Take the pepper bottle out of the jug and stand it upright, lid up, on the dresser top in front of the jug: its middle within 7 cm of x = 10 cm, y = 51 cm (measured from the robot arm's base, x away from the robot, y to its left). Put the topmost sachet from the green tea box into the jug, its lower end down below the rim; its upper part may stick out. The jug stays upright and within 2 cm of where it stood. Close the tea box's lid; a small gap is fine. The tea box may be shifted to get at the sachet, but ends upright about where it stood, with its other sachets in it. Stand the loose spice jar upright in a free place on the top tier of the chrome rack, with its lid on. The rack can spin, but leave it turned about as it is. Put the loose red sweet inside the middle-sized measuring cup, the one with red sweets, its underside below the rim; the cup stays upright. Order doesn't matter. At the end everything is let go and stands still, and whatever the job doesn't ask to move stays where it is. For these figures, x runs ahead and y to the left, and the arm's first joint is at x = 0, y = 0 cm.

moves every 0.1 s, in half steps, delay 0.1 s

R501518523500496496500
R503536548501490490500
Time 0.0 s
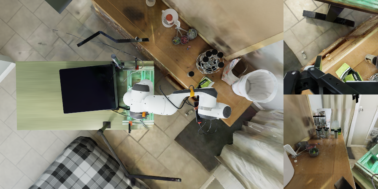C593 R589915216472596507481488597087e490850225

R504554569501486487500
R500548562501488487500
R495550565501488487500
R494552568502490484500
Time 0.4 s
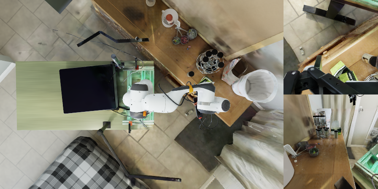C593 R591921224474597504474489596087e489850226

R495558577502488482500
R493546562502492484500
R492548565504492483500
R494550568502492482500
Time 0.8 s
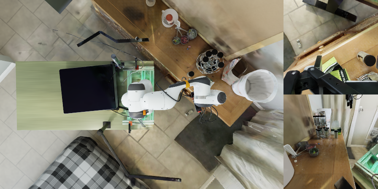C593 R591928232479598503467490594087e486851226

R494556575504490481500
R493546562502494484500
R493548562502492484500
R495550565504492483500
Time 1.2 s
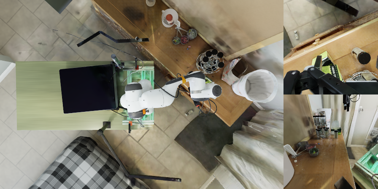C593 R592936243486599502460492591087e484852226

R496556574502490482500
R494544561503494486500
R494546561503492486500
R496548564504492483500
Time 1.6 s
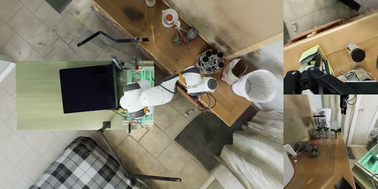C593 R592943252492600502453494588087e483852226

R498552570504490483500
R496544560503492486500
R496540553502494489500
R499536546502496489500
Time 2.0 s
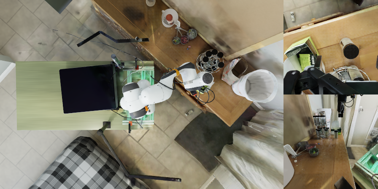C593 R592950261498600502447497585087e483852226

R501534542503496491500
R500532540503498491500
R500526533503498493500
R500522529503500493500
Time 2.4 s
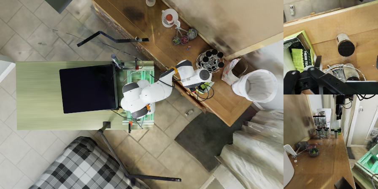C593 R593954267502600503444499583087e484852226

R500518526503500493500
R499518524504500495500
R499516524
R498516523502502496500
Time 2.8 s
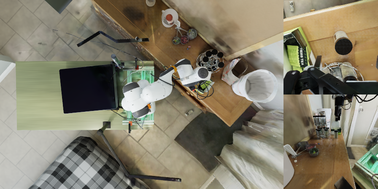C593 R593956270504600503442500582087e485851227

R499514520
R498510516
R498508511
R498506508
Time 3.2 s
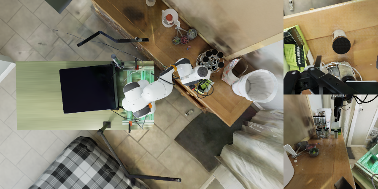C593 R593958271504600503442500581087e486851227

R498504508
R498504508
R497504507
R496502505
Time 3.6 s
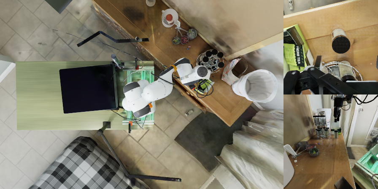C593 R593958272505600503442500582087e486851227

hold
hold
hold
hold
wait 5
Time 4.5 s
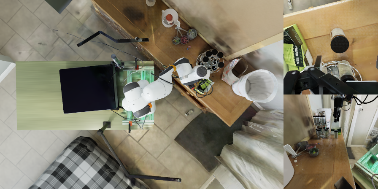C593 R593958273505600504443500582087e486851227

hold
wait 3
R501528497502494496494
R504556495504490495494
R506580494506486494489
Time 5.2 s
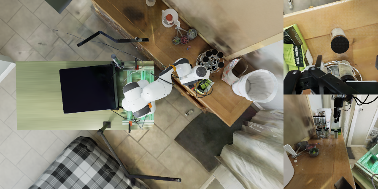C593 R593959273507600504443500582084e486851227

R507590493507484493494
R508570495505486497500
R509564496503488498500
R513556499503488498500
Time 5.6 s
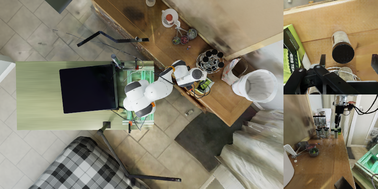C593 R593970272510599506440501580075e488851228

R513550501503490498500
R513548501503492501500
R511542502503492501500
R512538504503494501500
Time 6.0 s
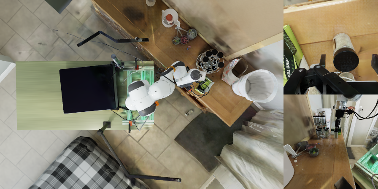C593 R593977271512599507438501578075e494850229

R512534504503494501500
R511528502501494502500
R511526502501494502500
R511524502501494502500
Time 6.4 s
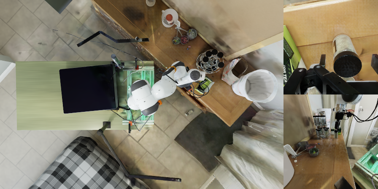C593 R594981272512599508438501578075e498850230

R511522502501494502500
R510520501501494502500
R510518501501494502500
R510514501501494502500
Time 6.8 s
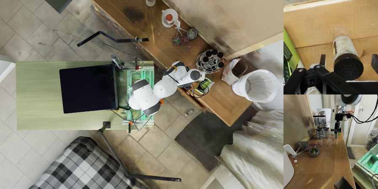C593 R594983272511599508438501578075e500849231

R510512501501494502500
R510508501501494502500
R510508501500494500500
R510506501500494500460
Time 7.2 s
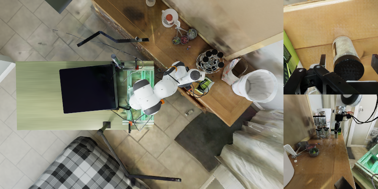C593 R594984272511599508438501578075e501849231

R510506501500494500460
R507506500501494502460
R507504500501496502460
R507502503501498502460
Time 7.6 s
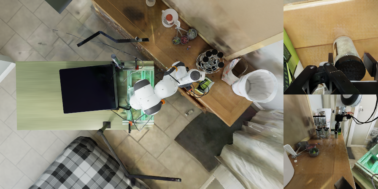C593 R594985272511599508436501577048e502849231

R505500504500500500460
R502500503500500500460
R499500503500500500460
hold
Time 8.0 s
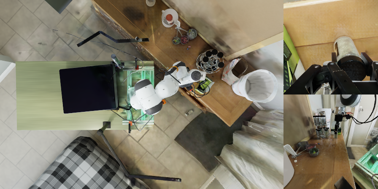C593 R595985272511599509435500576043e502849231

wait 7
R500468500
R502436499500498500490
R508392497500492500490
R510356493500484500490
R513332487500478500490
R512324485500476500490
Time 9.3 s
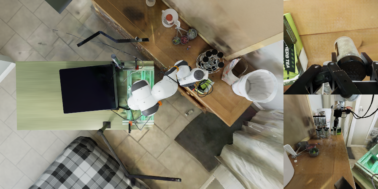C593 R597976273510599509433500574043e498850230

R511326483500474500490
R511332483498474501490
R520352487498474501490
R532372491497474502490
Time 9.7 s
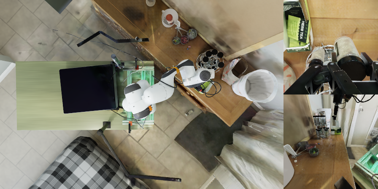C593 R601951273510599512424500566043e487851225

R555418500497474502490
R566458507495476503490
R571490511493478504490
R569506510493482507490
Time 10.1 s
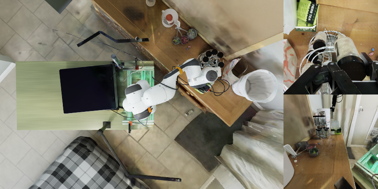C593 R608934275510598514416501554043e489851224

R561508506493484504490
R552502502493488504490
R542498499495490503490
R534494497494492502490
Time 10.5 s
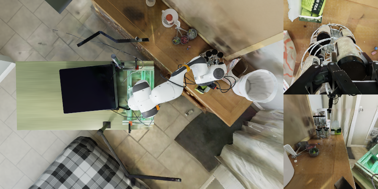C593 R616937278507599514412500548043e499849228

R527492494494494502490
R523492492494494502490
R522492490494494502490
R521494489494494502490
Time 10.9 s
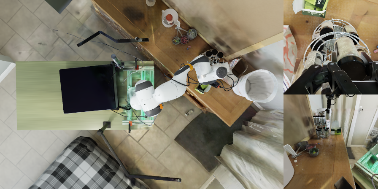C593 R619937280507599515411500546043e504849229

R517494486494494502490
R512494485494496502490
R508494483494498502490
R505492482
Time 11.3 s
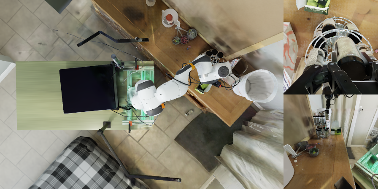C593 R622937281507599515410500544043e506849230

R502492482
R501492480
R501492483
R500494488
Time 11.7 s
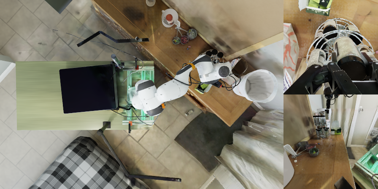C593 R622937280507599513410500544043e507850230

R500498496
hold
hold
hold
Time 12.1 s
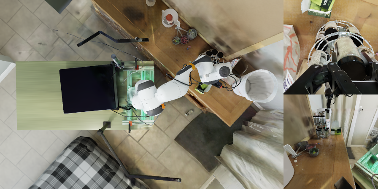C593 R622936279506599512410500543043e507850230

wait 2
R502506503
R505512508
R505522508
R505528508
R507532507
R506532506
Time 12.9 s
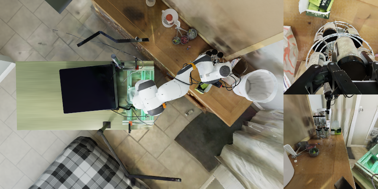C593 R622938279505599511410499543043e508850230

R506536506
R505536504
R502530503504502495490
R502526503504502495490
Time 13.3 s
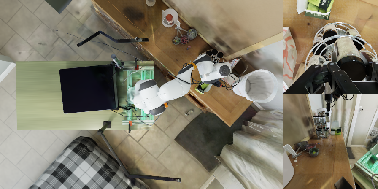C593 R622942280504599511410499543043e510850231

R502524503504500495490
R502524503504500495490
R502526503504500495490
R502526503504500495490
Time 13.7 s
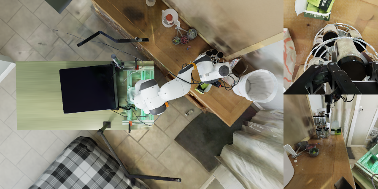C593 R622946280504599511410499543043e511850231

R500526504504500495490
R500520504504500495490
R500512504504500495490
R500508504504500495490
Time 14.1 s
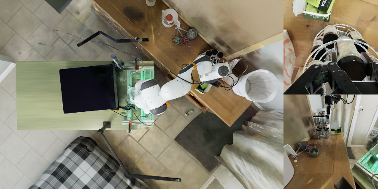C593 R622949280504599511410499543043e512850232

R502504503504500495490
R502504503504500495490
R502504503504500495490
R499504503
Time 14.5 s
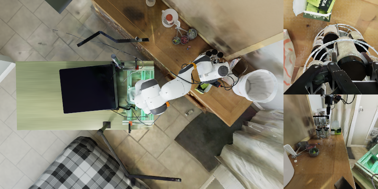C593 R623949280504599511410499543043e512850232

R497502502
R495502503
R494502502
R494502502
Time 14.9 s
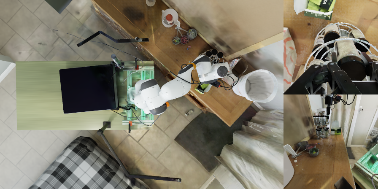C593 R623949280506599512410500543043e511850231

R496502500
hold
hold
hold
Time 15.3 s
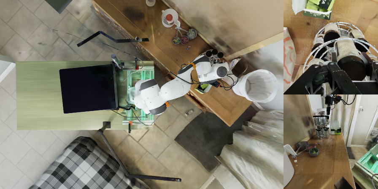C593 R623949280506599513410500543043e511850231

R499502498500500500521
R499502498500500500521
R499502498500500500521
R502498499500500500514
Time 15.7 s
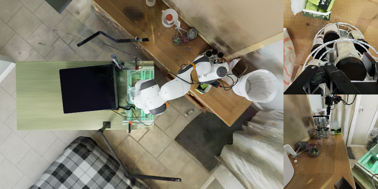C593 R622950280506599513410500543055e511850231

R506494501499500498505
R506492501
R506492501
R504494500
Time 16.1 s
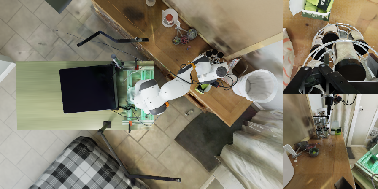C593 R622950280506599513410500543064e511850231

R504494500
R504496500
R503498498
hold
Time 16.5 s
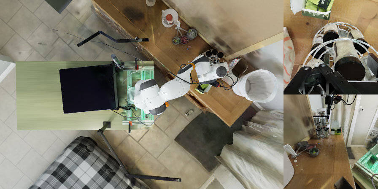C593 R622949280506599513410500543064e510850231

R500476493
R499452491
R494430487
R487416484
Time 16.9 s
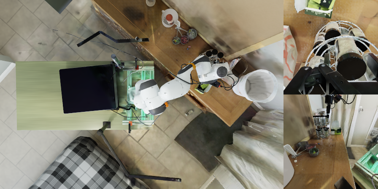C593 R623946280507599513410501543064e510850231

R486438485
R488464489
R489490490
R492502491
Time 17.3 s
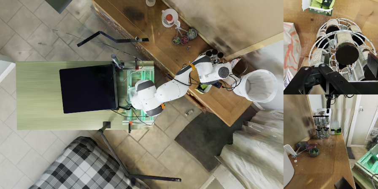C593 R623937279508599514410501543064e506849230

R493506493
R493506493
R496504493
R498502497
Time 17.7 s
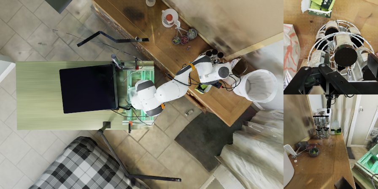C593 R622937279507599513410501543064e506849230

hold
hold
hold
hold
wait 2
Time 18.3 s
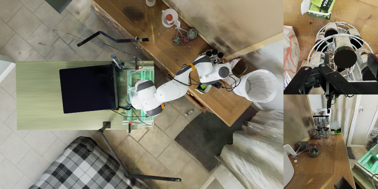C593 R621937278506599512410500543064e506849230

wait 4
R470500505498502501495
R439502509498502501495
R412500512497502502495
R421500506
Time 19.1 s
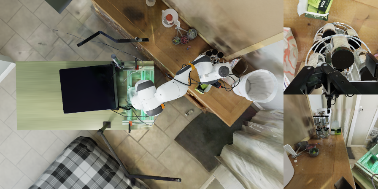C593 R620937279505599511410499544059e506849230

R411500506496502498500
R403504505496502498500
R400508508496502498500
R394514514494502499491
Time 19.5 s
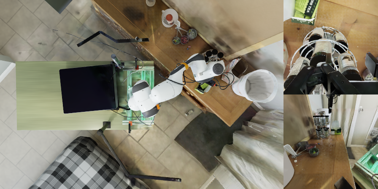C593 R608937281503600509411499545059e498850227

R393520519494504499491
R412518514496504498494
R419526522496504498496
R421534530497504499500
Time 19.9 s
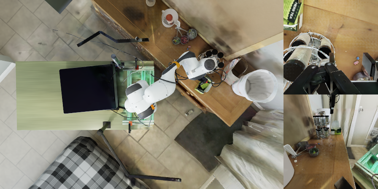C593 R596939285502600506411499546050e490850225

R427546542497504499495
R435554554497504499500
R454562565
R470568572501504497500
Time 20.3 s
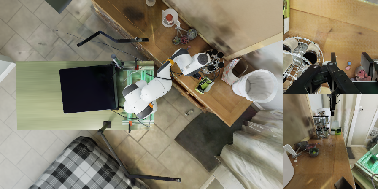C593 R586945291501600502412500547045e488851225

R483556559
R497560562
R509564566503502501500
R512560566
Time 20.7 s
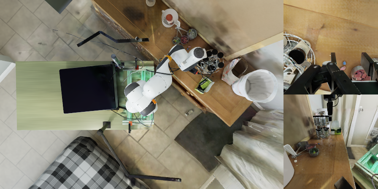C593 R583952299501600500412501548045e492850229

R521564572
R528564577
R535568580502502499500
R528550561
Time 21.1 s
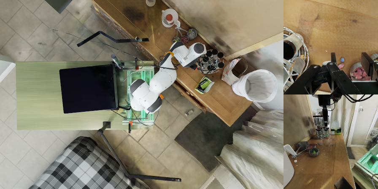C593 R585961308500600500413500549045e501850234

R529552562
R532554568
R534556571
R526548562
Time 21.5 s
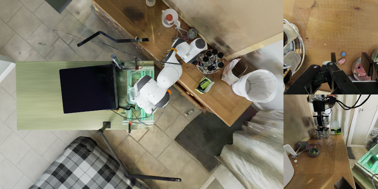C593 R589969316500600500413500549045e512851240

R523546557502500499500
R521538551
R520534549
R515528545
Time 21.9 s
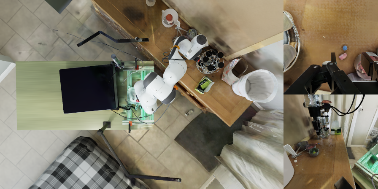C593 R592974321500600499413500550045e520853244

R512524540
R510520534
R508518531
R507516529
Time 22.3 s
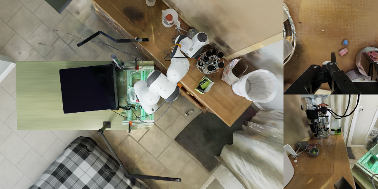C593 R594978326499600498413500550045e526855248

R506516527503502498500
R506514527
R505512523
R502508518
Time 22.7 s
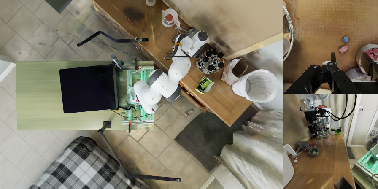C593 R595980328499600498414500550045e528857249

R501504513
R500502512
R499500510
R499502510
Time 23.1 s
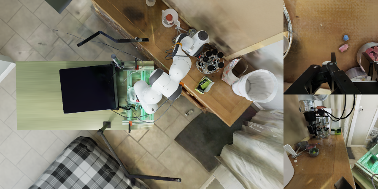C593 R595981329499600498414500550045e530857250

R498502508
R496502505
R497502502
hold
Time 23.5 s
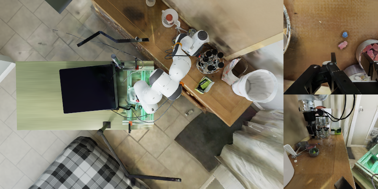C593 R595981331500600500414500550045e530857250

R498502497
R498502494
R500500496
R500500496
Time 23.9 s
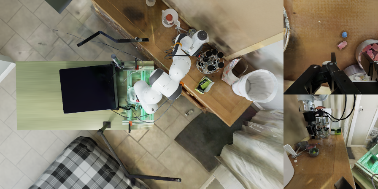C593 R595981331500600500414500550045e530857250

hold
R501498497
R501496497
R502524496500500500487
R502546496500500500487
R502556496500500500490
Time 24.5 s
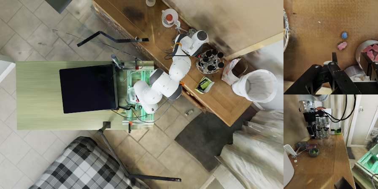C593 R595982330500600500413500550037e530858250

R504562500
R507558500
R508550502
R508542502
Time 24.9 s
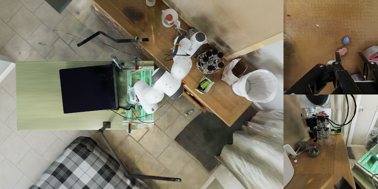C593 R594990330501600500413501550032e533859252

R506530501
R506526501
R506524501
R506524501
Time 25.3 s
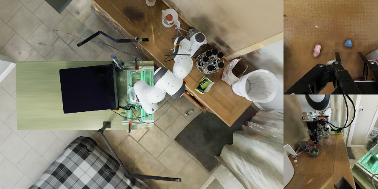C593 R595995330500600500413500550032e536861253

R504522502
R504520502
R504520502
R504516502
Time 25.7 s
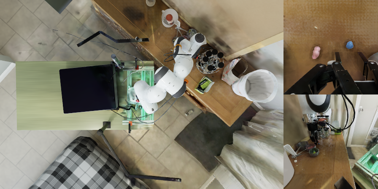C593 R595997330500600500413500550032e537862254

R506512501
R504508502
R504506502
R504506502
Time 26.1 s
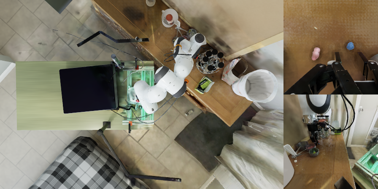C593 R595998330500600500413500550032e538862254

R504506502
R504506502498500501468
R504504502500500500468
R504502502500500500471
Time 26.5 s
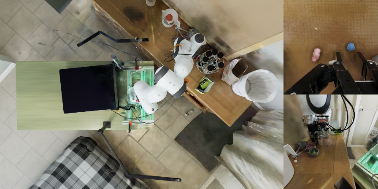C593 R595998330500600500413500550029e538862254

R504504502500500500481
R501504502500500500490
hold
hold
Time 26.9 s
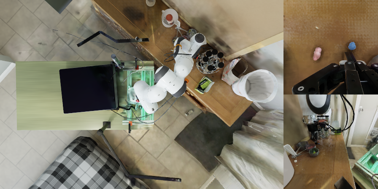C593 R595998330501600500414501550000e538862254

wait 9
R500470500500504500500
R502438499500510500500
R503434498501524497514
R502436492500536496505
R496446486500544496506
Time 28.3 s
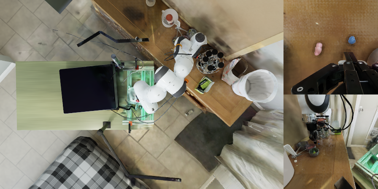C593 R597996331502600501417501556007e537862254

R494456480498548494500
R495464474498550494506
R496466472499552491500
R498468471499552491506
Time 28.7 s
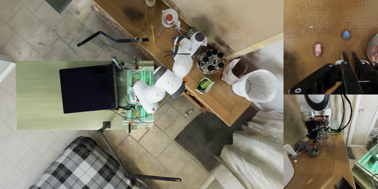C593 R598993332505600501433502574011e535861254

R500468471500552488500
R501468473500552488507
R500468474501552487500
R501468476501552487507
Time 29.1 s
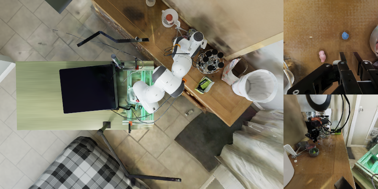C593 R598993331508600499453504588018e534861255

R501468476501550487500
R501466476501550487508
R501468476501552487500
R500468474502552489506
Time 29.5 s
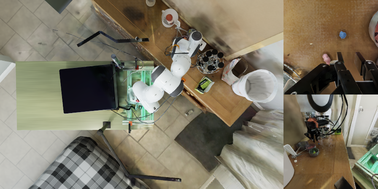C593 R599993330513599497481506598027e533860255

R501468473502552489500
R500468471501552490506
R500468471500552488500
R499466472500552488507
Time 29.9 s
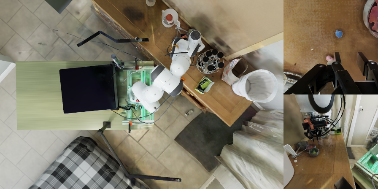C593 R600992329517598495508504600034e532860256

R498466471498552489500
R499466469496552491508
R501464468496554491500
R506462470497544492505
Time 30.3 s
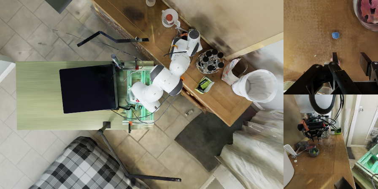C593 R601993328520598491534502594042e531860257

R511462469498536494500
R513462468497528495500
R512462466495526496500
R511462469495522496500
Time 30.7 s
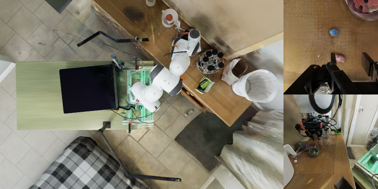C593 R603992326521597489550499586046e531860257

R505464475495516496500
R500466478496510498500
R497466481494506499500
R497468481494504499500
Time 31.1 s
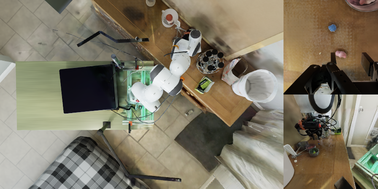C593 R604991325521597487556499583046e531860257

R497468481
R497468481
R497470485
R498478489
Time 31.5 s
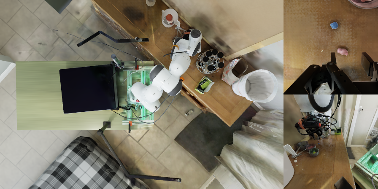C593 R604989324521597485557500582046e530860256

R496488493
R495500496
R495506496
R496508498
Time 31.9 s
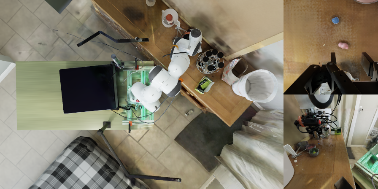C593 R604986323522596485558500582046e529859255

R497506499
R498504501
hold
hold
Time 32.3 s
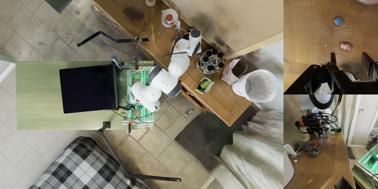C593 R603987322521596484558501582046e529859255

R500502504
R500502504
R500502504
R500502504
R500502504
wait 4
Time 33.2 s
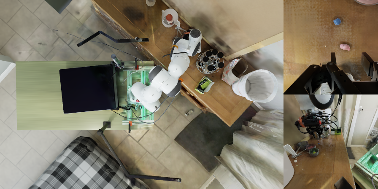C593 R603987322522596485558500582046e529859255

R502520499501500502493
R503534498501500502493
R505538497501500502495
R507540496
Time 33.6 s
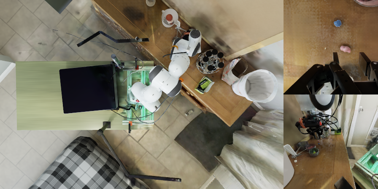C593 R603988322521597485557500582039e529859255

R508534497500500500495
R511530498
R511526498
R511518498
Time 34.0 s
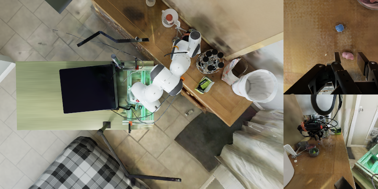C593 R603994322520597486557500582034e532861257

R511518498
R511518498
R511514498
R511512498
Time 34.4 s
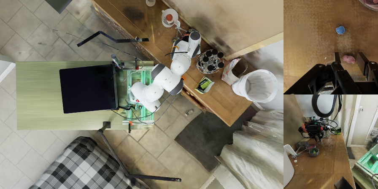C593 R603997322519597486557500582034e533861258

R511512498
R509508499
R509506499
R509506499
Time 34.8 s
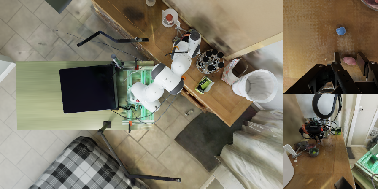C593 R604998322519597486557500582034e533862258

R509506499
R509506499
R507506500
R504506500499500498466
R504506500497500499466
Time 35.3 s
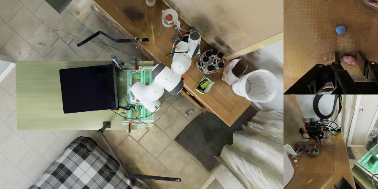C593 R604998322521597486557500582032e533862258

R502506499498500501470
R501502497498502501479
R501496497498502501485
R501496497498500501485
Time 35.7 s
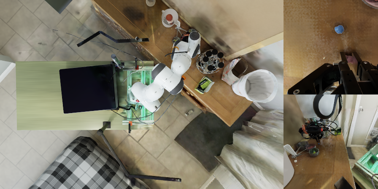C593 R605998322522597486557499582016e533862258

R501496497498500501485
R501498497
R501498497
R501496497
R501496497
R501498497
R501498497
R499498498
R499498498
R499498498
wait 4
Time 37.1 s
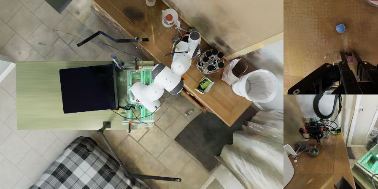C593 R605998321521597485557500582016e533862258

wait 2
R495464503
R490432507
R480410513501496502490
R471398519502492503490
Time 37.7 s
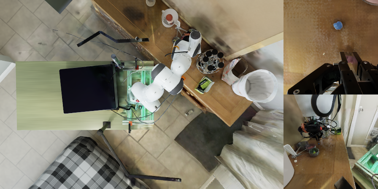C593 R605994322521597485557501582016e532861258

R452420533505480511490
R438448545508470516490
R431474555509464521490
R428490558510460522490
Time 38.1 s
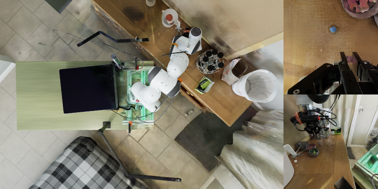C593 R599983328517598489549501587016e527858254

R429494563509458525490
R435494561510458522490
R457494544506470517490
R468510535507476515490
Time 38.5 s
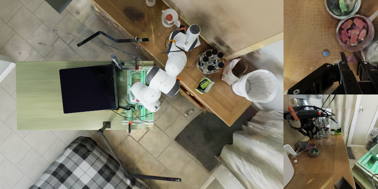C593 R588982338507600496529502596016e526858255

R476522530506480513490
R482526524505484511490
R492530517504490507490
R499530513504494502490
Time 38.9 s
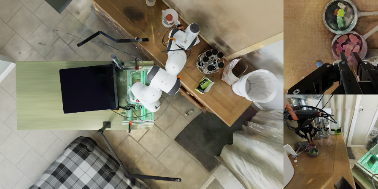C593 R583983342501600498520501598016e527858256

R504530509
R507528510
R508526509
R508524509
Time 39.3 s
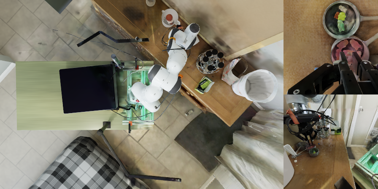C593 R582988342499600498518502598016e529860258

R509522506
R509520506
R510514505
R510510505
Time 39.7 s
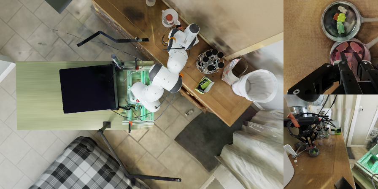C593 R582991343499600498518502598016e530861259

R510506505
R512504504
R512502504
R512502504
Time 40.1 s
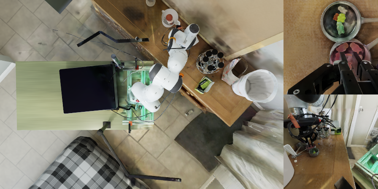C593 R582991343499600498518502598016e530861260

R508504502
R504504500
hold
R498502497
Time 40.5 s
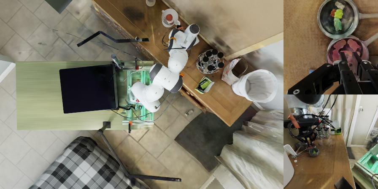C593 R583992344500600500517500598016e531861260

R495500496
R498498497
R498498497
R499496498
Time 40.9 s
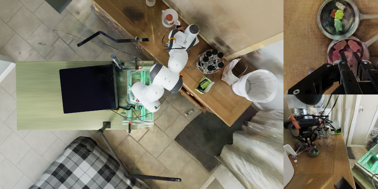C593 R583992344500600500517500599016e531862260

R499496498
R499496498
R499496498
R499496498500502500514
R499496498500502500513
R499498498500502500513
R498498497498502501505
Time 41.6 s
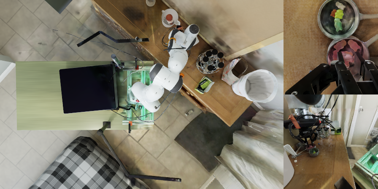C593 R583992344500600500517500599024e531861260

hold
hold
hold
hold
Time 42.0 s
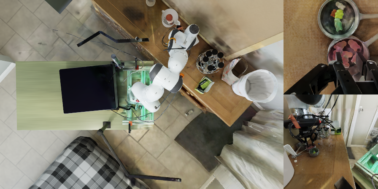C593 R583992343500600500517500598029e531861260

hold
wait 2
R499474498
R500448500
R501426502
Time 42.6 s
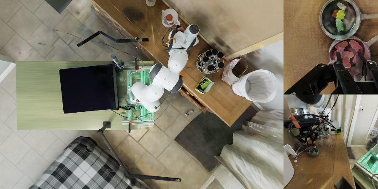C593 R583991343500600499518501598029e530861259

R500412504
R500434507
R498462508
R498488508
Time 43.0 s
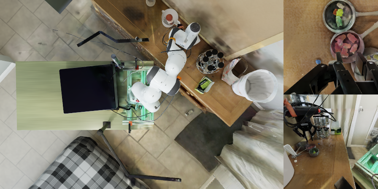C593 R583980342502600499518501598029e526858255

R498502508
R499506510
R501506509
R503504508
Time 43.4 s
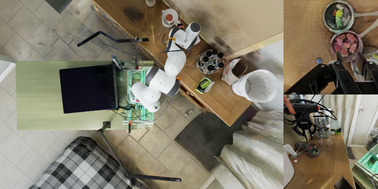C593 R583979342501600499519501598029e525857255

R503504508
R504502507
R503500505
hold
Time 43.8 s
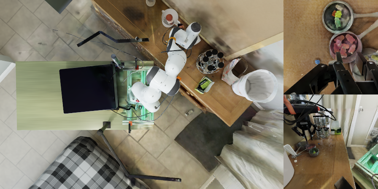C593 R583979343500600499518501598029e526858255

hold
hold
hold
hold
R478464510499492498518
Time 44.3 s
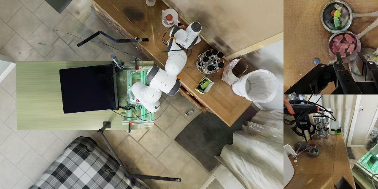C593 R583979343500600499518501598029e526858255

R458430523497482495518
R441404534495476492532
R432390539494472487523
R433398544493468485531
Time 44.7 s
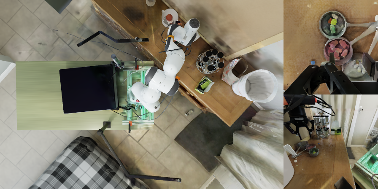C593 R577971348500600498510502600054e524857255

R435412547492466484522
R442432550489466483513
R448448555489466483500
R464466544491472487500
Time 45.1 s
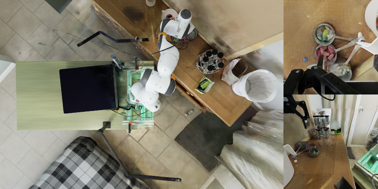C593 R567959355505600496495504600081e518855254

R468480554491472487500
R469488563491470487500
R473494561492474488500
R468500568492472488500
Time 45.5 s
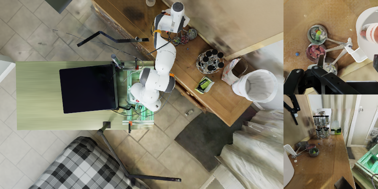C593 R559953362511599493480509598080e517856256

R469504570491470487500
R470506572491472487500
R481506555493480490500
R487506549496482491500
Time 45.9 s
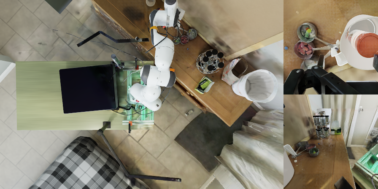C593 R552953372516598492466514593080e519859263

R492504543496484491500
R493502540496484491500
R491502537496486491500
R491502534496488491500
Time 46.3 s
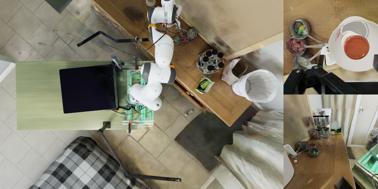C593 R549954377518598491459516590080e520862268

R494502530496490491500
R496502527496490491500
R496502527499490491500
R496504527499490491500
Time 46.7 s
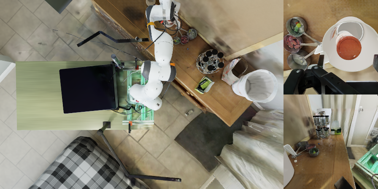C593 R547954381520598491455518588080e520864271

R497502521499492491500
R501502516499494491500
R503502512499496491500
R505500508500498493500
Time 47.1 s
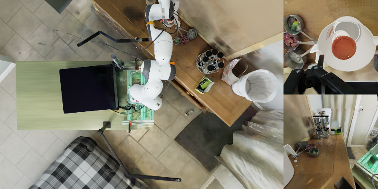C593 R546954383521597491453518586080e520865272

R504500507500498493500
R504500507498498494500
R503502505498498494500
R503502505
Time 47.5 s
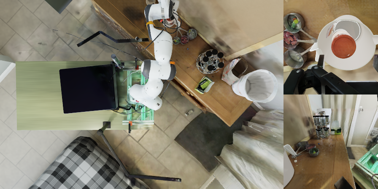C593 R546954383523597491452519586080e520865273

R504502502
R504500500
hold
hold
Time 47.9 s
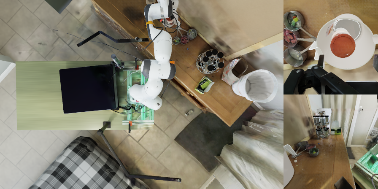C593 R547955384524597491451520585080e520865273

hold
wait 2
R502526492506502498494
R506548487511500498494
R507558486513500499500
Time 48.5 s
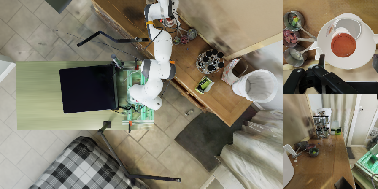C593 R547955384524597491452520585078e520865273

R510558482511498498500
R510548482511498498500
R510538482509498499500
R509530485509500499500
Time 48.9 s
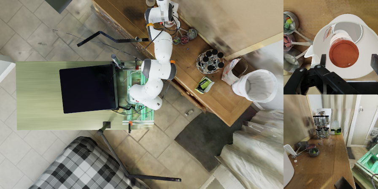C593 R548964383525597494452518586074e520865273

R507522486509500499500
R507518488507500500500
R506516491507498500500
R506516491506498498500
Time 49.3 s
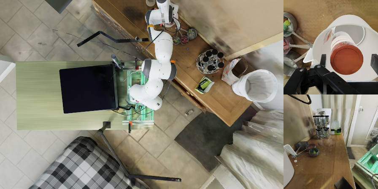C593 R549968382525597495452517586074e521865273

R506514494506498498500
R506514494507500500500
R504514495506500501500
R504512495
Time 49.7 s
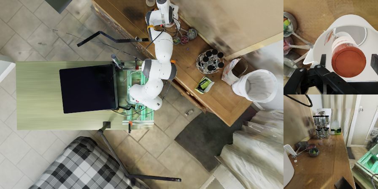C593 R550970382526596495452517586074e521865273

R502510496506498501500
R502508499506498501500
R502508499506498501500
R502506499506498501460
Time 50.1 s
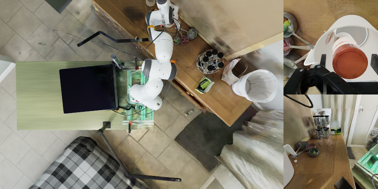C593 R550970381526596495452517586074e521866273

R502506499506498501460
R501506497506498501460
R500502496503500501460
R497498495503500501460
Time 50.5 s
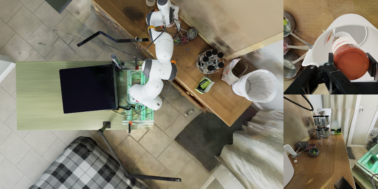C593 R550972382525597497452516586053e521865273

R495498496500500500460
R495498496500500500460
R496498498500500500460
hold
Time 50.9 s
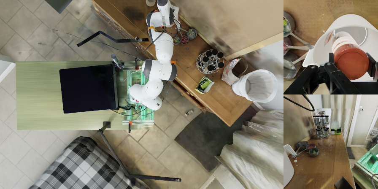C593 R550971381525597498452515586051e521865272

hold
hold
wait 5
R494476502
R488452503500498500490
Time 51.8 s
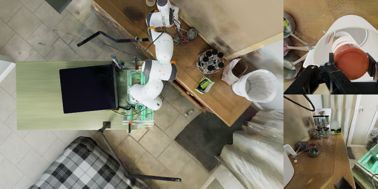C593 R550971381525597498452515586051e521864271

R479422501496486500490
R472398497491474501490
R466382496485462503490
R465376494483454504490
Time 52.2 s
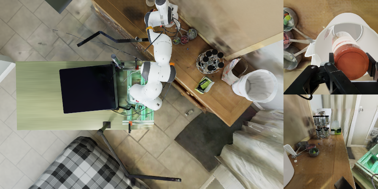C593 R547961382527596500446516583051e519862269

R465380490483452506490
R464386485482450509490
R464410463484450515490
R464430445485452521490
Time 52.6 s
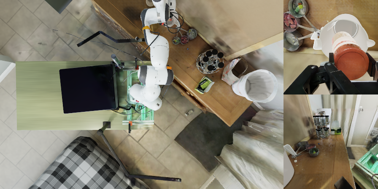C593 R543945381528596500431520570051e515859264

R468460421489456526490
R470480403491460530490
R475494406493466526490
R475502406496468524490
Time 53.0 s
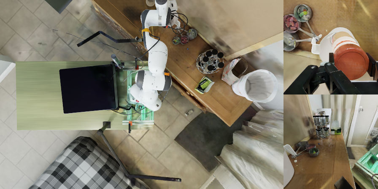C593 R538937372515599500415513552051e511854255

R472508406499466524490
R477508427501472521490
R485532448503478515490
R491556468503484512490
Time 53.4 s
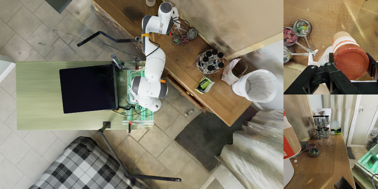C593 R535939359505600498409505540051e505851246

R492562484505486511490
R494574494504490509490
R498578504504492507490
R498586511504492507490
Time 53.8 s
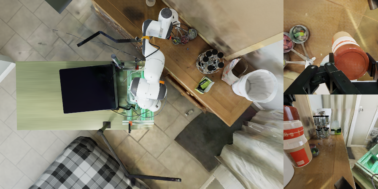C593 R534947355503600498407503537051e504851244

R498564516503492505490
R499560517503492505490
R502554518502494503490
R502552518502494503490
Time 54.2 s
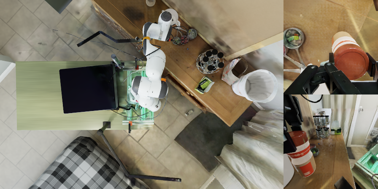C593 R534959354501600499407501537051e506851246

R504546517501494502490
R504540517
R502532518
R502528518
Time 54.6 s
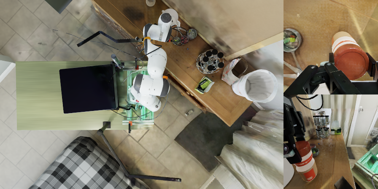C593 R534967355501600499406501535051e508852249

R502524518
R502520518
R502520518
R501520516
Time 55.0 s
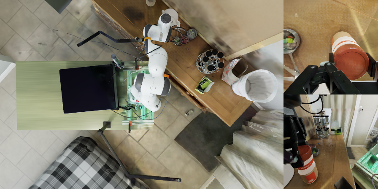C593 R534970355500600499406501535051e510853250

R501518516
R501512516
R501506516
R502502518
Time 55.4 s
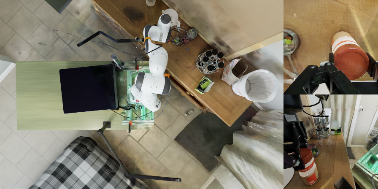C593 R534973355500600499406501534051e511853251

R502502518
R501500516
R501500513
R500500512
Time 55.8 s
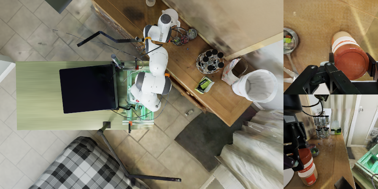C593 R534973355501600500406501534051e511853252

R500500507
R498500504
hold
hold
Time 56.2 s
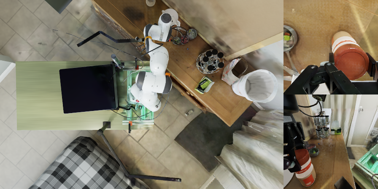C593 R534973357500600500406500534051e512854253

hold
hold
hold
hold
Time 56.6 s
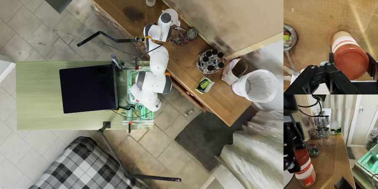C593 R534973357500600500406500534051e512854253

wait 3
R500500496500500500519
R500500496500500500519
R500500496500500500519
R500500496500500500512
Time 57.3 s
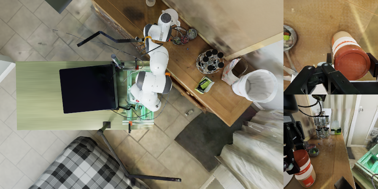C593 R534973357500600500406500534062e512854253

hold
hold
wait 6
R502452499
R502408499
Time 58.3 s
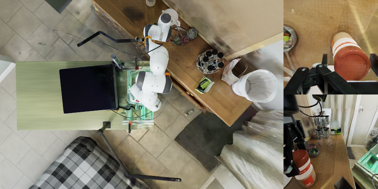C593 R534973357500600500406500534070e511854252

R500412500
R498434501
R498468501
R497492502499496506500
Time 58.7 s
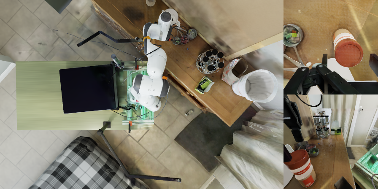C593 R535962356502600501407502536070e508852248

R495502503497494507500
R496502505499494506500
R499502506498496504500
R500502507
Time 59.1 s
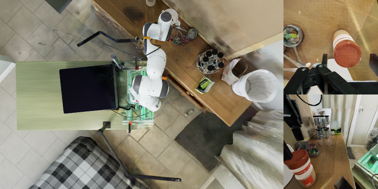C593 R534962356501600500406501535070e507852247

R503500508
R502500506
R500500504
hold
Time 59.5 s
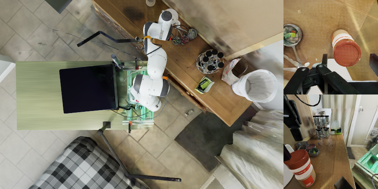C593 R534962357500600500406500534070e508852248

hold
hold
hold
R518488476497502492487
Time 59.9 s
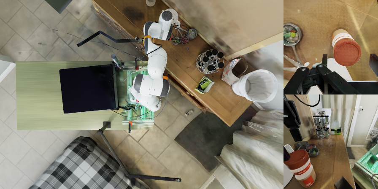C593 R534962357500600500406500534070e508852249

R536478453495506484487
R552468433491508475490
R545470440494508476500
R546472432493510474487
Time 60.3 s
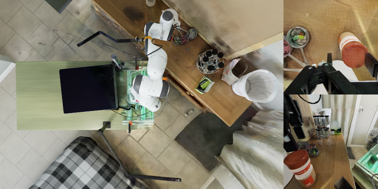C593 R538960353504600496406505535057e507852247

R550476422492510469487
R558476413491512468490
R563478406492514465486
R566480403490514463487
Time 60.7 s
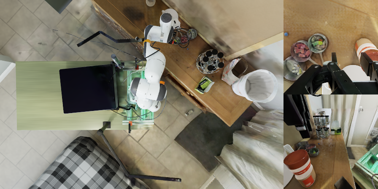C593 R545956344514599491409517537042e503851242

R565484405490514463490
R565488405490514463495
R563492406490512463500
R561496410492512465500
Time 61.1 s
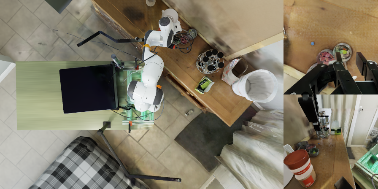C593 R554954332528595484414532540028e499850237

R560502409492512465500
R560504409493512464500
R559506411493512464500
R559512414493510464500
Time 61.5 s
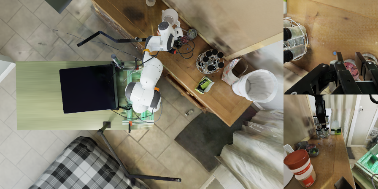C593 R564955320540589476422546542026e495850234

R558516417493510464500
R557522418493508464500
R556526421494508466500
R555530424496506464500
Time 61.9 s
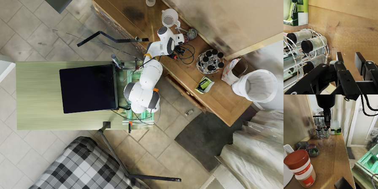C593 R573958308550580467432560542026e494850233

R556532428497506466500
R538526452500502474500
R537530454501502476500
R542534454500502474500
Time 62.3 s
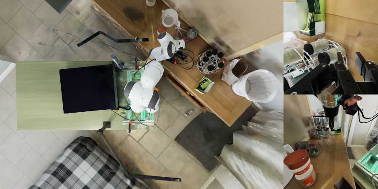C593 R580961296559570460443572541026e494850235

R548540445499502472500
R535538458500502478500
R534540457499502479500
R539538453498502478500
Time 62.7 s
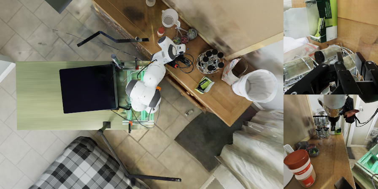C593 R587965288565561455453579539026e497850237

R547540443495504474500
R534534457498502478500
R536538456498502478500
R539538453496502476500
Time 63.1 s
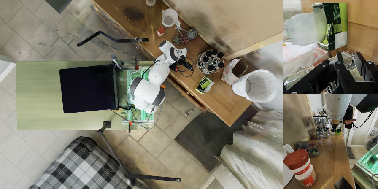C593 R594969279570552451463585537026e503850240

R542540447495504474500
R532538458497502481500
R528538465498502482500
R526532471499500484500
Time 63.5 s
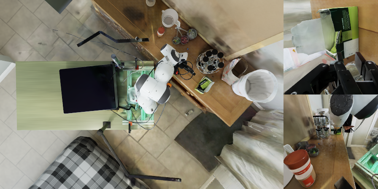C593 R599972272573543447472590534026e511851243

R526528474499500484500
R525526479501500487500
R521524484502500489500
R520522490503498491500
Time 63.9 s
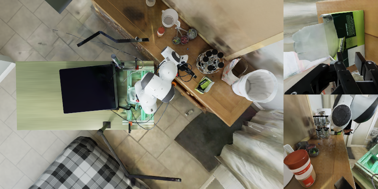C593 R603976266575536444480593532026e518853246

R518520491503498491500
R516518492502498492500
R515518493502498492500
R515518493502498492500
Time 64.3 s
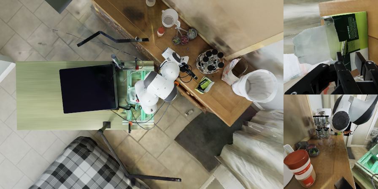C593 R605977263575532442483594531026e522854247

R512518497503496493500
R510516501504496495500
R507514503505496497500
R505510504505496497500
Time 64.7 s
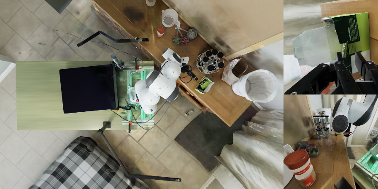C593 R606978262575530442485594530026e525855248

R503510505505496497500
R503510505505496497500
R502510503503496498500
R499508503
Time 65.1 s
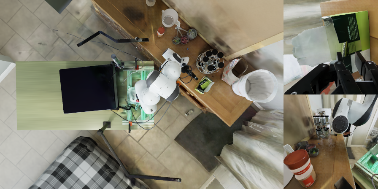C593 R607978262576530442486594531026e525855248

R498506504
R496502505
R496500505
R497500502
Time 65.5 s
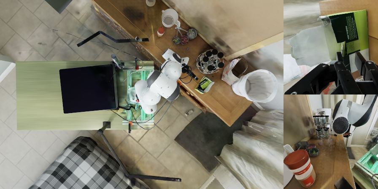C593 R607979262577530443486594531026e526856248

hold
hold
hold
hold
hold
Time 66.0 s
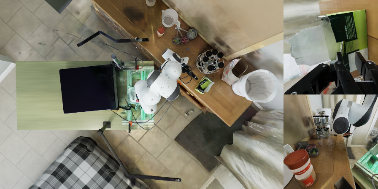C593 R607979263577530443486594531026e526856248

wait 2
R514500489
R526502481502502499500
R526504478
R528508477
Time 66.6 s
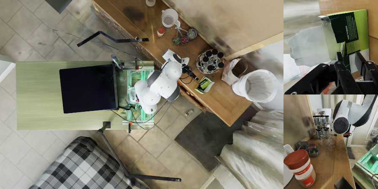C593 R608979261577530444486594532026e527856248

R526510481
R524512482
R522514486
R520514487
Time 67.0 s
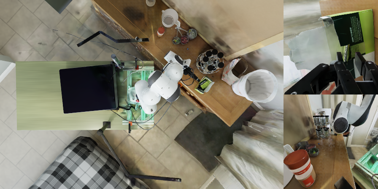C593 R611980259577530444487594532026e527856247

R520516487
R518518488
R518518491
R516518492
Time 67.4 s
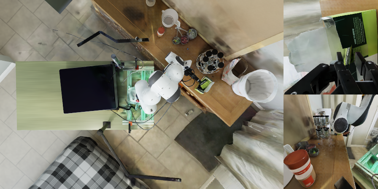C593 R613980257577530444487594532026e528856247

R514516496
R512514497
R512512500
R512512500
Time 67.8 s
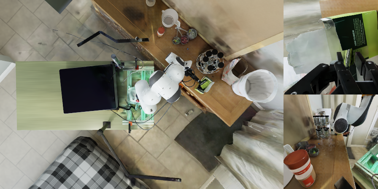C593 R614980256577530444487594532026e529856247

R512512500501502502474
R512512500501502502474
R510512501501502502477
R506510501499502503487
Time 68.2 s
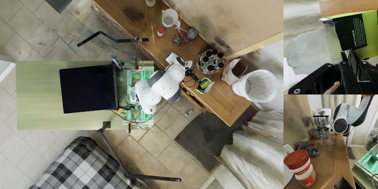C593 R614981256577530444487594532013e529856247

R502506503
R499502503
hold
hold
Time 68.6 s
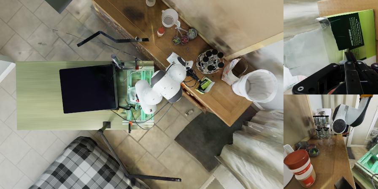C593 R615982256576531443486594533001e531857247

hold
hold
hold
hold
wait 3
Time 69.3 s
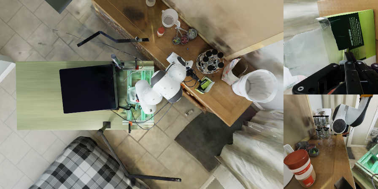C593 R615982256576531443486594532001e531857247

hold
hold
hold
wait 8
R500484500
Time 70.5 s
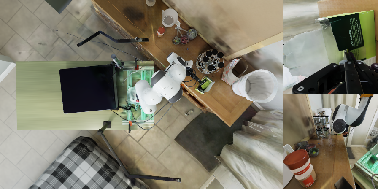C593 R615982256576531443486594532001e531857247

R500470500
R493446507
R487424513
R474402522
R464390528
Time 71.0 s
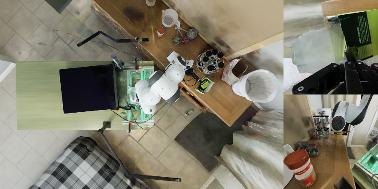C593 R614977257575530441486594531001e526855246

R469416522504494500500
R478446514504494500500
R488476503504494500500
R494494502506496501500
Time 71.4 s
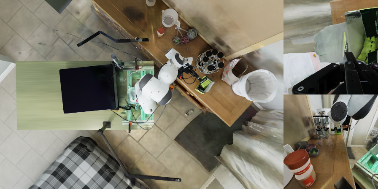C593 R611965260575529441487594530001e514852242

R498502504505496504500
R500502507507496503500
R500498504
R503496501
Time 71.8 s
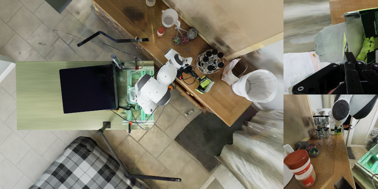C593 R610965260576530442486594531001e512851242

R502496499
hold
hold
hold
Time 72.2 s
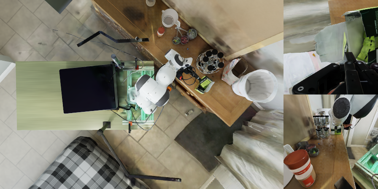C593 R610964260576531443486593533001e510851241

hold
hold
hold
hold
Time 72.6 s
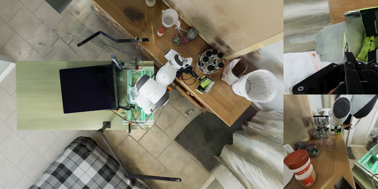C593 R610964260576531444486593533001e510851241

hold
R488496510502502503500
R474490519506504506500
R452480536512506511500
R438468547516506514500
R429458556519506514500
R443460544514504510500
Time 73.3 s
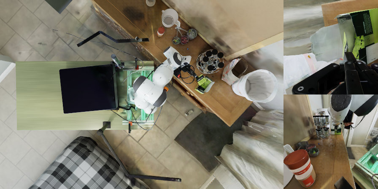C593 R605964263573538443482591537001e506850239

R442460543515504512500
R437466543516506514500
R429466548520508516500
R443470541515506512500
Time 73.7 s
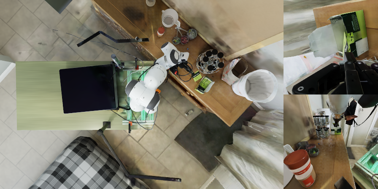C593 R594959271568549445476585546001e494850234

R446470549515506512500
R445472555516506514500
R440472565518508517500
R454476551513506513500
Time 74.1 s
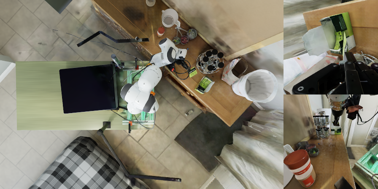C593 R585955279563559449471578555001e488851230

R457476554510508512500
R457480559510510515500
R453480571511512517500
R463484557507510515500
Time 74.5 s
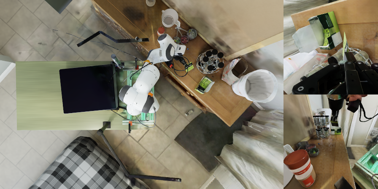C593 R579952288558568454467571563001e486851228

R468490564507510515500
R469496573508510516500
R467498586510512520500
R472500571506510517500
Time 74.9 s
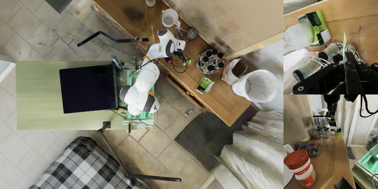C593 R575949297554573458465564568001e487851229

R472500575505512518500
R471502581506512520500
R466500591509512521500
R471502576506512517500
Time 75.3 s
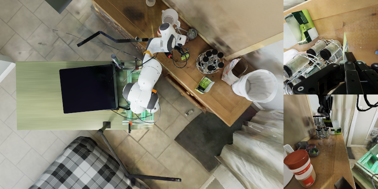C593 R571947310547580463462556574001e493850233

R470502579508512519500
R468502583509514521500
R466502591511516521500
R470504575508514516500
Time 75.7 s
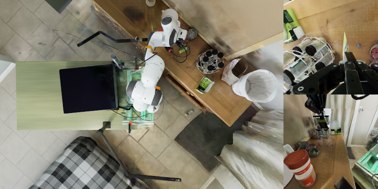C593 R568946322540586469459547578001e498850238

R469504577508516516500
R465504582509516518500
R462502592511516521500
R468504576508516519500
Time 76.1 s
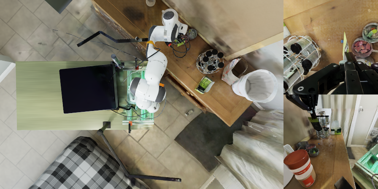C593 R565945334533591475458538582001e503851242

R469504577508516519500
R468506583509516521500
R464504592510516522500
R468506576508516519500
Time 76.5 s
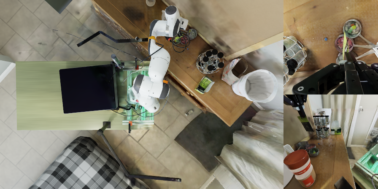C593 R562943345526595481457529586001e509852247

R467506578509516521500
R465506582509516521500
R463502591511516524500
R469504577509516521500
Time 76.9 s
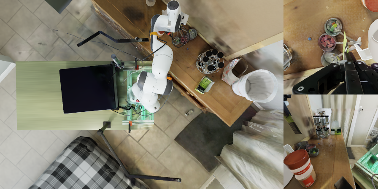C593 R558942357519597487458520589001e514854252

R468504580507516522500
R469506584510516522500
R466504594511516524500
R469506577507516522500
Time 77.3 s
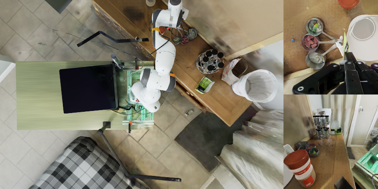C593 R555941369512599494459510591001e519857258

R471522576507516522500
R471540576509516521500
R478568557505514518500
R485592539503512515500
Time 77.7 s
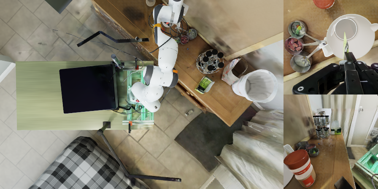C593 R552941378506600499461504592001e523860262

R491580523500510512500
R493586512498510508500
R495592503499510506500
R499574498498510504500
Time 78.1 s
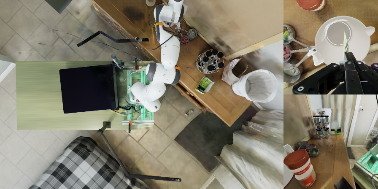C593 R550951383501600501462500592001e527863267

R501578494497510502500
R502574496497510499500
R502572496497510499500
R500558496497510499500
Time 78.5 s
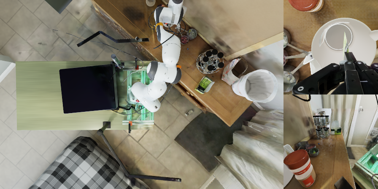C593 R550962383500600501462499593001e529865269

R501552494497510499500
R502546496497510499500
R502544496497508499500
R501542494497508499500
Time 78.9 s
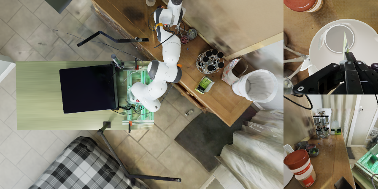C593 R550967383500600501462499593001e530866270

R501542494498508501500
R501540494498510501500
R501540494496510500500
R501538494496510500500
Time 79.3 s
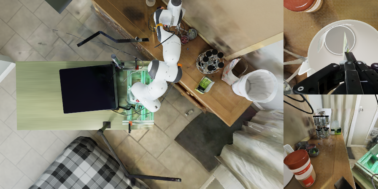C593 R550970383500600501462499592001e530867270

R501532497497510499500
R501526497497510499500
R501522497497510499500
R500520496497508499500
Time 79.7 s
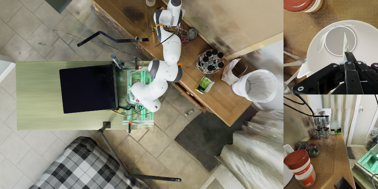C593 R550972383500600501462499593001e531868271

R502520496498508501500
R502520496498508501500
R502518496498508501500
R501514497
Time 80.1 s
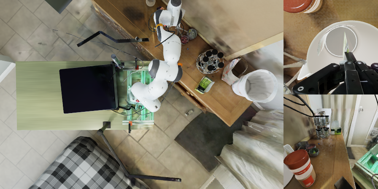C593 R550973383500600501464500593001e531868271

R499506498
hold
hold
hold
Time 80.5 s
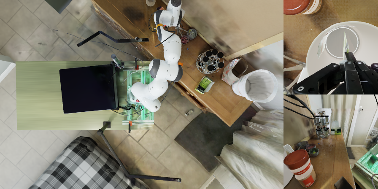C593 R550975383500600500466500594001e531869272

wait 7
R500498500500500500518
R499498498500500500518
R499500498500500500515
R501500497500500500506
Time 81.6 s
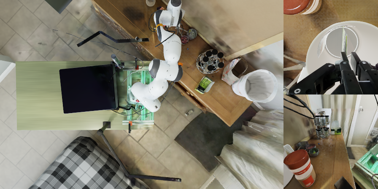C593 R550975383500600500466500594016e531869272

hold
hold
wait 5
R500470500
R500440500
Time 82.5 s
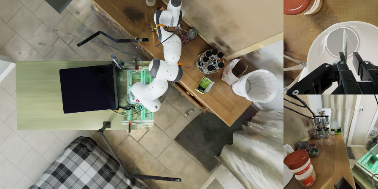C593 R550975383500600500466500594019e531868271

R500412500
R498396497
R493420497
R493452497496498505500
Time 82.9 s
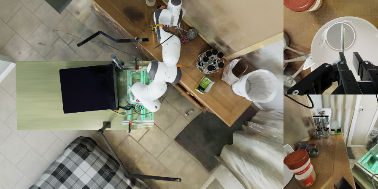C593 R551966383502600502467499594019e529866269

R493482500495496508500
R493498500494496509500
R494502502495496508500
R495502503497496509500
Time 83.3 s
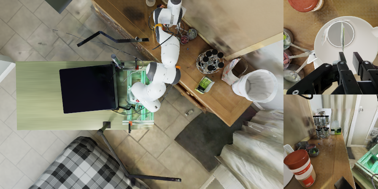C593 R550960382504600501467500594019e527864267

R497500507497496507500
R500500507499498506500
R500502507
R499502506
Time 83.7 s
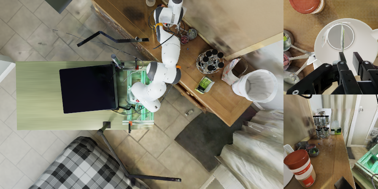C593 R550959382501600500466500594019e528864268

hold
hold
hold
hold
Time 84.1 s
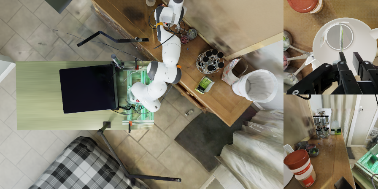C593 R550960383499600500466500594019e529865268

R510494472
R523488444499498498500
R537484417
R536484419499496498500
R537484409
R535484403501496494500
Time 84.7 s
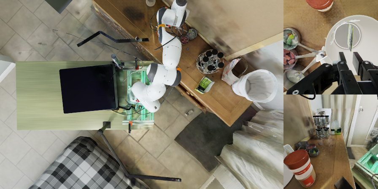C593 R553959378498600499464500593019e528863265

R537484395501496494500
R532488413503498493500
R533488412505498492494
R537490409505498492494
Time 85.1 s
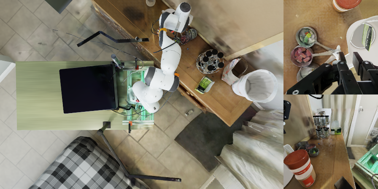C593 R559956365497600498462501593018e523858257

R541490402505496492500
R535492418505498492500
R535490415505498492500
R536490412505498492500
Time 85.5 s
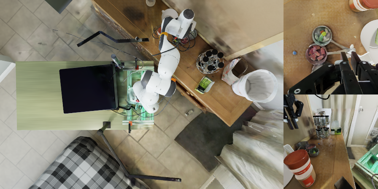C593 R564954354497600498460501592013e518854251

R541488405505496492500
R534492421505498492500
R535490418505498492500
R534492413505498492500
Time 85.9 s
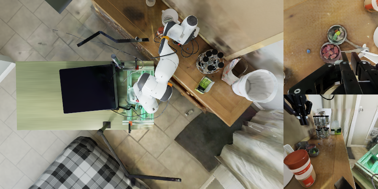C593 R569951343497600498459501591013e513852245

R541490405505496492500
R534492421505498492500
R535492418505498492495
R534492413503498493495
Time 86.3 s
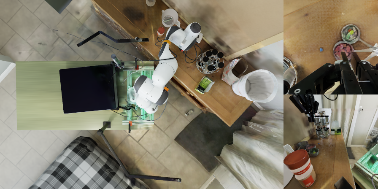C593 R573950334497600499457500590013e508851241

R538490404503496493500
R532494420503498493500
R529492417501498494500
R531492411501498494500
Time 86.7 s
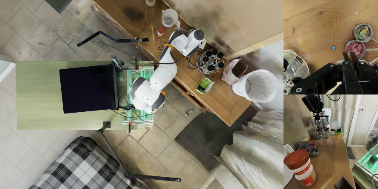C593 R579948322498600500455499589007e503850237

R534490402501496494500
R527492416
R525492414
R527492413500498496500
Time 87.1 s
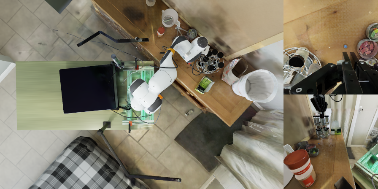C593 R585946312498600500453499588007e500850234

R532492403
R526494419498498497500
R529496417498496497495
R533498414498496497495
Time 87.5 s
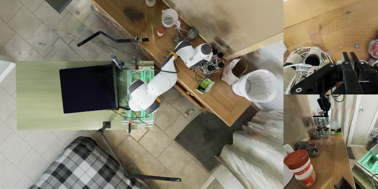C593 R590944301498600501452498588007e497850231

R541498405498496497500
R532500420497498495500
R535502418497496495500
R538504416494496494500
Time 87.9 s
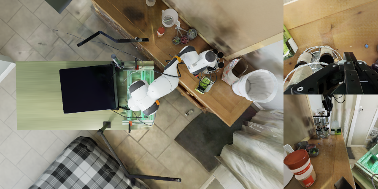C593 R595943292498600502451497587002e497850230

R545504404494496494490
R537504421494496494498
R539506420494496494498
R545508418494496494500
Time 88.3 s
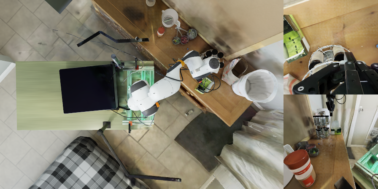C593 R601943283498600502449497586001e497850229

R555510412494494494500
R545510430495496496500
R552512430495496496500
R562514431494496494500
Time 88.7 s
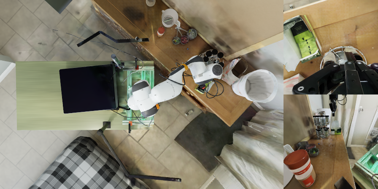C593 R606943273498600502448497585001e498849228

R573516422494494494500
R564514437496496493500
R568518437496496493500
R574518433496496493500
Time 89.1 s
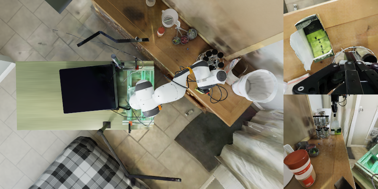C593 R613944263497600502446497584001e503849228

R579520430494494494500
R570518438494496494500
R565518446494496494500
R559518452496496493500
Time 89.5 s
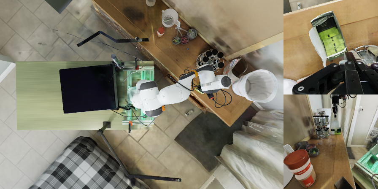C593 R621946255497600502444497583001e508850229

R554516455496496493500
R549514458496496493500
R544512462494498494500
R539512468494498494500
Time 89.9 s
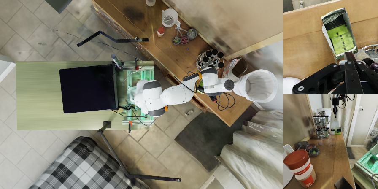C593 R625948251497600502443497582001e513850229

R535510470494498494500
R534510471494498494500
R533510469496498493500
R533510469496498493500
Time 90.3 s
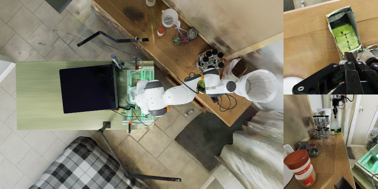C593 R629948248497600502443497582001e515850229

R530510473496498493500
R525508479494500494500
R521506481494500494500
R518506484494500494500
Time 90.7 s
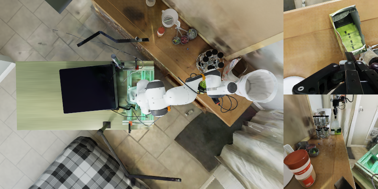C593 R630949246497600502442497582001e517851229

R516506485494500494500
R515506483494500494500
R513506487497500495500
R509504492
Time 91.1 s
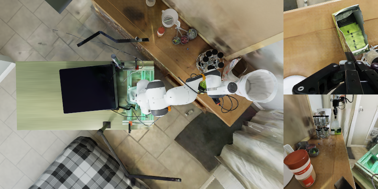C593 R631949245498600501442498581001e517851229

R505504497
hold
hold
hold
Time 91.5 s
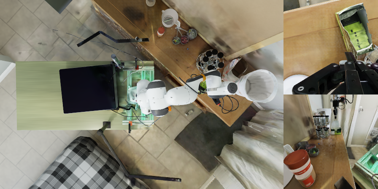C593 R633950244500600500442500581001e518851229

hold
hold
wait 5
R506528494
R516554487
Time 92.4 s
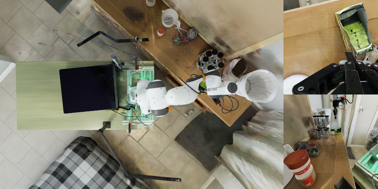C593 R633950244500600500442500581001e519851230

R517558486
R497554502
R474540519
R454528532
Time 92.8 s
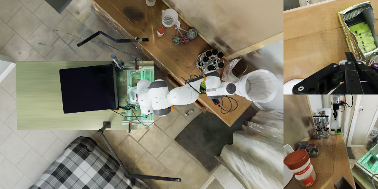C593 R634958243500600500442500582001e521852230

R442520543
R439524542
R438530540
R454522528
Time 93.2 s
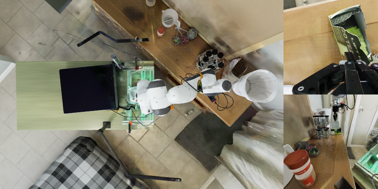C593 R627963248499600500441499581001e519851230

R463526520
R472528516
R477526512
R480526513
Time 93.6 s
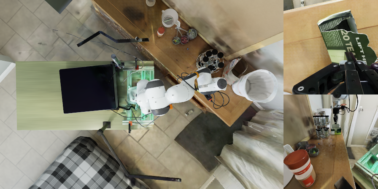C593 R623968251499600500441500581001e517851231

R486522511
R490520511
R493518512
R496518512
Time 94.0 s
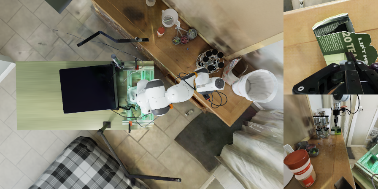C593 R621972251500600500441500581001e517851231

R498518511
R499520510
R499518510
R501512509
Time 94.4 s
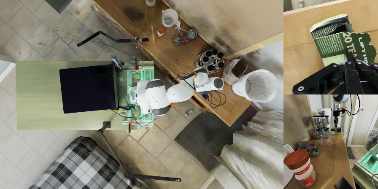C593 R620974252500600500441500581001e518851231

R501506509
R501502509
R501502509
R501502509
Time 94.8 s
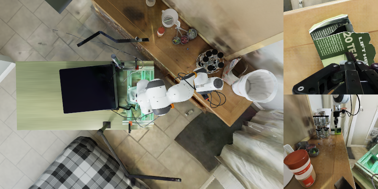C593 R620976252500600500441500581001e519851231

R501502509
R502500503
hold
hold
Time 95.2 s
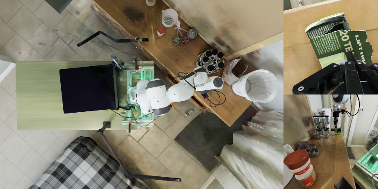C593 R620976253500600500442500581001e519851231

hold
hold
hold
hold
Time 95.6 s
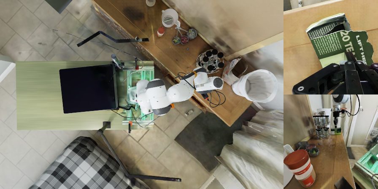C593 R620976253500600500442500582001e519851231

hold
R499462498500500500518
R497424495500500500518
R484392486498500501540
R470368476498498501540
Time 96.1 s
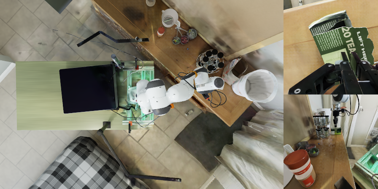C593 R621972253501600500442500582017e517851231

R458360468498498501540
R449362462498498501540
R456402469498496501540
R466442477499496503540
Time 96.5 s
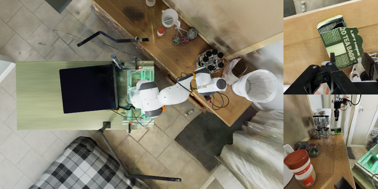C593 R619954250501600500444500583052e507850228

R474476486498494504531
R481494489498494504522
R482500490498494504513
R483500489498494504505
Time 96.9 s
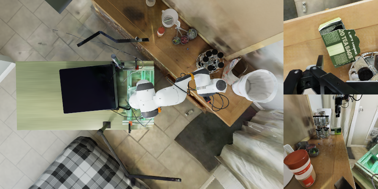C593 R617949249502600500444501583085e502849227

R485498491499494503500
R490498492
R491496494
R493496497
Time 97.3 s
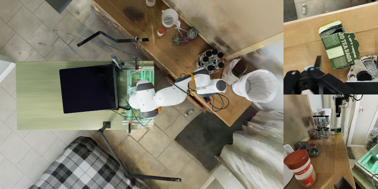C593 R616949247500600500442500581088e502849227

R496496500
R497498502
hold
hold
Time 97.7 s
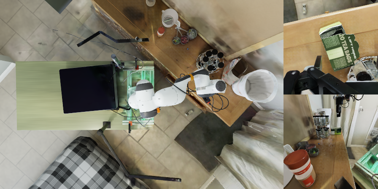C593 R615948247500600500441500581088e501849227

hold
hold
hold
hold
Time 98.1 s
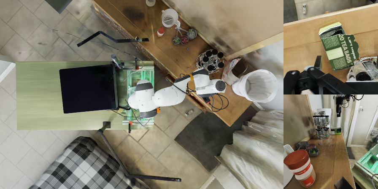C593 R615948247500600500441500581088e501849227

hold
hold
hold
hold
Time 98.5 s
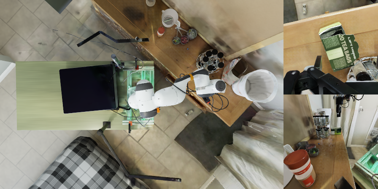C593 R615948247500600500441500581088e501849227

hold
hold
hold
hold
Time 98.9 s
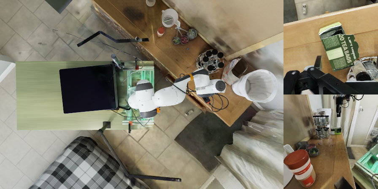C593 R615948247500600500441500581088e501849227

hold
hold
hold
hold
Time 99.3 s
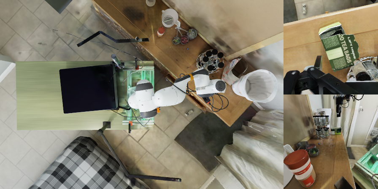C593 R615948247500600500441500581088e501849227

done
